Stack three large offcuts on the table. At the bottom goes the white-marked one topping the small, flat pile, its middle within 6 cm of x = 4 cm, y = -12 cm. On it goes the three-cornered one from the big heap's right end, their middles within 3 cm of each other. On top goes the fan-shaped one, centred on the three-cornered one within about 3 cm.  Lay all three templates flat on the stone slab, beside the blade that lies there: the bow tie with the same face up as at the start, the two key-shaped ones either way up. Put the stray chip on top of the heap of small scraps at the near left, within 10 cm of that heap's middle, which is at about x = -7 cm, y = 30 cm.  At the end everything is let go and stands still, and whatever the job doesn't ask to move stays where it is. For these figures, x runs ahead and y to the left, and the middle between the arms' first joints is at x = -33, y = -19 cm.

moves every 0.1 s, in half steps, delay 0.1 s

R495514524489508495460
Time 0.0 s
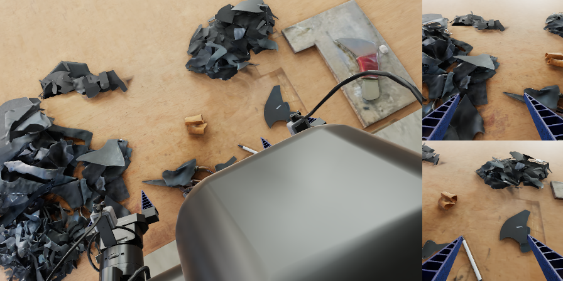C578 R550693304456560567582496557104e613628207 L449692259477557579596499529104e486630145

R492526549476514489460
R483518569477516492460
R483518569477518492476
R487526565474518490489e467572628
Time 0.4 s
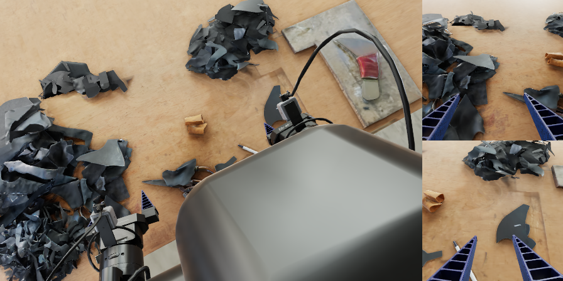C578 R549699313468573560587499549053e606642218 L449692259477557579596499529104e486630145

R491526566475518488500e475554643
R499526564483518490500
R502528556487522494500
R512532545497530496500
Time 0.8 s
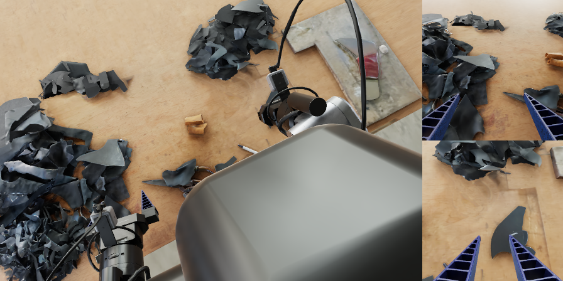C578 R548705325481584550594500535046e598652240 L449692259477557579596499529104e486630145

R515528544509534500500e491504520
R518530533512534503500e505500513
R522530533513532500500
R521530525511530501500
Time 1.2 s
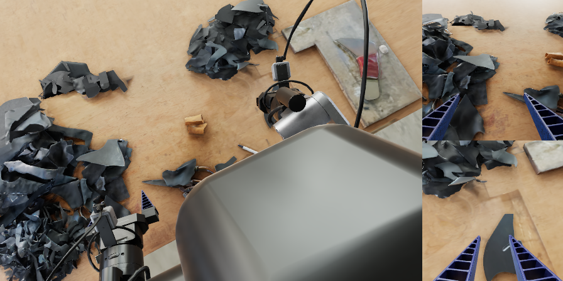C578 R552711334495581559599498510046e595654245 L449692259477557579596499529104e486630145

R515526520508524502500e496502514
R516520518506520501500e510498525
R507510512503510499500
R505508509503508499500
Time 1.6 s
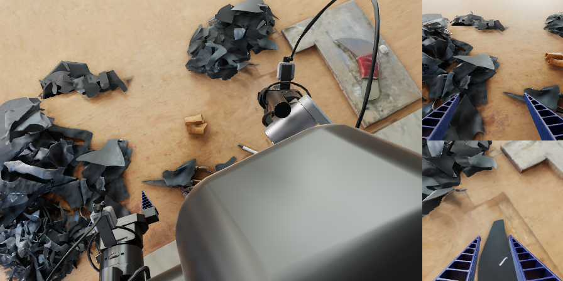C578 R556715338505578563600499493046e593655246 L449692259477557579596499529104e486630145

R507508512504510500500e507498519
R507510510504510502500e513496524
R507508510503508499500
R504508506503508499500
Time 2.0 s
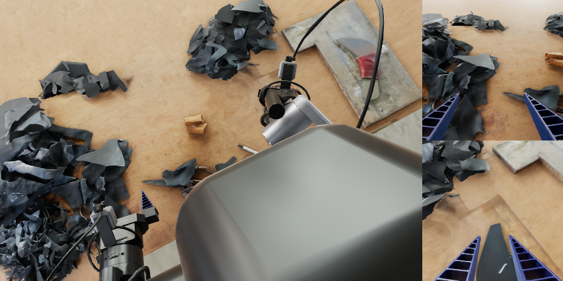C578 R558717340510576564599499486046e594654249 L449692259477557579596499529104e486630145

R503506508504508502500
R503506508504506502500e511496519
R506506507503506499500e515494525
R503504504
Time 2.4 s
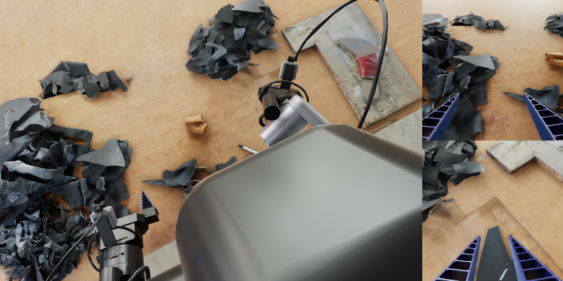C578 R559718342513574566598500480046e594654251 L449692259477557579596499529104e486630145

hold
hold
hold
R497510501
R496520500
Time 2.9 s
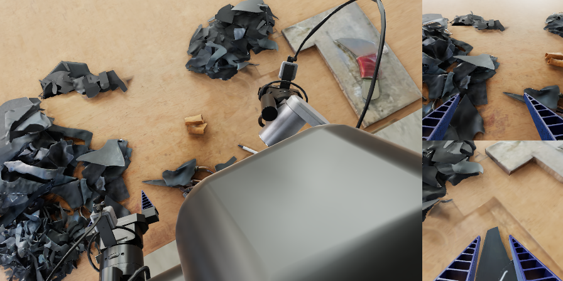C578 R559719342514574566598500479046e594654252 L449692259477557579596499529104e486630145

R495518497
R496514498e511496510
R498508499e514494513
hold
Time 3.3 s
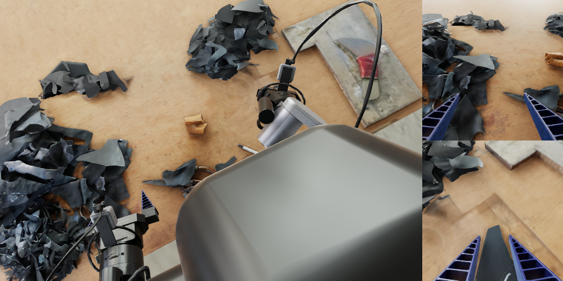C578 R559722342514574566598500479046e594654253 L449692259477557579596499529104e486630145

R498502499499498502460
R498502499499498502460
R500500500500500500468
R500500500500500500472
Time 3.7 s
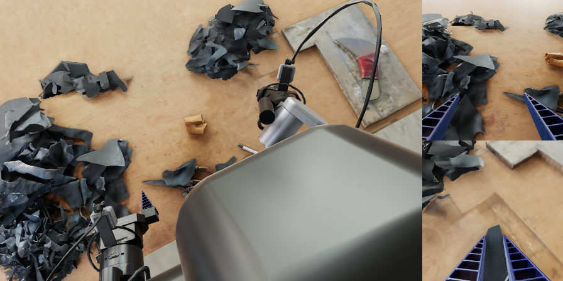C578 R559722342513574566598500480029e595654254 L449692259477557579596499529104e486630145

R498500499500500500472
R500500500500500500472
R500490500
R500478500
R491444496
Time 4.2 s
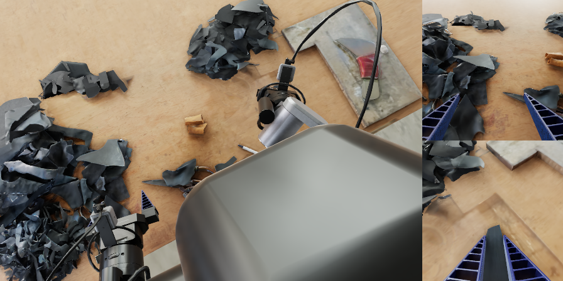C578 R558721342513574566598500480029e595654254 L449692259477557579596499529104e486630145

R480416491
R481442498
R489480504
hold
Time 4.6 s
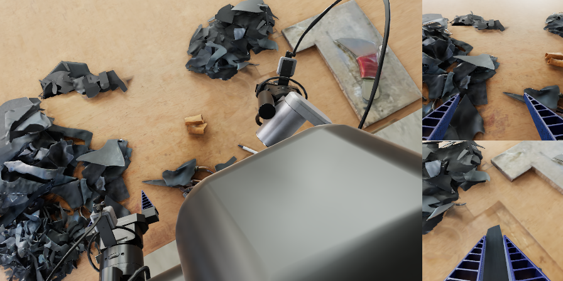C578 R556710341514574566598500480029e595653255 L449692259477557579596499529104e486630145

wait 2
R473500492500484500490
R449500483500468500490
R440502476500462500490
R443502476500462500490
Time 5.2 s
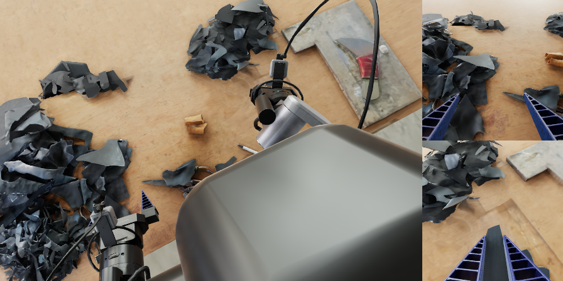C578 R549710339504574567600500495029e597653255 L449692259477557579596499529104e486630145

R441502475500462500490
R441502475500462500490
R440502476500462500490
R439500478500462500490
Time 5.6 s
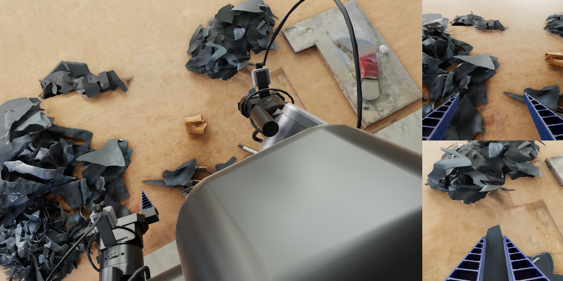C578 R536710333485574565597500523029e601651257 L449692259477557579596499529104e486630145

R439500478500462500490
R439498478502462501490
R439500478502464501490
R442502477500464500490e497494525
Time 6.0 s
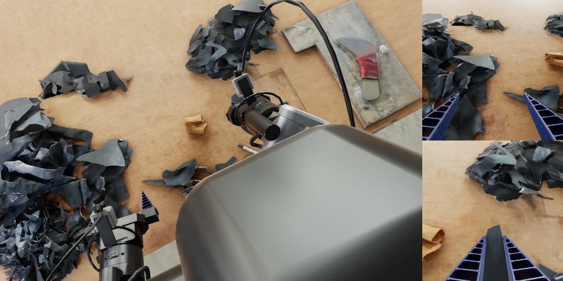C578 R523710329467574559587500549029e604649262 L449692259477557579596499529104e486630145

R442500477501462498490
R443500480501462498490
R441502479500462500490
R443502480500464500490
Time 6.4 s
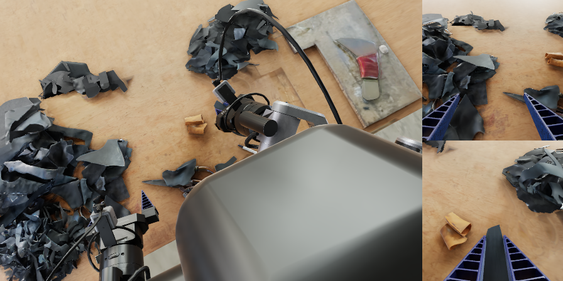C578 R511710324452574547570500571029e603647269 L449692259477557579596499529104e486630145

R441502479501468498490
R437500479503472499490
R434500476500474500490
R435502474500476500490
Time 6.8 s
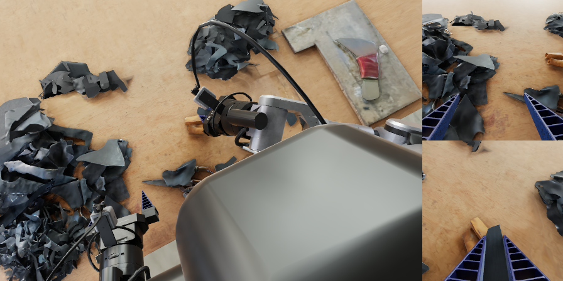C578 R498710319443574535552500585029e598645277 L449692259477557579596499529104e486630145

R436500477500476500490
R437502475500474500490
R437500479502474501490
R436502477500474500490
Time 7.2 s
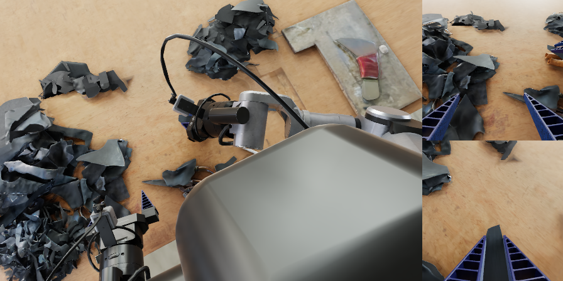C578 R484710313437574524535500594029e589645284 L449692259477557579596499529104e486630145

R436502477501474498490
R437500479501476498490e446496517
R438500477500476500490e445494514
R439502480500476500490
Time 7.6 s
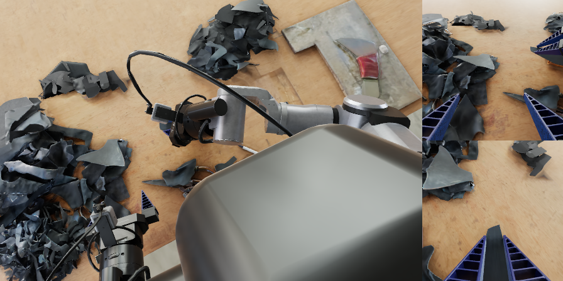C578 R470710308434574511516500599029e578643289 L449692259477557579596499529104e486630145

R439506480501474498490
R438508477500474500490
R467506491502486501490
R478518496501492498490
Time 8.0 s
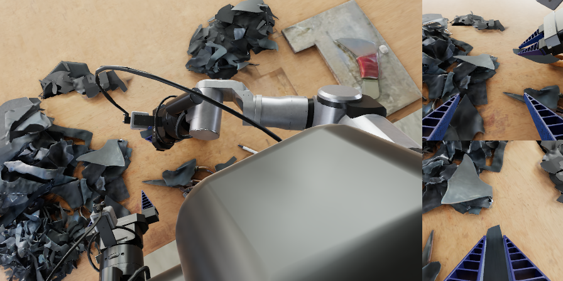C578 R458710303432574499498500600029e566640292 L449692259477557579596499529104e486630145

R473528492501490498490
R469526490500490500490
R488518497
R496518503
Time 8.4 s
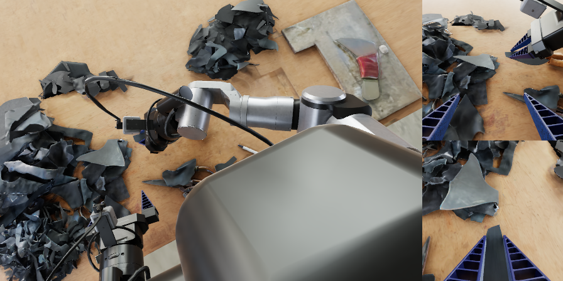C578 R453715301433574494491500600029e559639291 L449692259477557579596499529104e486630145

R496522500
R496522498
R496518498501498498490
R498514499e489490506
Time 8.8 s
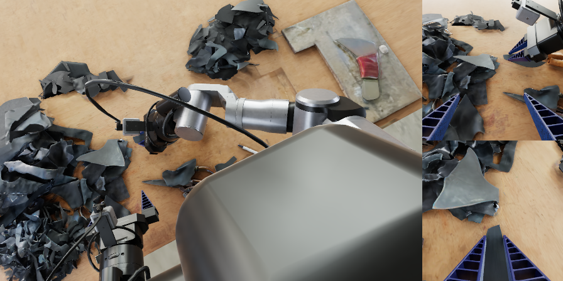C578 R452718301433574494491500600029e556639290 L449692259477557579596499529104e486630145

R497512501e490490507
R500514504
R500514500
R496512498
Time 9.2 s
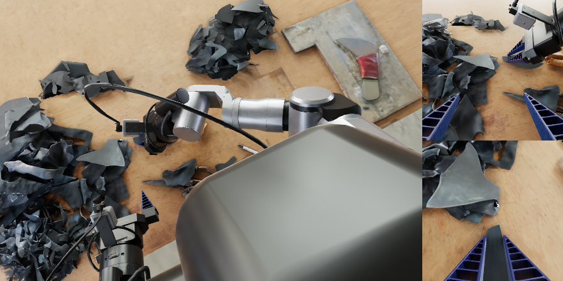C578 R451721301433574494490500600029e554638290 L449692259477557579596499529104e486630145

R500508500
R502504501500498500514
R502502501500498500514
R501502503500500500512
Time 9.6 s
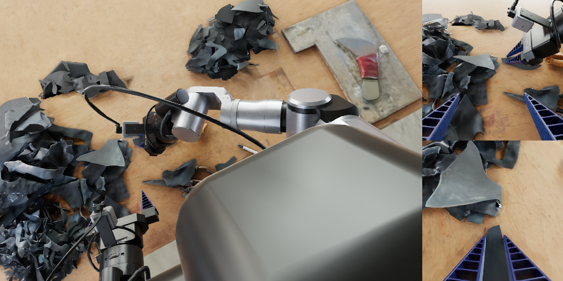C578 R451722300433574493489500599035e553638290 L449692259477557579596499529104e486630145

hold
hold
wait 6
R506472501501502498500
R514446502
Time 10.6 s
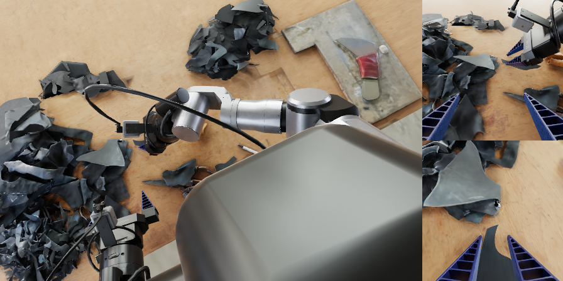C578 R451721301434575493490500600042e554638290 L449692259477557579596499529104e486630145

R531446504501504498500
R548458507498506495500
R562480505497510492518
R565488508497514492518
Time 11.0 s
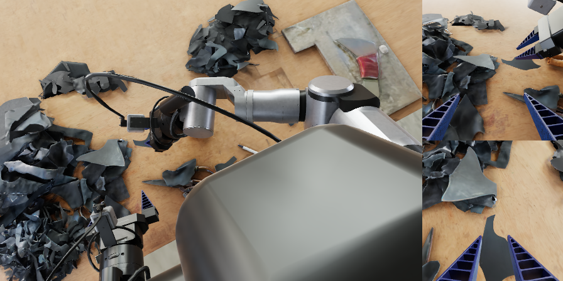C578 R459712302436577496495501600046e563636295 L449692259477557579596499529104e486630145

R569498504495512491509
R566498509497512492500
R569500508497512492500
R570500506497512492500
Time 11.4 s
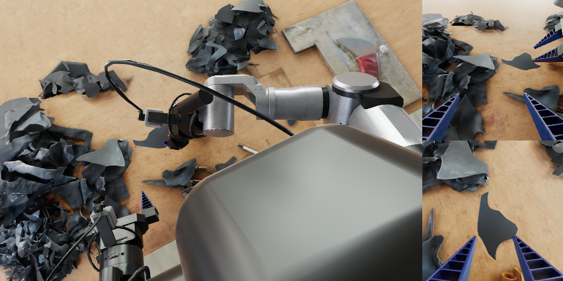C578 R473711304441581500504503600059e575636297 L449692259477557579596499529104e486630145

R569500508498512490500
R567500507497512492500
R568500510497512492500
R571502509498512490500
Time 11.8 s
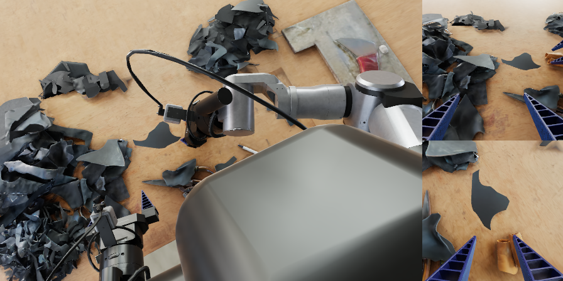C578 R487712306447584504514504599059e585635297 L449692259477557579596499529104e486630145

R568500510497512492500e547498489
R569500508497512492500e546498486
R571500509496514489500
R569500508498512490500
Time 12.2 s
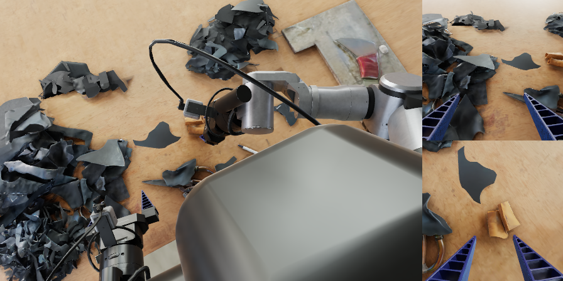C578 R501712308453588506523505597059e594633295 L449692259477557579596499529104e486630145

R569500508497512492500
R571502509497514492500
R570500511498514490500
R571500509498512490500
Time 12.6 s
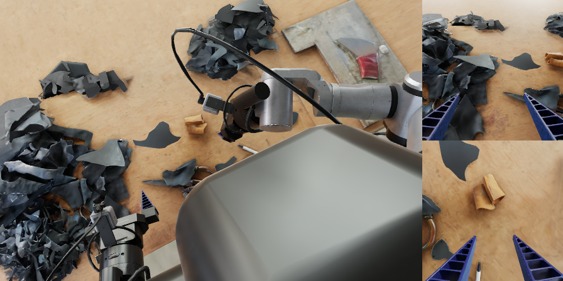C578 R515712310459591509532505595059e603630294 L449692259477557579596499529104e486630145

R569500508497512492500
R572502507495512491500
R571500509496512489500
R570500511498514490500e536484484
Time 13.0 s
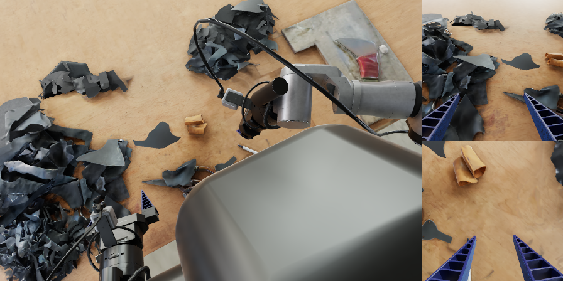C578 R530712312466594510540505591059e611625293 L449692259477557579596499529104e486630145

R569500508497514492500e535484481
R572502507497512492500
R571500509498512490500
R572500507498514490500
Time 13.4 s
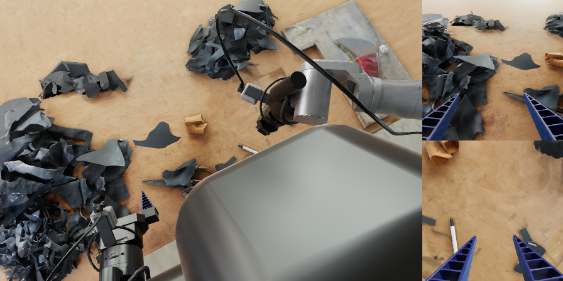C578 R544712314473596511549503587059e618621290 L449692259477557579596499529104e486630145

R571500509498514490500
R571500509496512489500
R541500506498508495500
R537506506500506496500
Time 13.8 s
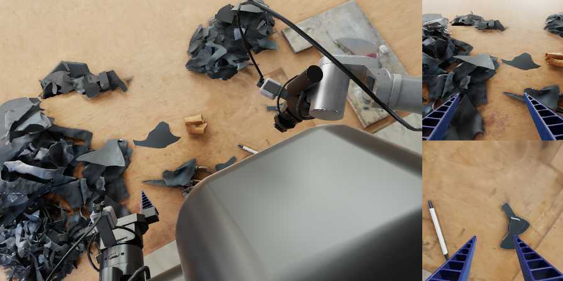C578 R557712316481597511556502583059e623615288 L449692259477557579596499529104e486630145

R542510504498508495500
R546510506499508493500
R527506504500504496500
R519510502
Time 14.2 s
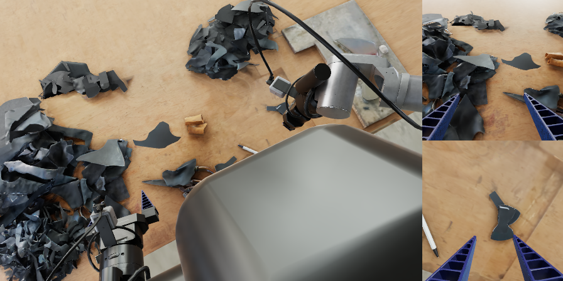C578 R564714317484598511560500580059e625613287 L449692259477557579596499529104e486630145

R516516503498502499500
R520518500
R514516498499504497500
R512512497e501512489
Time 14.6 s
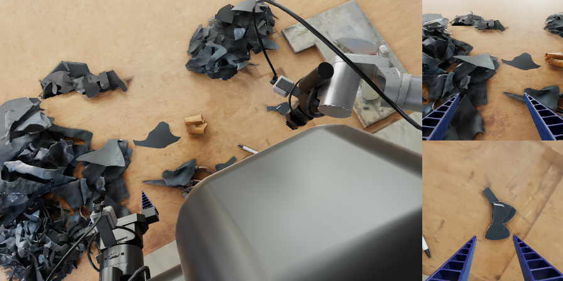C578 R567716318485598511561500579059e625614287 L449692259477557579596499529104e486630145

R510510498
R511510501
R508510502
R509510500
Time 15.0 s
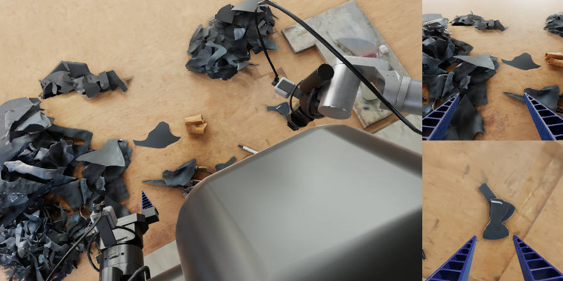C578 R568718318486598511562500579059e625615286 L449692259477557579596499529104e486630145

R507506499
R506504496
R504502497
R504502497
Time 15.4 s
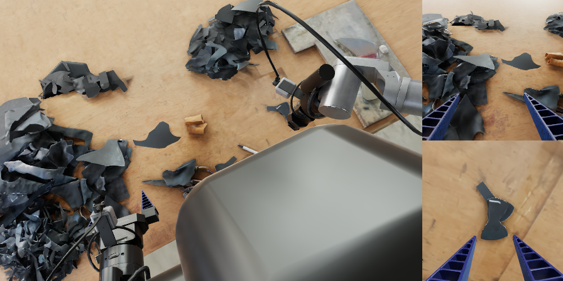C578 R569719318486598511562500579059e625616285 L449692259477557579596499529104e486630145

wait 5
R500510500500504500500
R497518501500506500500
R498518499
R499512502
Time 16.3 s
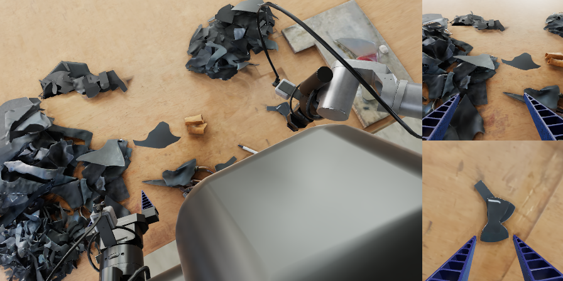C578 R569721318486598511564500577059e625617285 L449692259477557579596499529104e486630145

R499508502
R497504501
R497500501500500500460
R497500501500500500460
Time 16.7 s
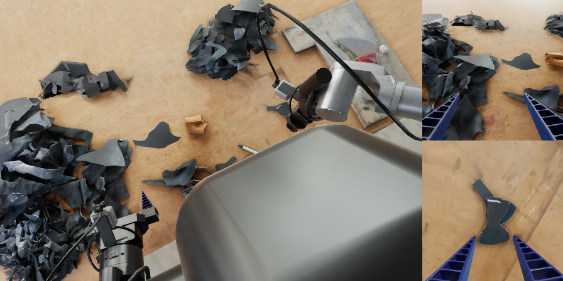C578 R570723318487598511564500577052e624618285 L449692259477557579596499529104e486630145

R496498503500500500460
R498498504500500500460
R499500502500500500460
R500500500500500500460
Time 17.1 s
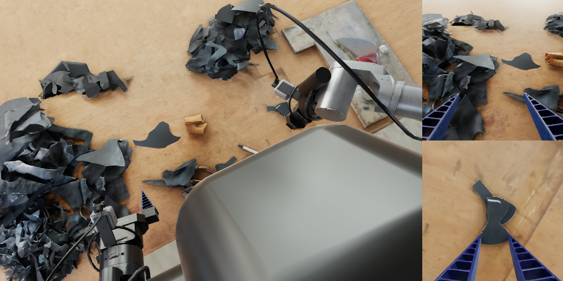C578 R569723318487598511564500577044e624618285 L449692259477557579596499529104e486630145

R498490499
R500480500
R511448505
R523424507
R517450506
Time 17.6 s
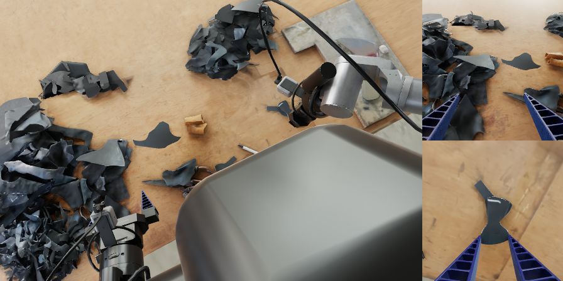C578 R571716318487598511564500577044e626614285 L449692259477557579596499529104e486630145

R504488500
R500502496
hold
hold
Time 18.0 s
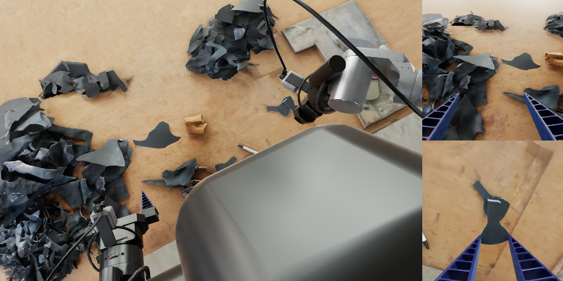C578 R572712319486598511564500577044e628609285 L449692259477557579596499529104e486630145

hold
R529500505500516500490
R557500511500532500490
R572500516501538498490
R568502514501538498490
R568502516500536500490
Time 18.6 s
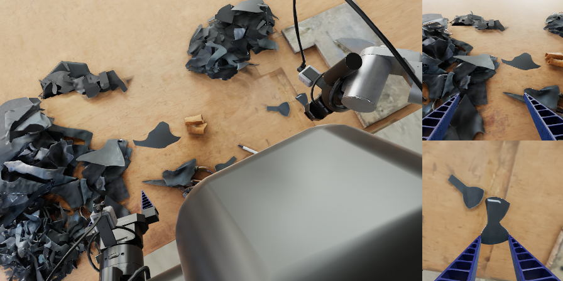C578 R582712321489598514579500561044e631604283 L449692259477557579596499529104e486630145

R569500517500536500490
R571498518501538498490
R570500515501536498490
R569500517501536498490
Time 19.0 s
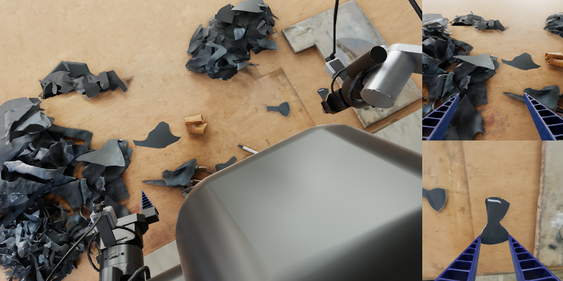C578 R596712324493598516593500537044e634599280 L449692259477557579596499529104e486630145

R569500517500538500490
R569500517500538500490
R572500516501536498490
R571498518501536498490e507500486
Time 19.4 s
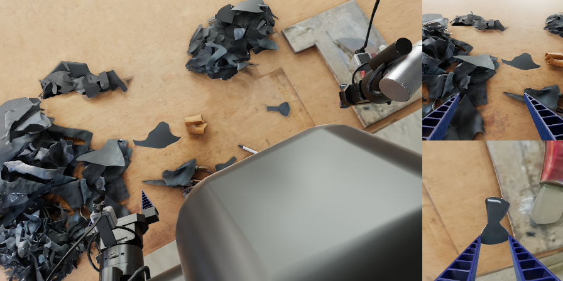C578 R610712327498599517599500510044e636596279 L449692259477557579596499529104e486630145

R571498518501538498490e507504486
R568500516502538501490
R568500516502536501490
R569502517501536498490
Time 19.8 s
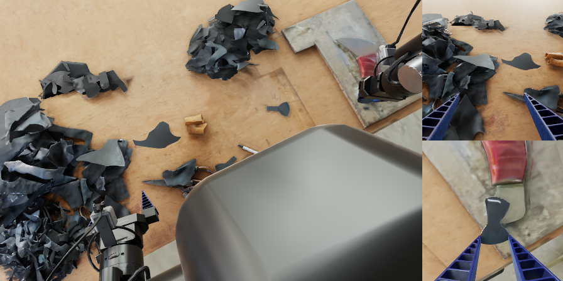C578 R624712330503598517599500483044e637597277 L449692259477557579596499529104e486630145

R569500517501538498490
R564500519500538500490
R561498520500536500490
R537498515503520499490
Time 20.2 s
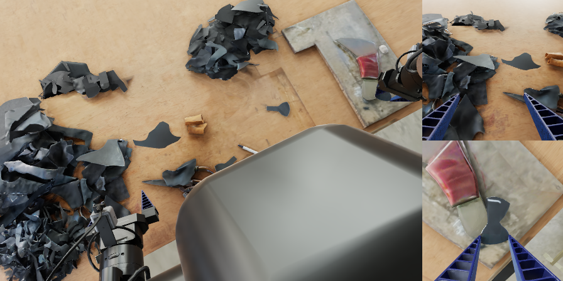C578 R638713332508599515590499457044e636599276 L449692259477557579596499529104e486630145

R532502513503518499490
R532506511502524501490
R528504511500522500490
R517510510500512500490
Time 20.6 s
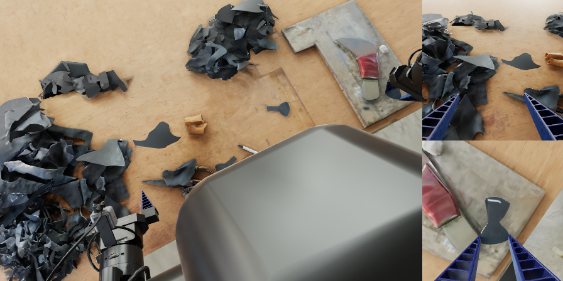C578 R646714334510598514582499443044e636602276 L449692259477557579596499529104e486630145

R512516508502506501490
R512516503
R508510506500504500490
R506508507
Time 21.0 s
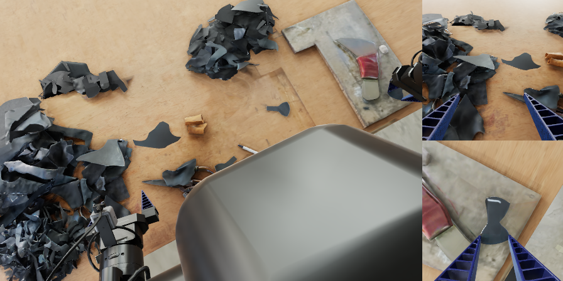C578 R648717335511598513579499439044e634606277 L449692259477557579596499529104e486630145

R506508505502502501490
R505508503500504500490
R505508504
R504508506
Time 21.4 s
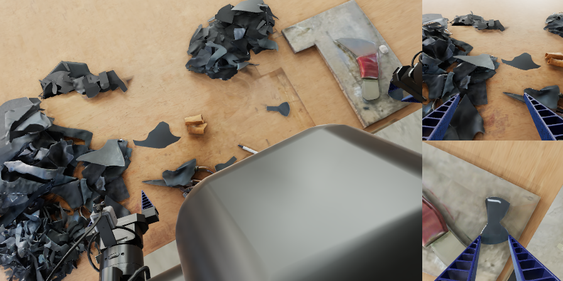C578 R650719335511599513578499437044e633609278 L449692259477557579596499529104e486630145

R503504504502500501514
R501500503502500501512
R499498502501500498510
hold
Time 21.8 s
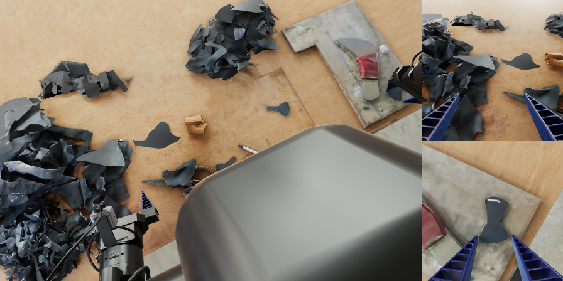C578 R650719335511598513577500437055e632610278 L449692259477557579596499529104e486630145

hold
hold
hold
hold
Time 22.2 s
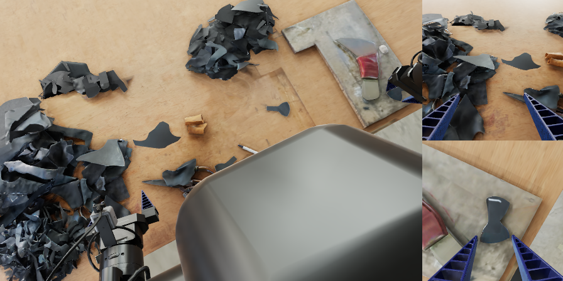C578 R650719336512598513578500437055e633609278 L449692259477557579596499529104e486630145

hold
hold
R494476499499502502500
R486450498499504502500
R461460499499512502500
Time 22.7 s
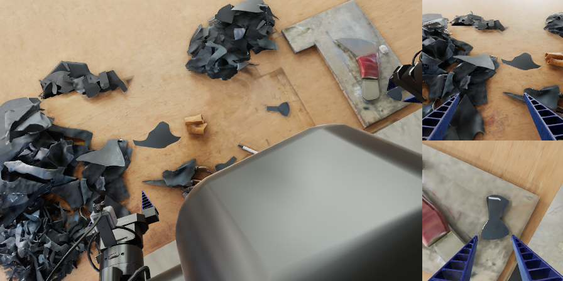C578 R649716335511598513577500436055e633607278 L449692259477557579596499529104e486630145

R435484492498518504500
R425498489497518505472
R429500491498518504472
R426500494498518504485
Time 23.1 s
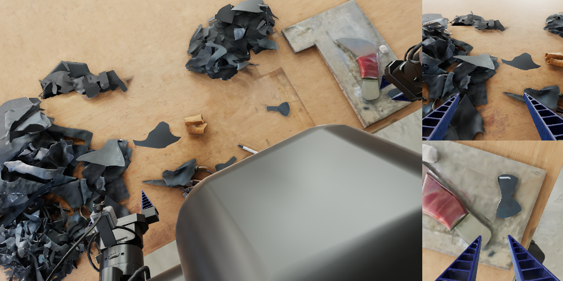C578 R638712334511599511566501425036e635601278 L449692259477557579596499529104e486630145

R423498495497516505500
R425500496498516504500
R425500496500516504500
R421500494499516506500
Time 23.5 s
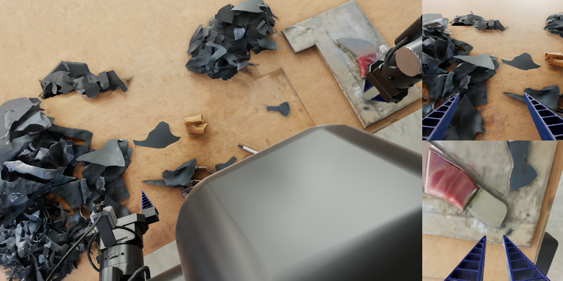C578 R623712333510599508555501417028e634602280 L449692259477557579596499529104e486630145

R426500494497518505500
R425500496497518505500
R425500496500518504500e489530504
R423500495500518504500e488534503
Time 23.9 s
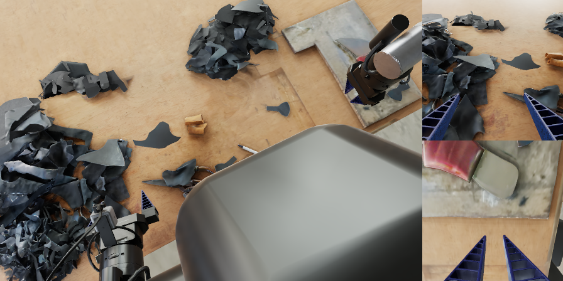C578 R609712331509599505542501409028e632605281 L449692259477557579596499529104e486630145

R423498495499518506500
R424496497500516504500
R425498496498516504500
R423498495497518505500
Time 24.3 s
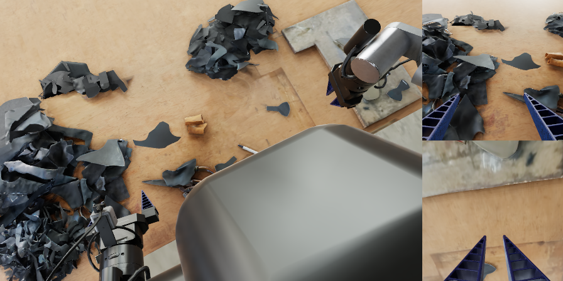C578 R594712330507600504529502404028e629611283 L449692259477557579596499529104e486630145

R427498497500518504500
R425498496500518504500
R424498493497518505500
R425498496497518505500
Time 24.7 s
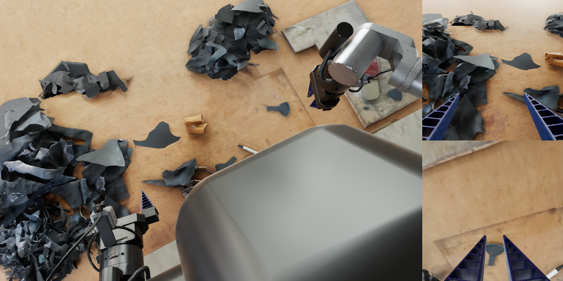C578 R579712328504600502514501401028e624617285 L449692259477557579596499529104e486630145

R427498497500518504500
R454498498501508503500e477528502
R460504497499508502500e478528501
R457508498498514504500
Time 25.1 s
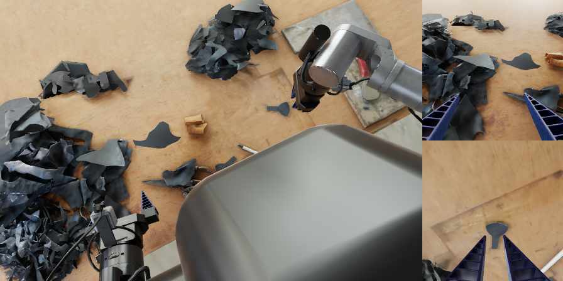C578 R568713327502600501503501400028e619623287 L449692259477557579596499529104e486630145

R455506497498512504500
R478502501500508500500
R482510500
R487516500499502502500
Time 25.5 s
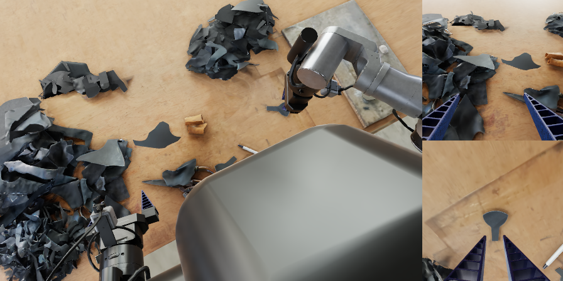C578 R561714327501600500496500400028e615627288 L449692259477557579596499529104e486630145

R485516499
R488514501
R488510501502502501500
R493508501
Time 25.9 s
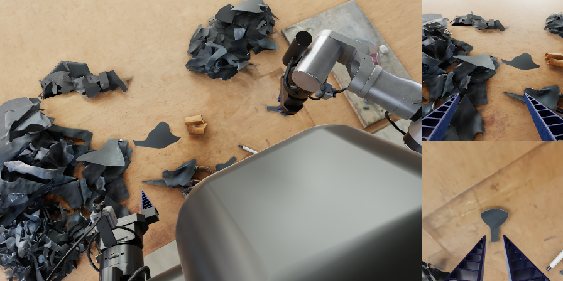C578 R559717326500600500495500400028e612629288 L449692259477557579596499529104e486630145

R492510498
R492512498
R491510500500502500500
R495504502
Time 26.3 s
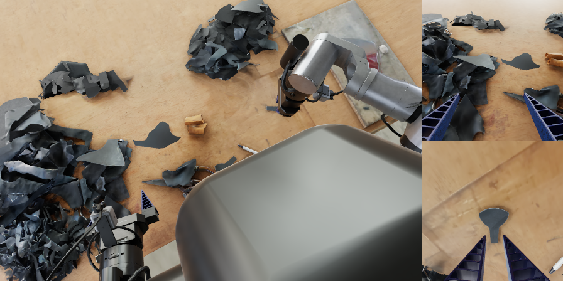C578 R558719326500600500494500400028e611631287 L449692259477557579596499529104e486630145

R496500500
hold
hold
R496508500
R495518502
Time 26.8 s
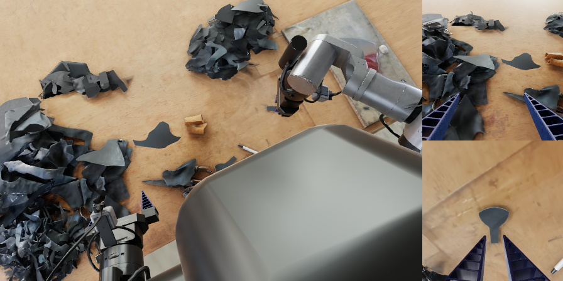C578 R557720326500600500493500400028e611631287 L449692259477557579596499529104e486630145

R496518500
R497512501
R497506501
R499504502
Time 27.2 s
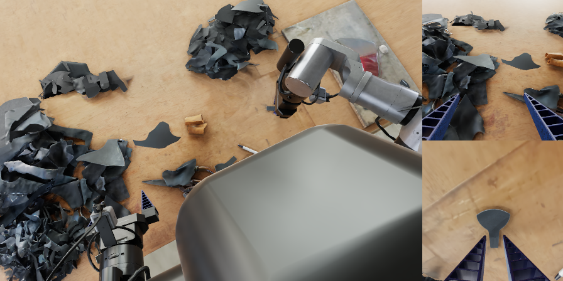C578 R557723326500600500493500400028e610632287 L449692259477557579596499529104e486630145

R498502504500500500494
R497500501500500500494
R497498501499500502488
R497500501499500502488
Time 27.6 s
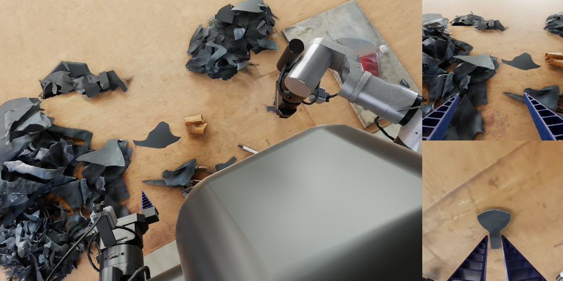C578 R557723326500600500493500400021e609633287 L449692259477557579596499529104e486630145

R501500503500502500490
R502500501500500500491
R502500501500500500494
R500500500500500500494
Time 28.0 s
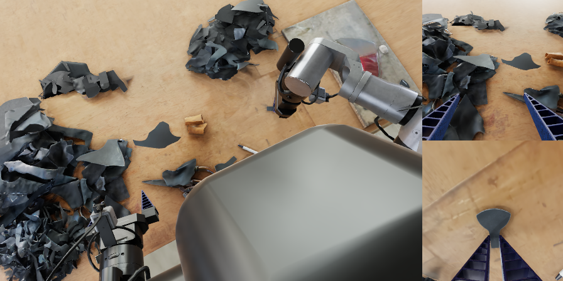C578 R557723326500600500493500400016e610632287 L449692259477557579596499529104e486630145

R500490500500500500504
R500478500
R509448504
R520426509
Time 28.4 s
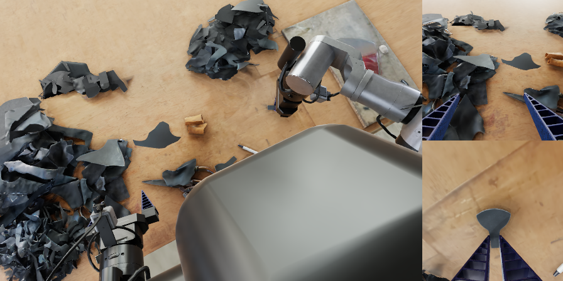C578 R557720326500600500493500400016e611631287 L449692259477557579596499529104e486630145

R515452509
R502486501
R498500495
R497500496
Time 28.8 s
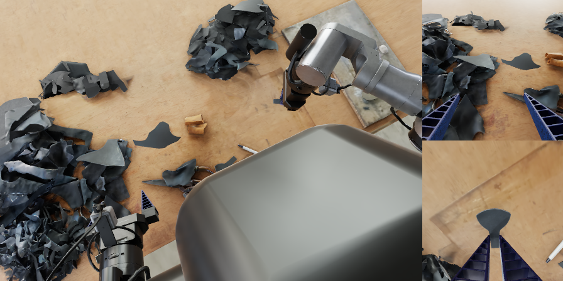C578 R560712328500600500493500400016e614627288 L449692259477557579596499529104e486630145

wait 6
R519500507500484500500
R537500515500468500500
R552502522501464498500
R548504520501464498500
R548504520501464498500
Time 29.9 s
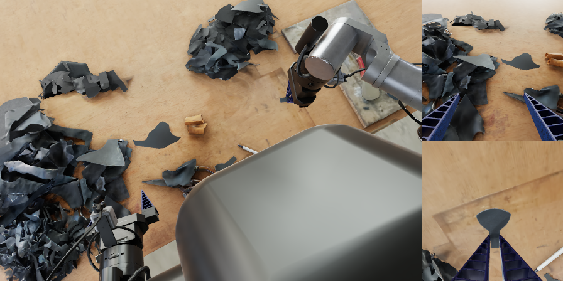C578 R566712330499600500517500401016e617623289 L449692259477557579596499529104e486630145

R548502520501464498500
R550500521501464498500
R547500522500464500500
R546500524500464500500
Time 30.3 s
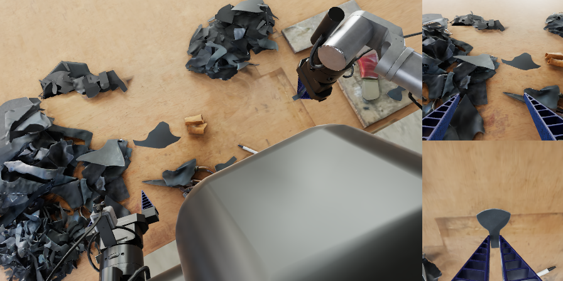C578 R575712334500600500544500410016e619620290 L449692259477557579596499529104e486630145

R546500524501464498500
R546500524501464498500
R546500524501464498500
R546500524503466499500
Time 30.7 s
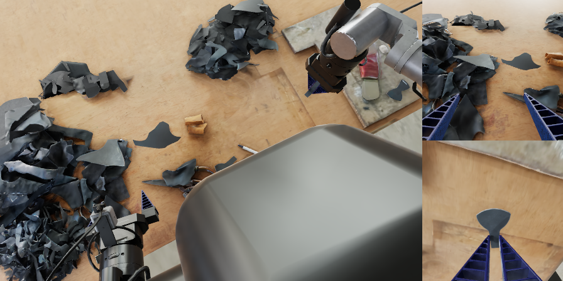C578 R584713338500600499568499427016e620617291 L449692259477557579596499529104e486630145

R545498521502466501500
R547498522500464500500
R548500525501464498500
R546500524501464498500
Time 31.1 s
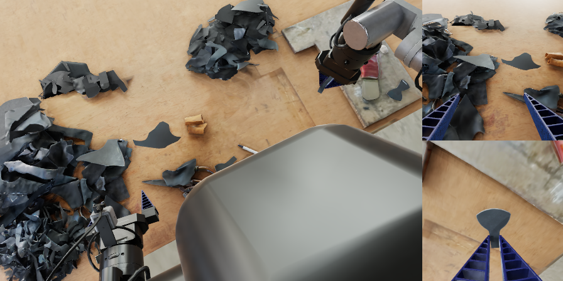C578 R593713342500600500586500449016e620615292 L449692259477557579596499529104e486630145

R547500522500464500500
R547498522502464501500
R547498522501464498500
R543500520501464498500
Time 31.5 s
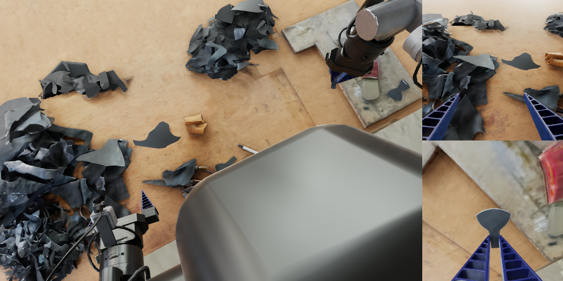C578 R602713345500600500597500476016e619615293 L449692259477557579596499529104e486630145

R537502520500466500500
R536506517500466500500
R534506516502468501500
R522504510502482501500
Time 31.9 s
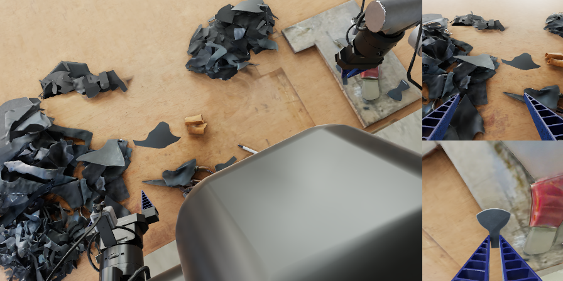C578 R610714349500600500600500503016e616615295 L449692259477557579596499529104e486630145

R514508507501492498500
R511514510500494500500
R514516509500494500500
R512512508
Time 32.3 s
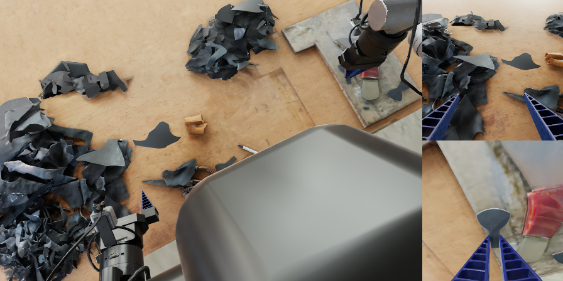C578 R613716350500600500599500512016e614616296 L449692259477557579596499529104e486630145

R508510506501496498500
R508508506
R508508506502496501500
R511506505
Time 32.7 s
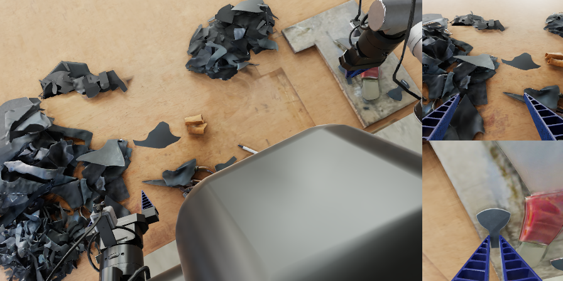C578 R615718351500600500599500515016e612618297 L449692259477557579596499529104e486630145

R508506506500498500500
R502504505
R501500503500500500514
R504498502501500498512
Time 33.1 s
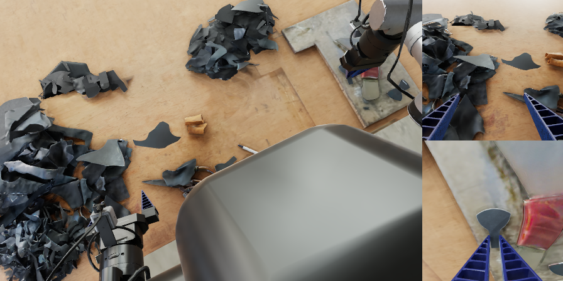C578 R615720351500600500599500516018e610619298 L449692259477557579596499529104e486630145

R503500504501500498507
R504500502
hold
hold
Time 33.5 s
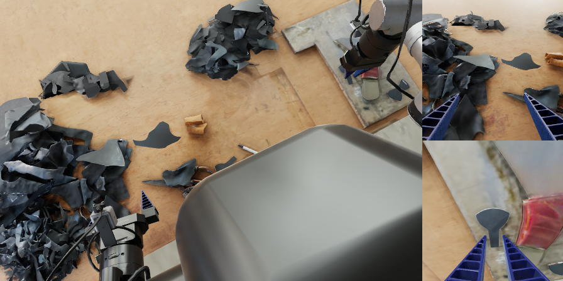C578 R616720351500600500599500516028e610618298 L449692259477557579596499529104e486630145

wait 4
R487484490500504500500
R475468482500508500500
R457478469499508502500
R444494460499512502500
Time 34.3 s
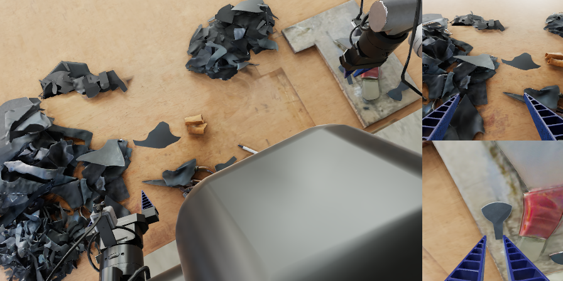C578 R613716349501600500599499511028e615616295 L449692259477557579596499529104e486630145

R439502456499512502500
R442500459500512500500
R442500459500514500500
R443500458499514502500
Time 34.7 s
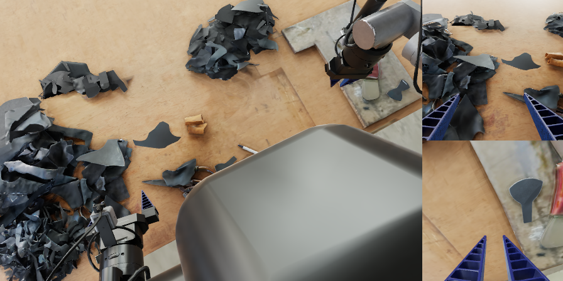C578 R601715341501600500600499499028e621615291 L449692259477557579596499529104e486630145

R443502456499514502500
R443500458500514500500
R441500457500512500500
R442502455499512502500
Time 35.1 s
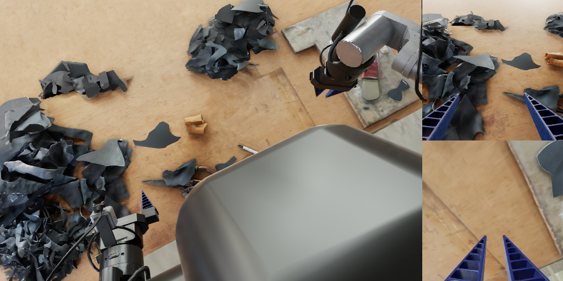C578 R589715333501600501599499487028e622615289 L449692259477557579596499529104e486630145

R442502453497514501500
R442500455497514501500e492528489
R439500456499514502500e490532489
R440500459499516502500
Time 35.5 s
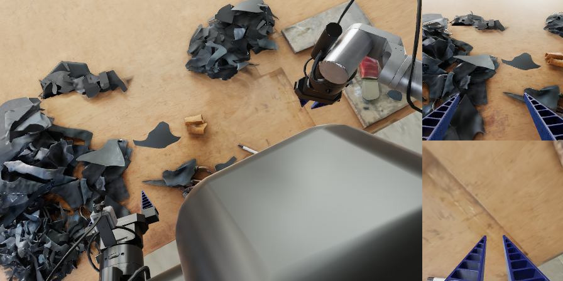C578 R577715324501600500597499475028e621619288 L449692259477557579596499529104e486630145

R440500459500514500500
R441500457500514500500
R438498458499514502500
R439498460499512502500
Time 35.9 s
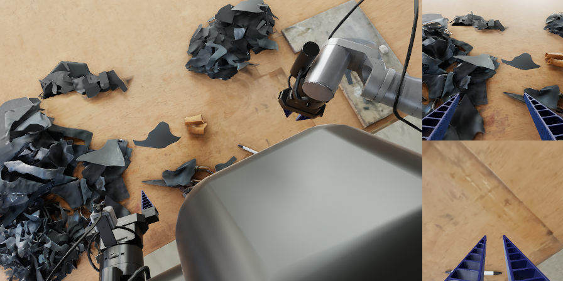C578 R566715316501600500593499463028e618625286 L449692259477557579596499529104e486630145

R439498460499512502500
R440498459500514500500
R440498459500514500500
R438498458499514502500
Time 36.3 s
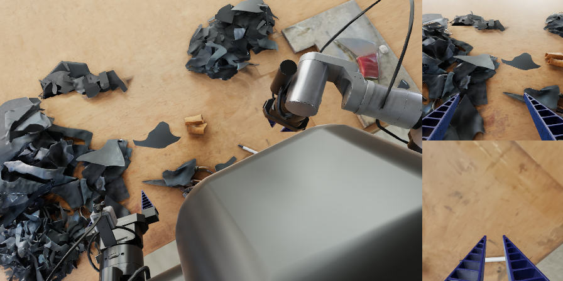C578 R554715307501600500588499452028e613631286 L449692259477557579596499529104e486630145

R440498459499514502500e464538488
R440498459499514502500e460538486
R440500459499516502500
R442500459500514500500
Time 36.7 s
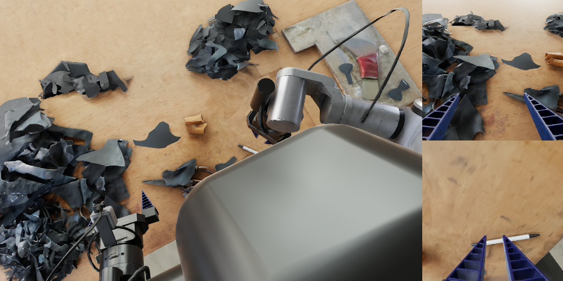C578 R542715299500600500581499442028e605638283 L449692259477557579596499529104e486630145

R440498459500514500500
R440498459500514500500
R465498475500506500500e476504509
R470500479499506502500e481500513
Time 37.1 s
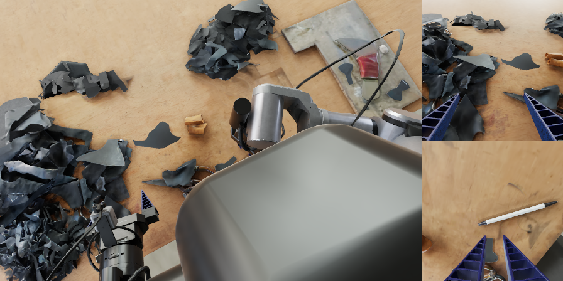C578 R531715291501600500575499433028e596644281 L449692259477557579596499529104e486630145

R469500481502512501500
R464502474500510500500
R478500485
R485506491500502500500e487496514
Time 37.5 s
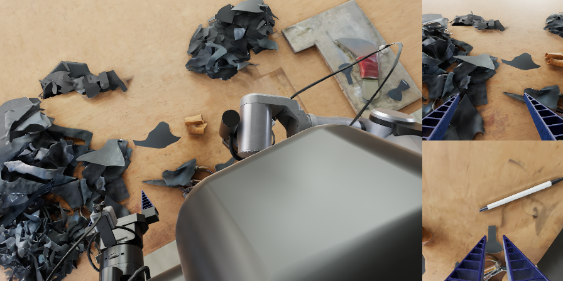C578 R525715287500600500570500429028e592645282 L449692259477557579596499529104e486630145

R486512491500504500500e491494515
R488512492
R488510492
R489508495
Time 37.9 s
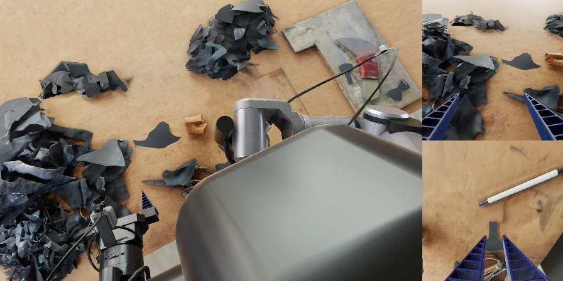C578 R522717285500600500569500427028e590645283 L449692259477557579596499529104e486630145

R491506496500502500500
R491506496e492494512
R490506493e493492514
R495506497
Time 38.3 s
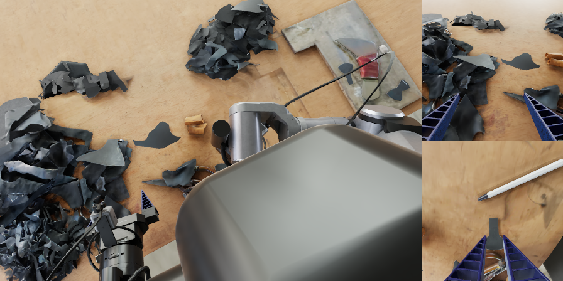C578 R520719284500600500568500426028e588645284 L449692259477557579596499529104e486630145

R496504498
hold
hold
hold
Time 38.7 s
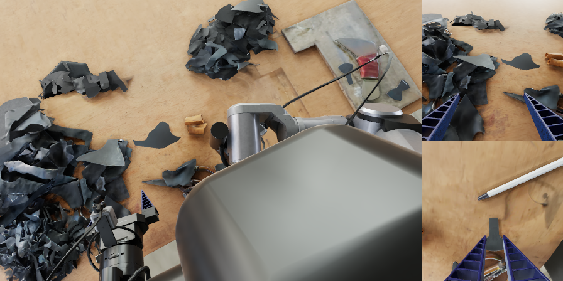C578 R520719283500600500568500427028e587645284 L449692259477557579596499529104e486630145

R496508500500502500500
R496518498
R499518497
R502514496
R501508498
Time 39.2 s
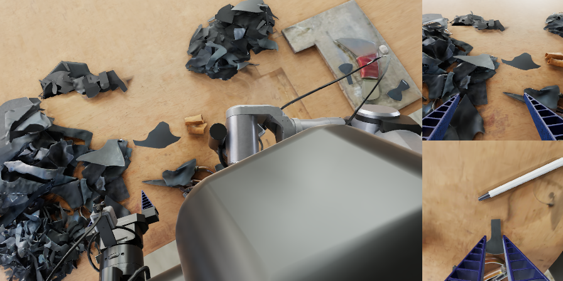C578 R519722284500600500567500426028e587645284 L449692259477557579596499529104e486630145

R502506496
R502504496500500500494
R502502496500500500494
R501502498500500500488
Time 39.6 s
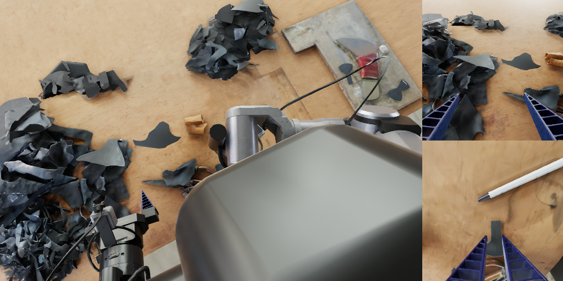C578 R519723284500600500567500426024e587645284 L449692259477557579596499529104e486630145

R501500498500500500488
R501500498500500500490
R501500498500500500491
R501500498500500500494
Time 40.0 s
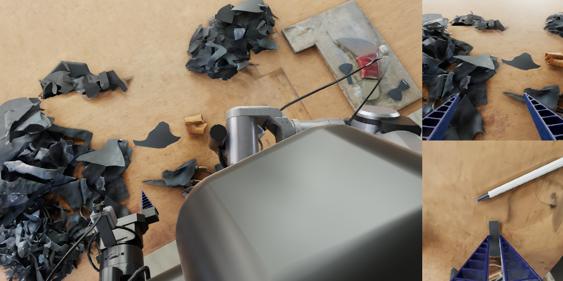C578 R519723283500600500567500426017e587645284 L449692259477557579596499529104e486630145

R501500498500500500494
R500490500500500500504e501492512
R500480500e501490516
R509450509
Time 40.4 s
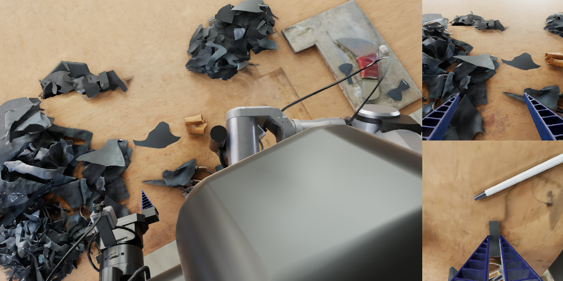C578 R520722283500600500567500426017e587645285 L449692259477557579596499529104e486630145

R521424512
R511448514
R498482508
R498498504
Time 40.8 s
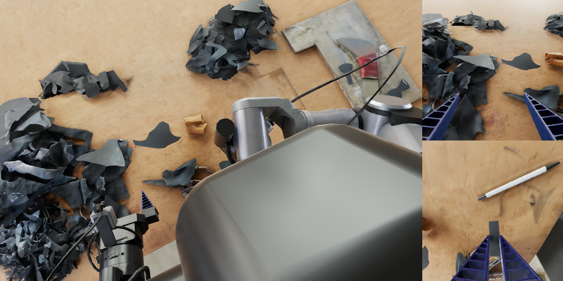C578 R522712284500600500567500426017e590642288 L449692259477557579596499529104e486630145

hold
hold
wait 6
R527500508500504500500
R553500518500508500500
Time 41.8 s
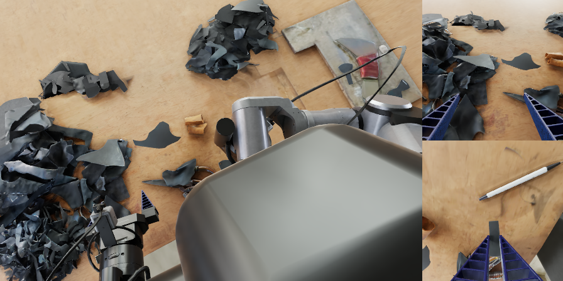C578 R523712285500600500567500426017e591641288 L449692259477557579596499529104e486630145

R568502521498508499500
R565500517498508499500
R566502520500510500500
R565502517500508500500
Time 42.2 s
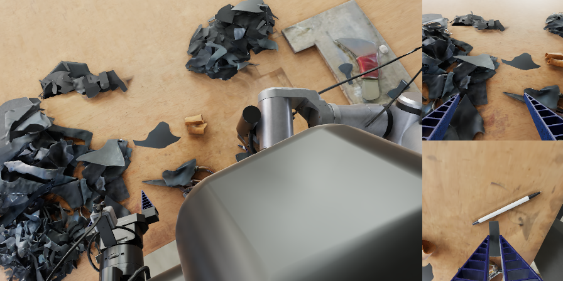C578 R536712290500600500562500422017e603637287 L449692259477557579596499529104e486630145

R568502519498508499500
R566500520500508500500
R568500521500510500500
R566500515498510499500
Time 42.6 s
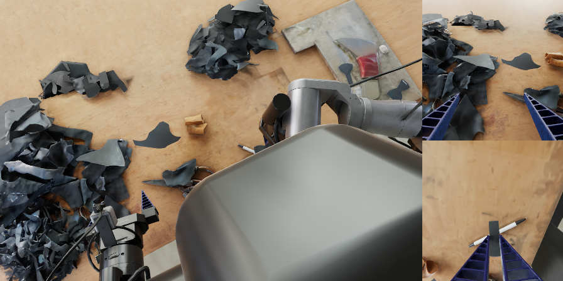C578 R550712295500600500557500418017e616629284 L449692259477557579596499529104e486630145

R566502520500510500500
R566502520500508500500
R570502520499510497500
R570502520498510499500
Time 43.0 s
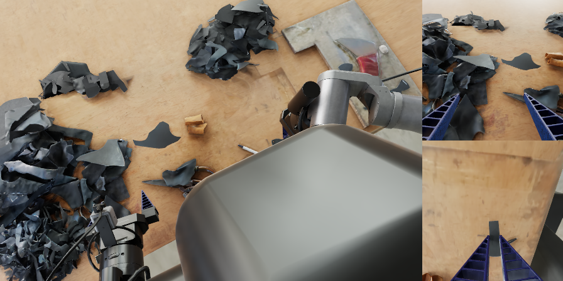C578 R563712299500600500552500415017e625620281 L449692259477557579596499529104e486630145

R570504520500510500500
R569504521501510498500
R568502519499508497500
R569502521498510499500e523468480
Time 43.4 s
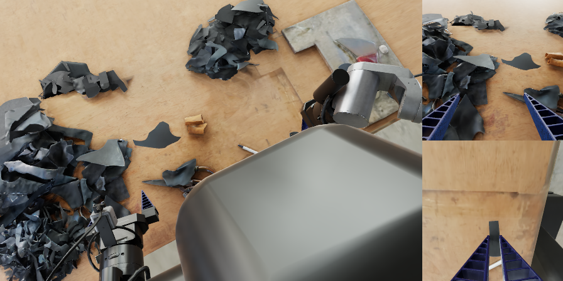C578 R577712304500600500546500411017e632611278 L449692259477557579596499529104e486630145

R570504520500510500500e521472479
R572504521501510498500
R570502520499510497500
R570502520499510497500
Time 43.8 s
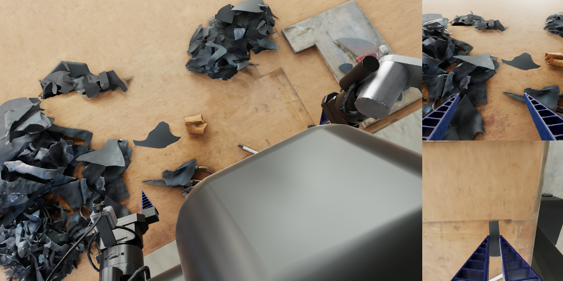C578 R590712309500600500541500409017e636604276 L449692259477557579596499529104e486630145

R570502520499510497500
R570502520500510500500
R571502522500510500500
R575504520499510497500
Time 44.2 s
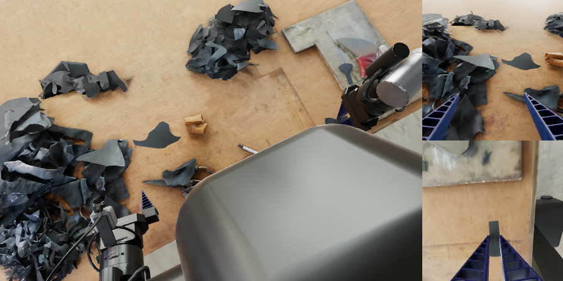C578 R604712314499600500535500406017e637599275 L449692259477557579596499529104e486630145

R572502521499510497500
R572502521499510497500
R571502522501510498500
R568504519500512500500e501516487
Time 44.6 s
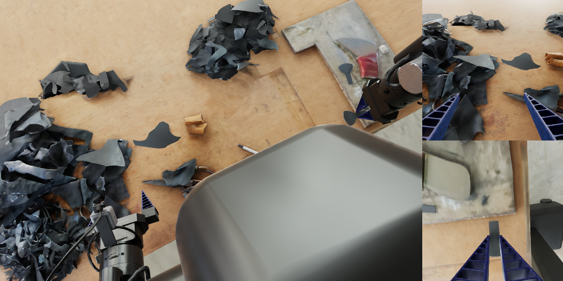C578 R618712319500600500529500404017e638598274 L449692259477557579596499529104e486630145

R542504509500508500500e501516489
R536506508500508500500
R538508509498506499500
R541506511498508499500
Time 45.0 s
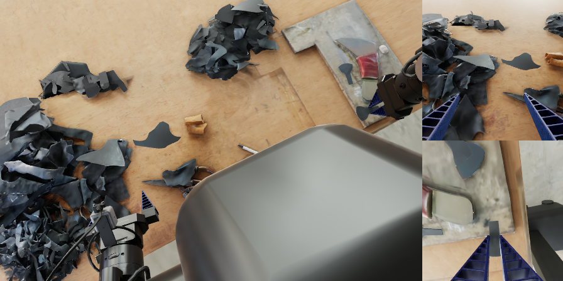C578 R628713322500600500524500403017e638600273 L449692259477557579596499529104e486630145

R522504506
R514512502
R510518502
R512520499
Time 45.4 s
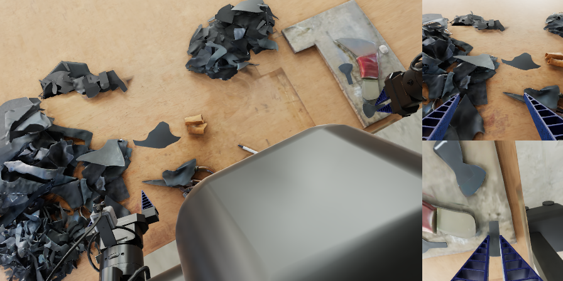C578 R632715324500600500522500402017e637603273 L449692259477557579596499529104e486630145

R509516500
R507512499
R507512499500502500500
R508512497
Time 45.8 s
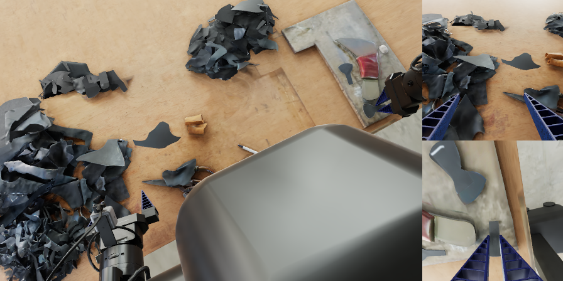C578 R634717324500600500521500402017e636607273 L449692259477557579596499529104e486630145

R505512498
R505510498
R504506497498500499514
R502504496498502499511
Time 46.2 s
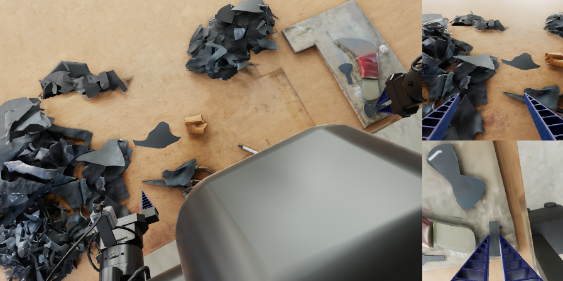C578 R636719325500600500521500402019e635608274 L449692259477557579596499529104e486630145

R497504496500500500506
R498504495
R499502493
R501502494
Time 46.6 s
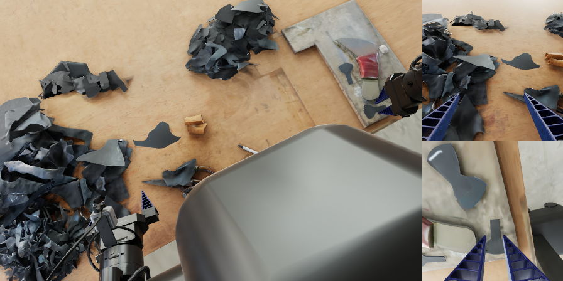C578 R635719325500600501521500402028e635608274 L449692259477557579596499529104e486630145

R502502496
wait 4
R501490498
R501478498
R499438502500502500532
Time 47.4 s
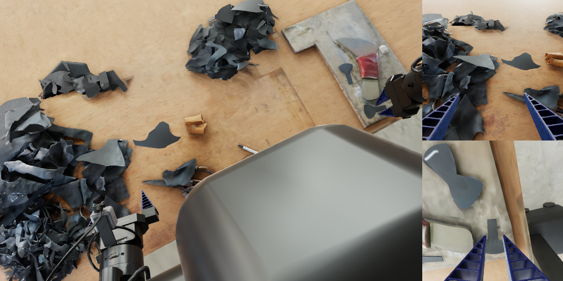C578 R636718324500600500521500402028e636606273 L449692259477557579596499529104e486630145

R498406504500500500532
R500438504500498500519
R498484499
R497500496
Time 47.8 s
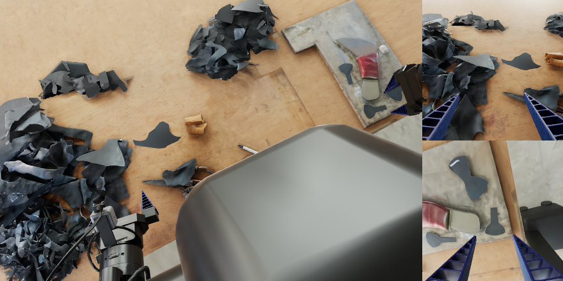C578 R636706324500600500520500402060e638596273 L449692259477557579596499529104e486630145

hold
hold
hold
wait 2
L490512522487504499460
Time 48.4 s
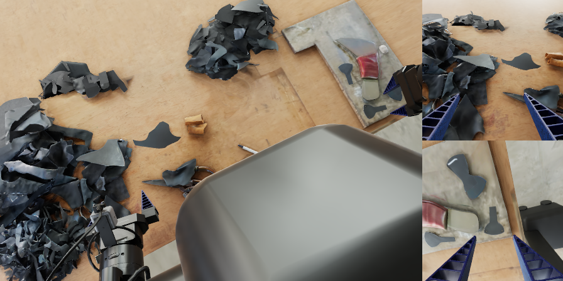C578 R636706324500600500520500402060e638596273 L449692259477557579596499529104e485631146

L481522546478508496460
L472514564477510498460
L473518562477510498478
L471520562477510498491e399558592
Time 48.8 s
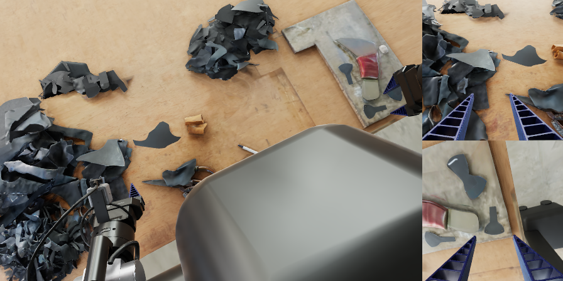C578 R636706324500600500520500402060e638596273 L446697267483570570597501523055e475643157

L472520560475510497500e396544599
L473522558474510499500
L473522558475510497500
L473522558473510496500
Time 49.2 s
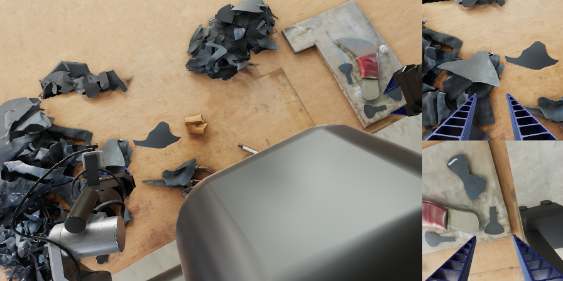C578 R636706324500600500520500402060e638596273 L441702278490582556599502516050e457652178

L468522558472510498500
L471524557472510498500
L475528554471510495500
L485516533484506497500
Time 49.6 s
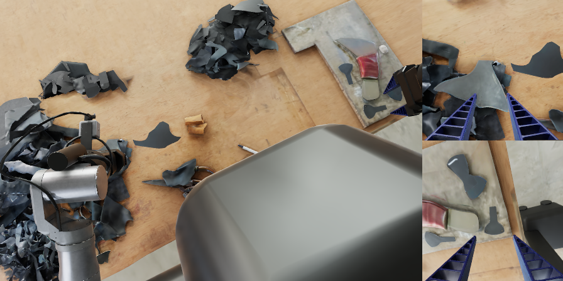C578 R636706324500600500520500402060e638596273 L436707290496592538600501508050e447652201

L485518526489502499500
L488528525487504499500
L490524531490504498500
L495514515
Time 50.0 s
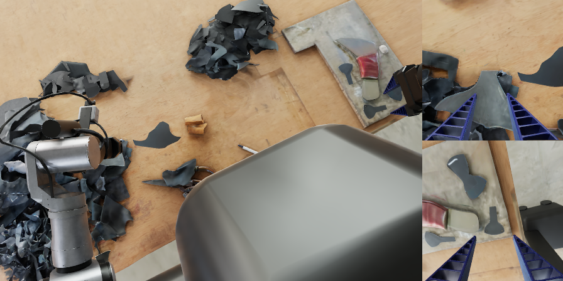C578 R636706324500600500520500402060e638596273 L433712296498596529600501505050e443649214

L498514510496502500500
L499518511
L499516513
L498514508498502499500
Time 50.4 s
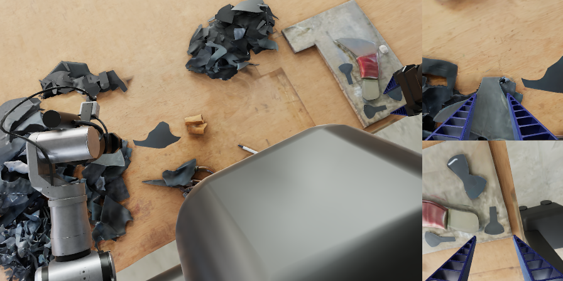C578 R636706324500600500520500402060e638596273 L432715298498596527600501504050e443647219

L499512506
L501510507498500499500
L501510507
L500510509498502499500
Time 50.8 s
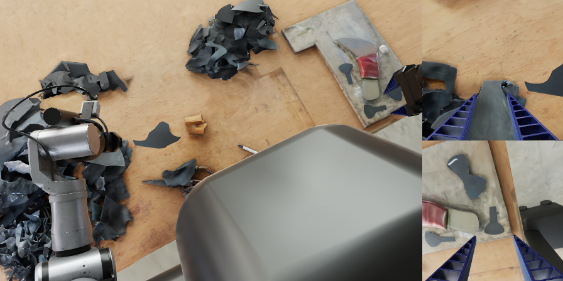C578 R636706324500600500520500402060e638596273 L431717299499597526600500504050e443647221

L499510506
L502504505
hold
hold
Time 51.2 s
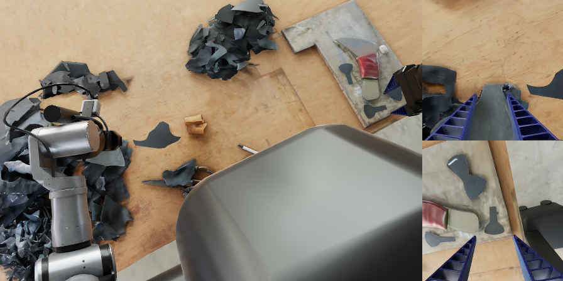C578 R636706324500600500520500402060e638596273 L430719300499597525600500503050e443646222

hold
hold
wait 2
L500510500
L501518503
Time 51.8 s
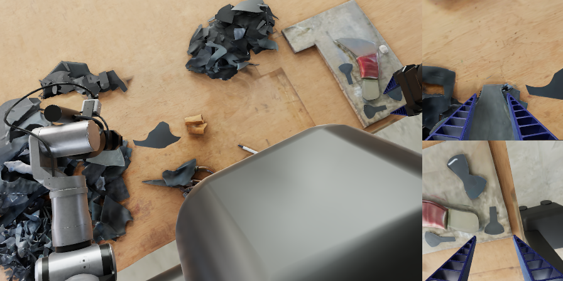C578 R636706324500600500520500402060e638596273 L431719300499597525600500503050e444646223

L500518500
L498512499
L498510499
L500508496
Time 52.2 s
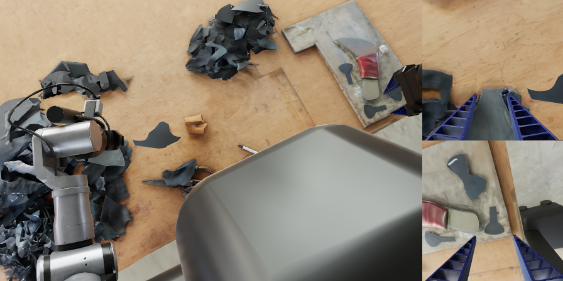C578 R636706324500600500520500402060e638596273 L431721301499597526600500503050e444646223

L500506496496500498494
L500506496498500499494
L499504493497500501489
L497504492497500501489
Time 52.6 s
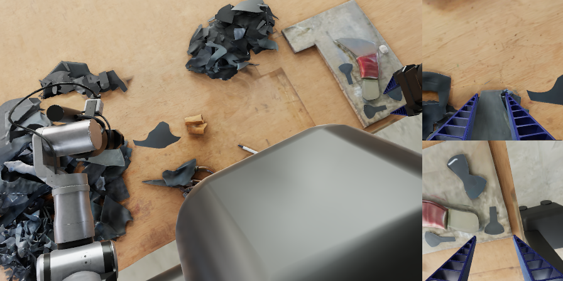C578 R636706324500600500520500402060e638596273 L432722302500597525600499502044e444646224

L494504493497498501489
L491504491499498502489
L491504491499498502494
L491504491497498501494
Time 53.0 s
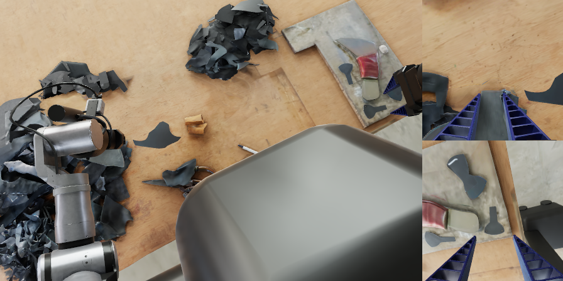C578 R636706324500600500520500402060e638596273 L432722302501597525600499502037e444646224

L495504491497498501494
L502502492497498501504
L502492492
L501482494
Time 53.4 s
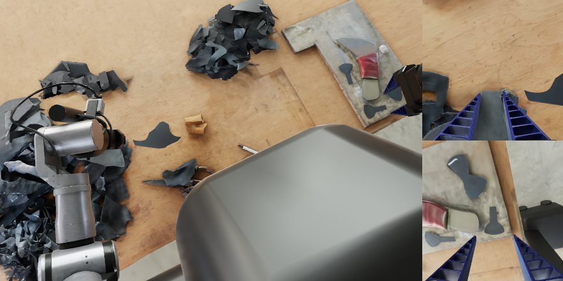C578 R636706324500600500520500402060e638596273 L432721301500597525600499503037e444646224

L511452496e484494492
L522424501e481492493
L517448506
L506482507
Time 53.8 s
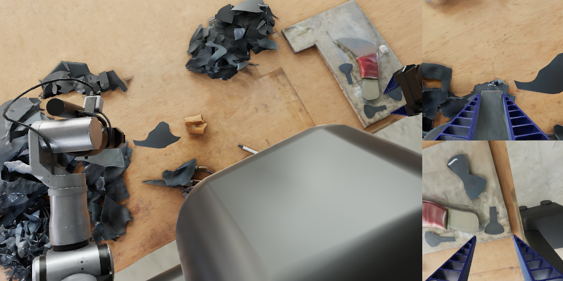C578 R636706324500600500520500402060e638596273 L435712300500597524600499503037e442645223

hold
hold
L525500507509508500490
L550500515519516498490
L563502516522520495490
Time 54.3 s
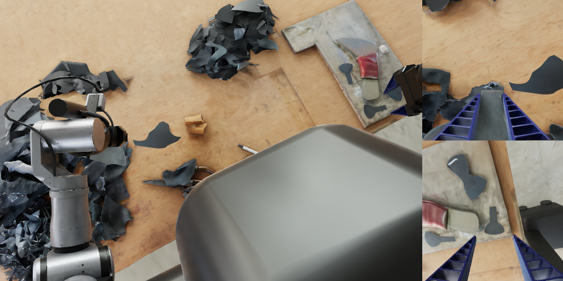C578 R636706324500600500520500402060e638596273 L438711302501596528600499499037e443646221

L563500516522520495490
L563500516522518495490
L565502517522518495490
L565502517522518495490
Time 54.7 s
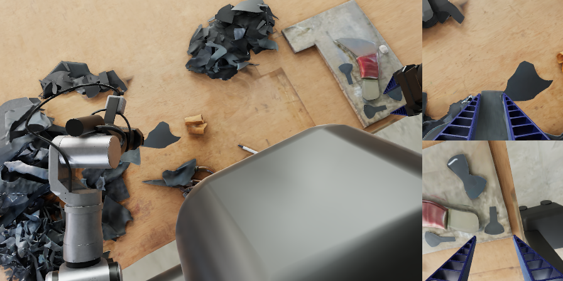C578 R636706324500600500520500402060e638596273 L450711306509590543599498485037e446650214

L566500515522518495490
L563504516522520495490e505506471
L561508515524522496490e501504474
L547518509516514499490
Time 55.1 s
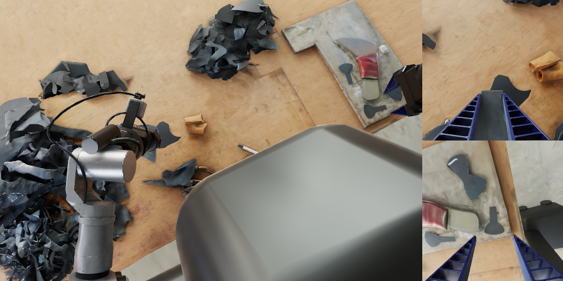C578 R636706324500600500520500402060e638596273 L464711310519581556595499470037e449652208

L538526504508506497490
L532520506505506498490
L517512501
L513512501
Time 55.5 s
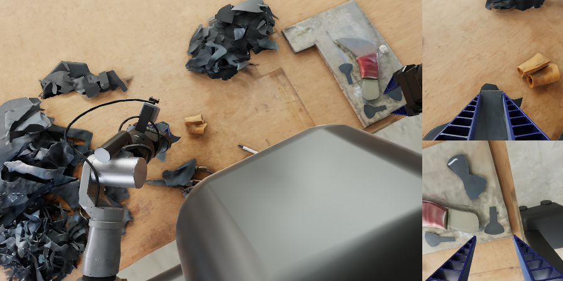C578 R636706324500600500520500402060e638596273 L470715311523577560593500464037e451653206

L512516503503502499490
L514516504e490496502
L511514501e488496501
L505510503503502499490
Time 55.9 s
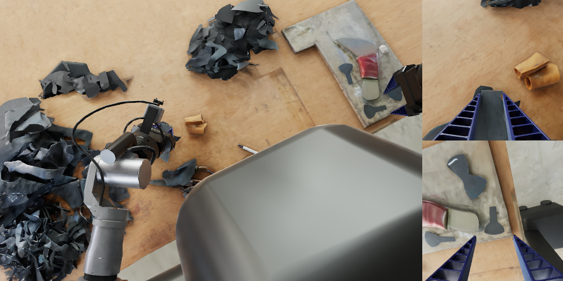C578 R636706324500600500520500402060e638596273 L473719312524576560593500463037e451653207

L505508503
L504510502
L508510502
L508506502503502499490
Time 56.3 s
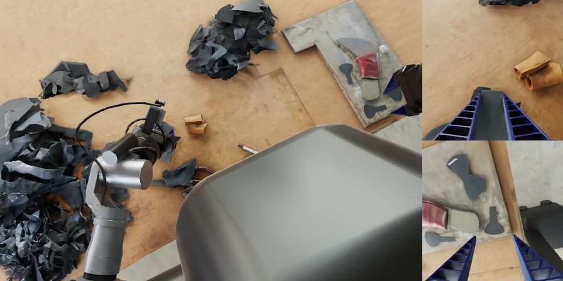C578 R636706324500600500520500402060e638596273 L473721312524576561593500463037e451653207

L505502503503502499514
L500502500500500500512
L500500500500500500508
hold
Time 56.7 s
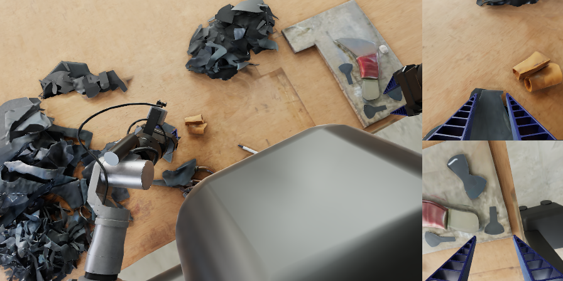C578 R636706324500600500520500402060e638596273 L474721312525575561593500462048e451653207

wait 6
L496472494498496499500
L493444488496492500500
L479450475493486501500
L472468460489482499500
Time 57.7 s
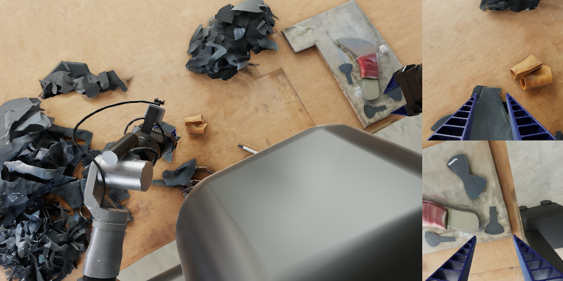C578 R636706324500600500520500402060e638596273 L473715310523577560594499466048e451653205

L466486451484474497532
L465492453481468498532
L466496446481468498519
L466498444482468496500e500500476
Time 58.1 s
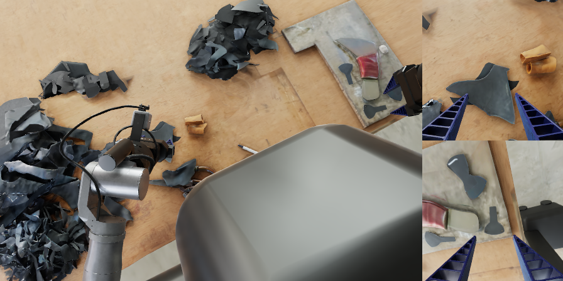C578 R636706324500600500520500402060e638596273 L466712300512584554599494486078e452654200

L464500441481466498500e497498479
L459500441480468500500
L462500440481468498500
L459500441481468498500
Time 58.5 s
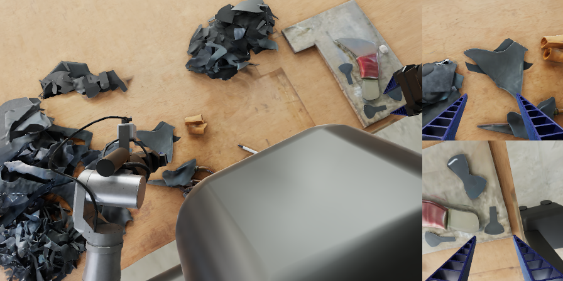C578 R636706324500600500520500402060e638596273 L459712288502590543599492511079e452654197

L464500441479468497500
L461498442479466497500
L464498441481466498500
L462500440481468498500e483494490
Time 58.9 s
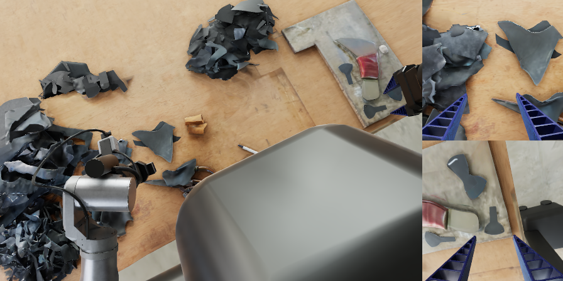C578 R636706324500600500520500402060e638596273 L451712275495596528593494536079e453654195

L464500441481468498500e475490493
L456500442480468500500
L463498443481468498500
L463500443481468498500
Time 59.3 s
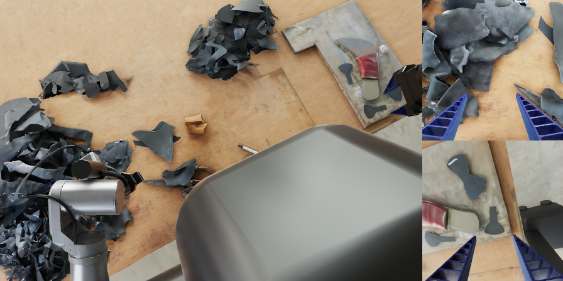C578 R636706324500600500520500402060e638596273 L444712263492599513582499557079e449653193

L478502463488480497500e471488495
L481504469488482497500e465484499
L477502469485478499500
L480502471487480500500
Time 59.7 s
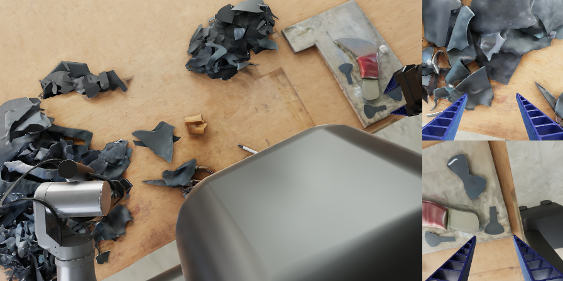C578 R636706324500600500520500402060e638596273 L439712254493600501571504570079e445651192

L485506480494488499500e474486494
L486510482496494500500e468482489
L489512486496496500500
L494510489
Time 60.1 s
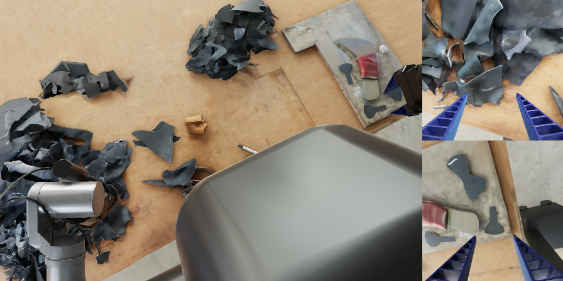C578 R636706324500600500520500402060e638596273 L436713250494600496565508576079e441648192

L493508490498496499500e475484493
L492508489e466478493
L489506490497498501500
L495506491
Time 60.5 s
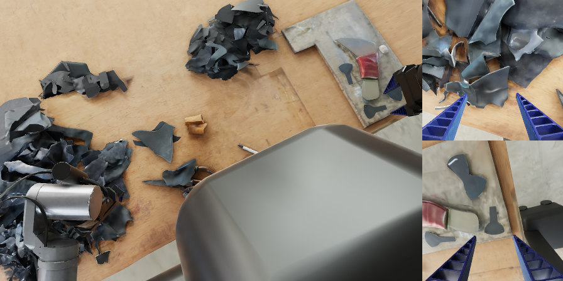C578 R636706324500600500520500402060e638596273 L435715248494600494563508577079e437646190

L496506494
L495504496e477484498
L497502496e478484501
L496500500
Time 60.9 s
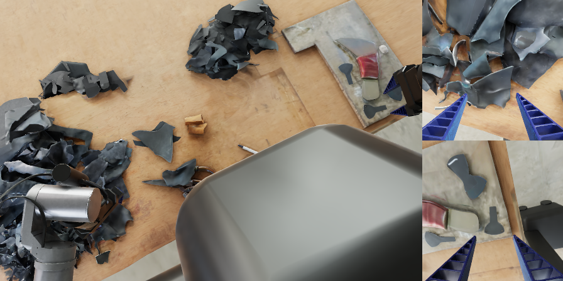C578 R636706324500600500520500402060e638596273 L434716247495600494563508577079e435644189

hold
hold
hold
hold
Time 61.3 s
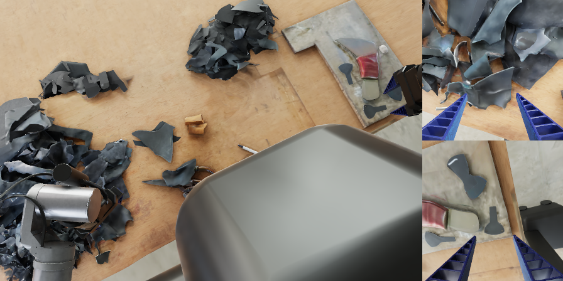C578 R636706324500600500520500402060e638596273 L434716247494600494563509577079e434644190

L499514502496496503500
L499528502493496506500
L504524502
L502516501e481486509
L500508500e473480505
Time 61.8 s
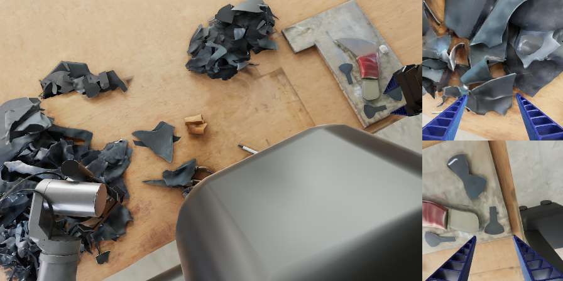C578 R636706324500600500520500402060e638596273 L434720248492599491561512578079e435645192

L496504498
L500502500500500500460
L500502500500500500460
L500500500500500500460
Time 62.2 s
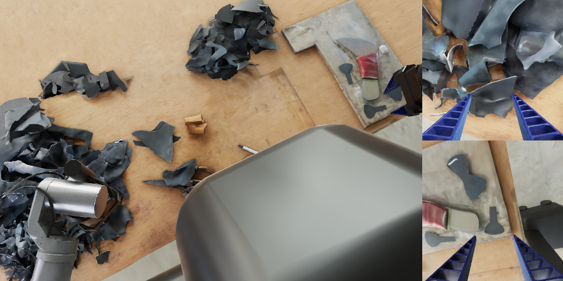C578 R636706324500600500520500402060e638596273 L434721248492599491561512578066e432642193

L500500500500500500460
L500500500500500500460
L500490500
L500480500
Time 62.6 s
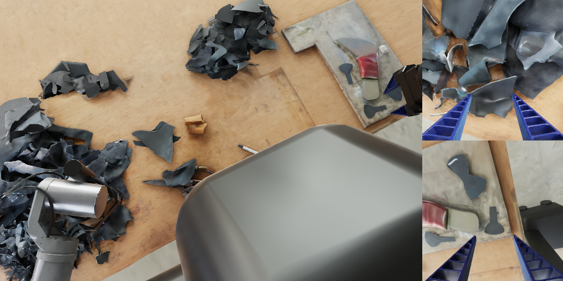C578 R636706324500600500520500402060e638596273 L434720248492599490561512578066e431642193

L506450511e469474514
L510424522e459466527
L504448520
L501486507
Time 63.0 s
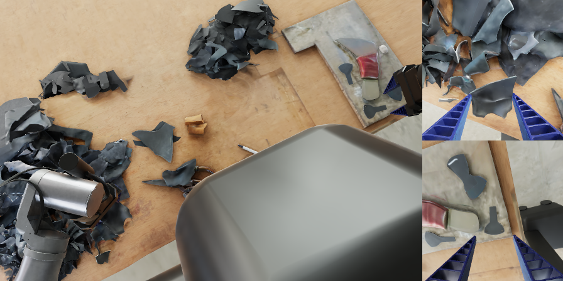C578 R636706324500600500520500402060e638596273 L435710250492599490561512578066e427638196

hold
hold
L513500524
L527502550
L536502565
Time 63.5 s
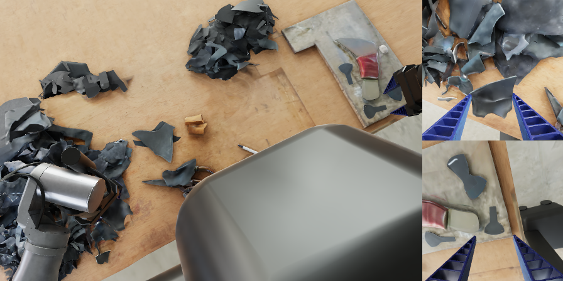C578 R636706324500600500520500402060e638596273 L437710254492599490561512578066e427638200

L533500562e497488572
L530500563e492478574
L525500565
L532502564
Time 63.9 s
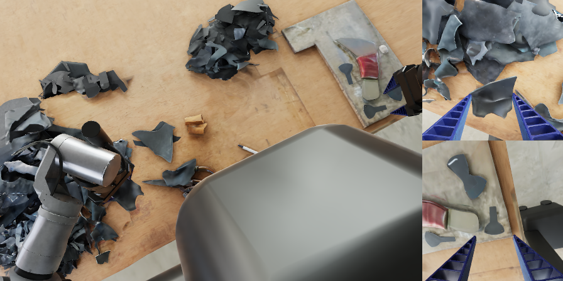C578 R636706324500600500520500402060e638596273 L444710267492599491561512578066e428637214

L533502562500502500490
L531502561e514478569
L533502562e513472570
L528500564
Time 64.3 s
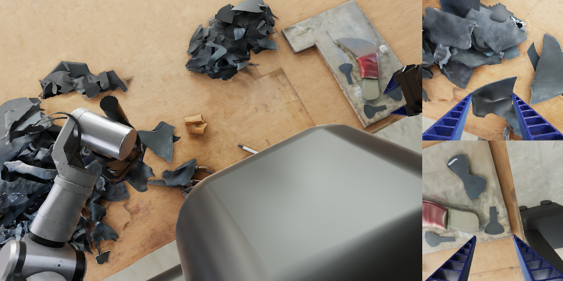C578 R636706324500600500520500402060e638596273 L451710280492599491562512578066e433636228

L532500564
L532502564
L530502563
L519502535e519478540
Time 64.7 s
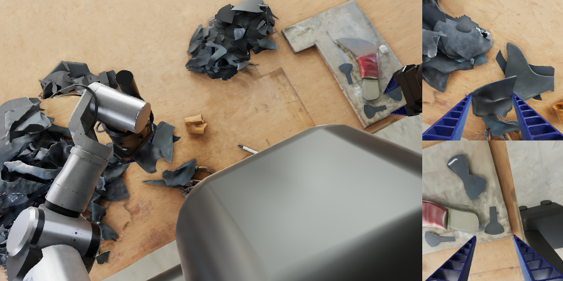C578 R636706324500600500520500402060e638596273 L457710293492599491562512578066e440633240

L514506531e517478534
L510512536
L521512536
L509508518
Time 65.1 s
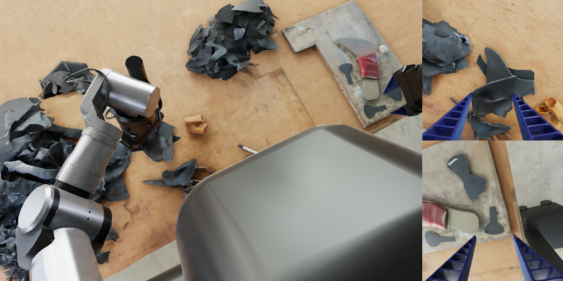C578 R636706324500600500520500402060e638596273 L461712300492599491562512578066e446629248

L506512511
L507516514
L507516512
L505514509
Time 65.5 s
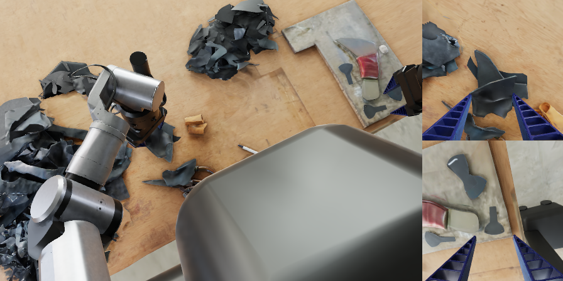C578 R636706324500600500520500402060e638596273 L463715303492599491562512578066e450628251

L504512506
L506510507e509488513
L503510508e509488513
L497508507
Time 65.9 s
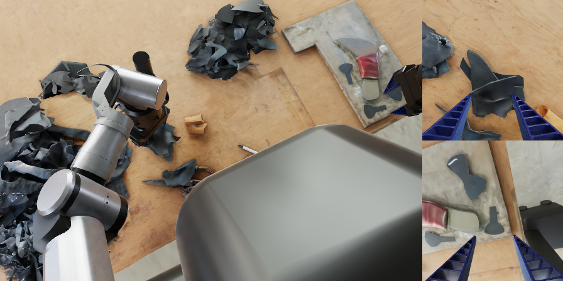C578 R636706324500600500520500402060e638596273 L464717305493599491562512578066e453627253

L504510506
L505506504500502500514
L502500501500502500512
L500500500500502500510
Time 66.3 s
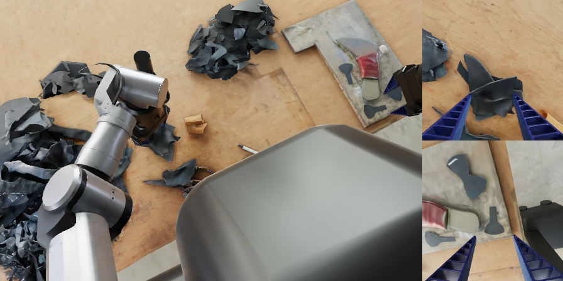C578 R636706324500600500520500402060e638596273 L464718306492599491562512578072e455626254

hold
hold
hold
hold
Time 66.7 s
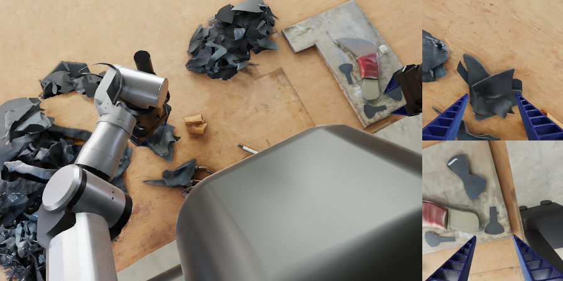C578 R636706324500600500520500402060e638596273 L464718306492599491562512577077e454626254

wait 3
L498472495
L496446489500498500500
L488460468503492499500
L484488444504488497500
L478500430501486498467
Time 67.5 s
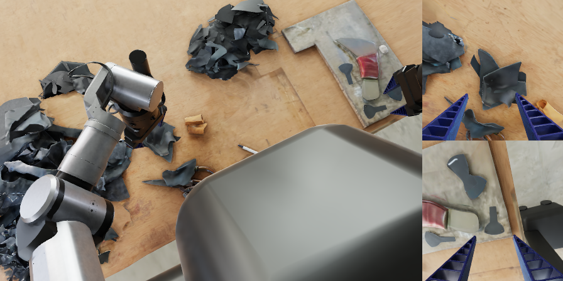C578 R636706324500600500520500402060e638596273 L461711301492599491559512580077e445627249

L480498433504486497467
L480498435504486497480
L478500434503486499500
L480500435503486499500e449496439
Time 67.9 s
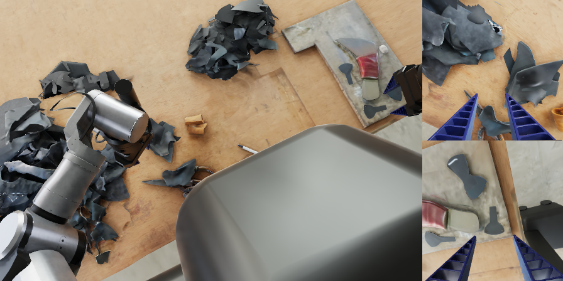C578 R636706324500600500520500402060e638596273 L456711287494599492549510586045e433630235

L479500433503486499500e450490437
L477500432503488499500
L479500433502486496500
L478498434504484497500
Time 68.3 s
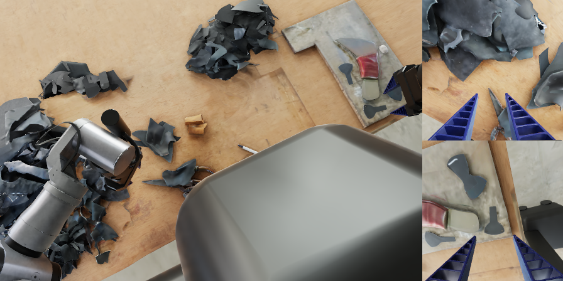C578 R636706324500600500520500402060e638596273 L451712273495600493540509591045e424629222

L480498435503486499500
L480498435503486499500
L477498436504484497500
L476500434503486499500
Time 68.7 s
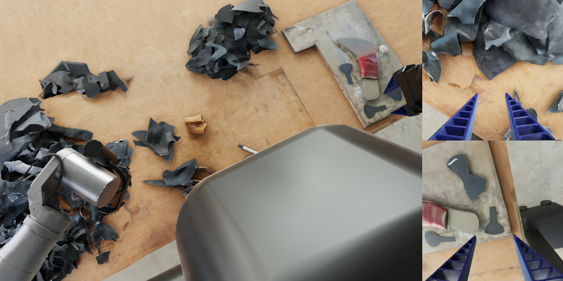C578 R636706324500600500520500402060e638596273 L446711259497600494529506595045e418626207

L479500433503486499500
L478498434504486497500
L476498434503484499500
L478498434503484499500
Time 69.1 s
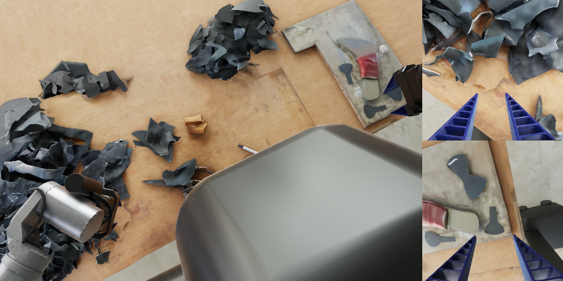C578 R636706324500600500520500402060e638596273 L440712245498600496519504598045e414620192

L478498434503486499500
L476498434503484499500
L476498434503484499500
L486500460500492500500
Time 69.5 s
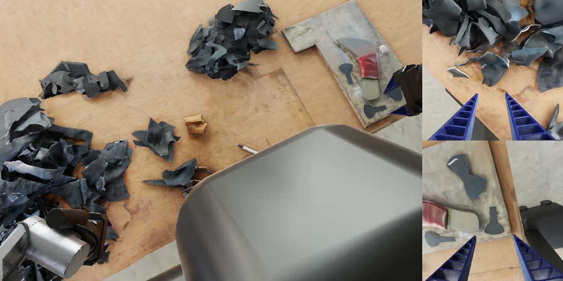C578 R636706324500600500520500402060e638596273 L435711232499600498507502600045e412610180

L489502466500492500500e505480471
L488502464503488499500
L485502457501488498500
L491500476501494498500
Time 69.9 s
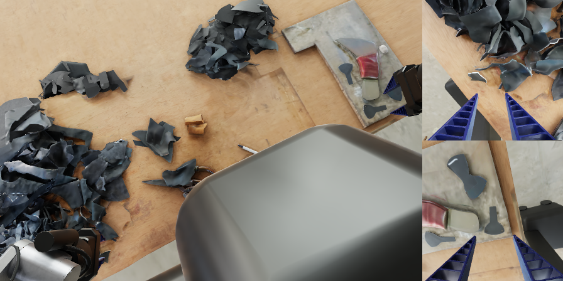C578 R636706324500600500520500402060e638596273 L432712224499600499500501600045e413604174

L494506484
L493512486502498501500
L492512485
L496510485500496500500
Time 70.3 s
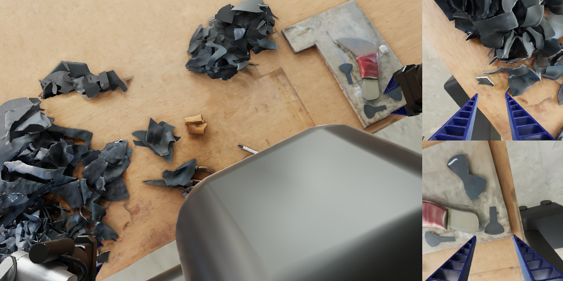C578 R636706324500600500520500402060e638596273 L431714220500600500498500600045e413601172

L496508489
L496508489
L496506489
L496506489
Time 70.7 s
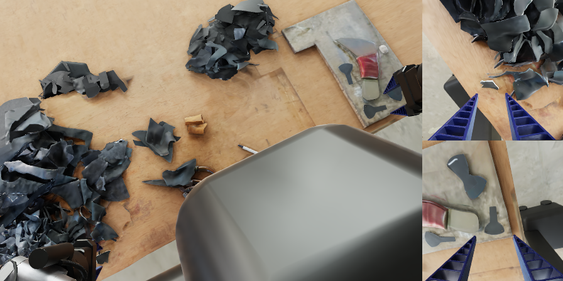C578 R636706324500600500520500402060e638596273 L430715218500600500496500600045e413601171

L496506489
L496504494
L499502497
hold
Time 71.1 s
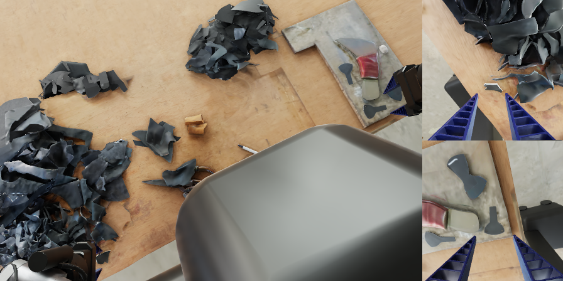C578 R636706324500600500520500402060e638596273 L430716217500600500496500600045e414601170

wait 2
L502520501500496500500
L501540503
L502532501
L500516500
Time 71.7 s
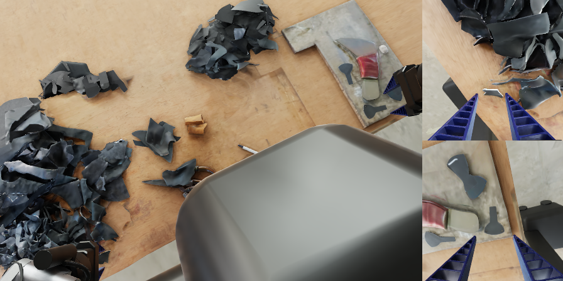C578 R636706324500600500520500402060e638596273 L430721217500600500495500600045e415605170

L500506500
L500504500
L499502502500498500494
L501500503500498500494
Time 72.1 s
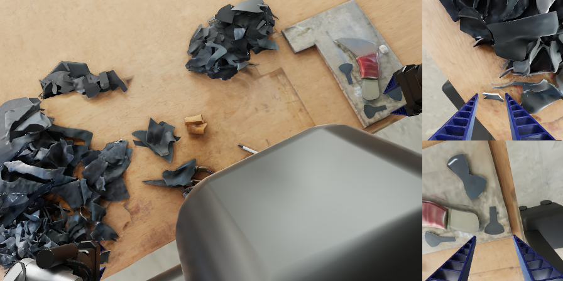C578 R636706324500600500520500402060e638596273 L430723217499600500494500600044e415607170

L499500502500500500488
L499500502500500500488
L501500503500500500488
L502500501500500500488
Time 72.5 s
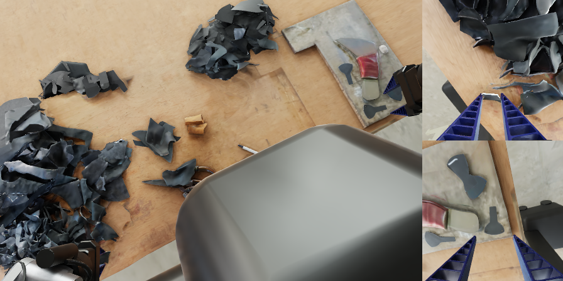C578 R636706324500600500520500402060e638596273 L430723217499600500494500600030e415607170

L502500501500500500488
L500500500500500500494
L500500500500500500494
L500490500500500500494
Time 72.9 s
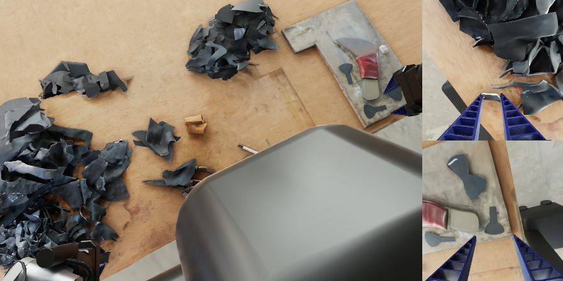C578 R636706324500600500520500402060e638596273 L430723217499600499494501600030e415607170

L500482500500500500504
L494456499
L489438499
L483422503
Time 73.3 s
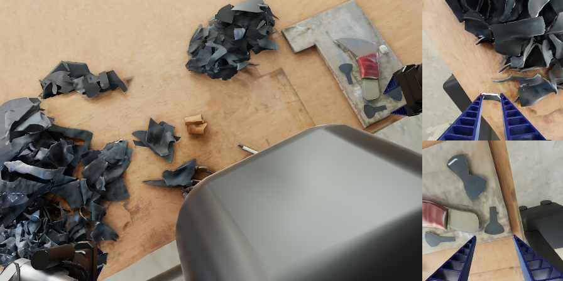C578 R636706324500600500520500402060e638596273 L429716217500600499494501600030e414601170

L484414501
L488448501
L498486499
hold
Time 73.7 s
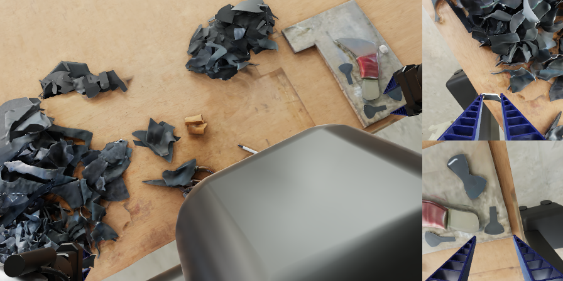C578 R636706324500600500520500402060e638596273 L427704217499600500494500600030e411586173

hold
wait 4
L471500502
L441498503
L421496507
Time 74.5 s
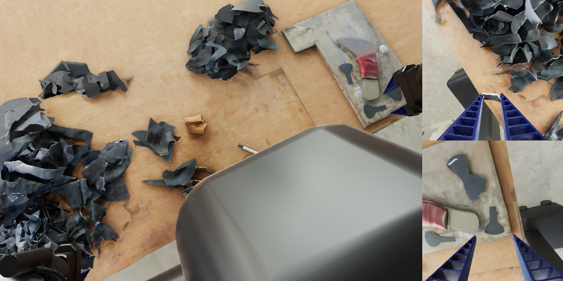C578 R636706324500600500520500402060e638596273 L424704217501600499495501600030e411585174

L423496508
L425498509
L425498509
L427498510
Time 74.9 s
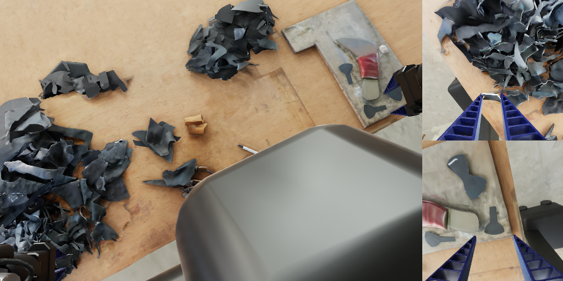C578 R636706324500600500520500402060e638596273 L409703218500600499495501600030e411583175

L428498508
L455498506
L463504505
L461508504
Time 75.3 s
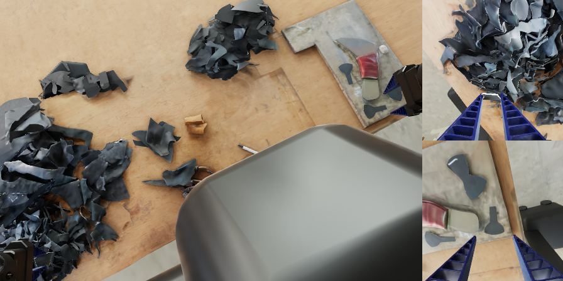C578 R636706324500600500520500402060e638596273 L398703219499600499495501600030e410586175

L455506506
L473502505
L485510504
L488516503
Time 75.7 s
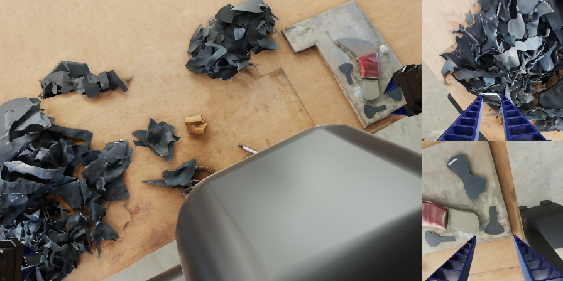C578 R636706324500600500520500402060e638596273 L391704220499600499494500600030e410590176

L488516501
L489514499
L491512500
L494510499
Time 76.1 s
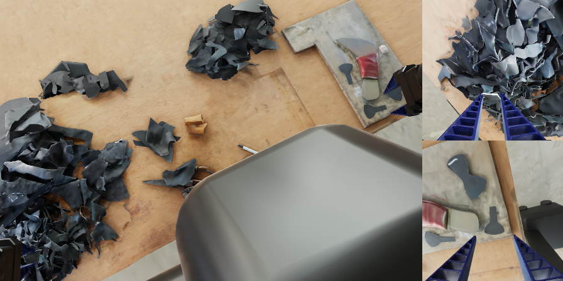C578 R636706324500600500520500402060e638596273 L389707220499600500494500600030e410594176

L494510499
L494510499
L494510499
L497506501500500500514
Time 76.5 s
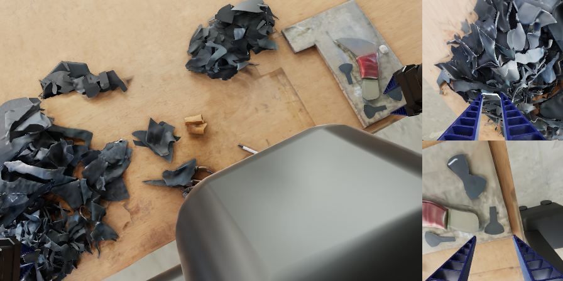C578 R636706324500600500520500402060e638596273 L387709220499600500494500600030e410597176

L501502498498500499514
L502502501499500497509
hold
hold
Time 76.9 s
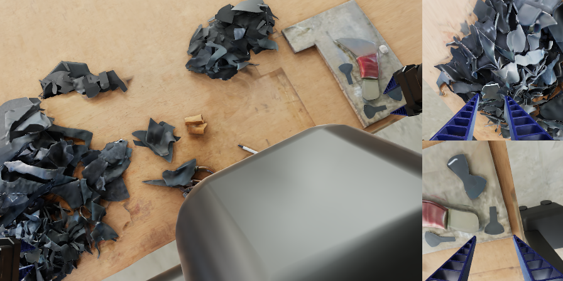C578 R636706324500600500520500402060e638596273 L387709220500600499494501600042e410598177

hold
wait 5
L501488498
L501476498
L496438500501500503518
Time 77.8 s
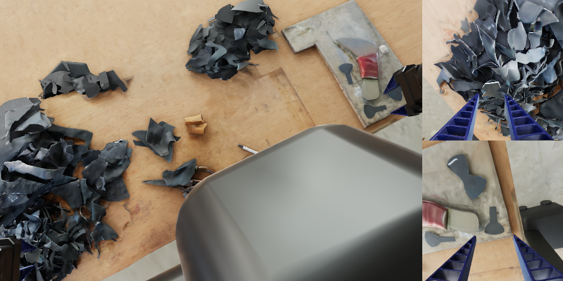C578 R636706324500600500520500402060e638596273 L388708220501600499494501600042e410596177

L496406503501500503518
L496438503501502503509
L500484500
L504502497
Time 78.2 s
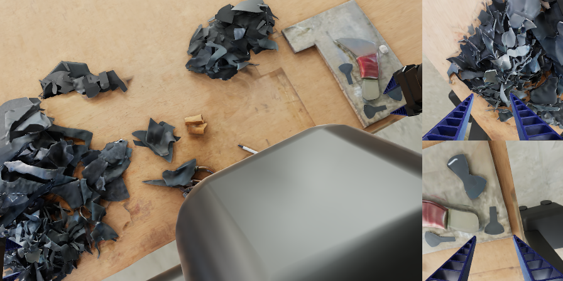C578 R636706324500600500520500402060e638596273 L387696220499600500494500600059e410584177

hold
hold
hold
hold
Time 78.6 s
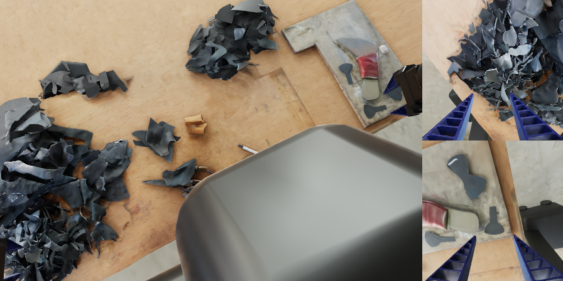C578 R636706324500600500520500402060e638596273 L387696220500600500494500600059e410584177

hold
hold
hold
hold
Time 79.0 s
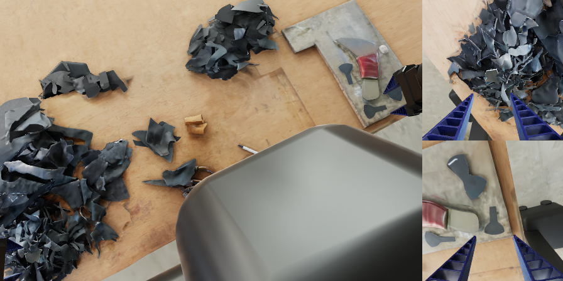C578 R636706324500600500520500402060e638596273 L387696220499600500494500600059e410584177

hold
hold
hold
hold
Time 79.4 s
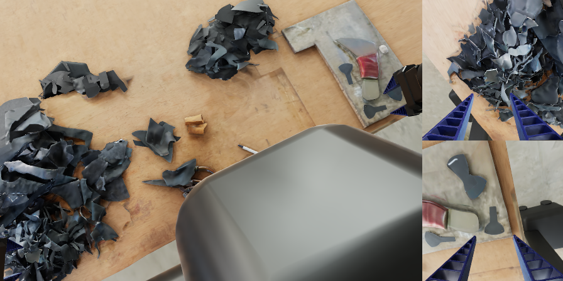C578 R636706324500600500520500402060e638596273 L387696220499600500494500600059e410584177

done
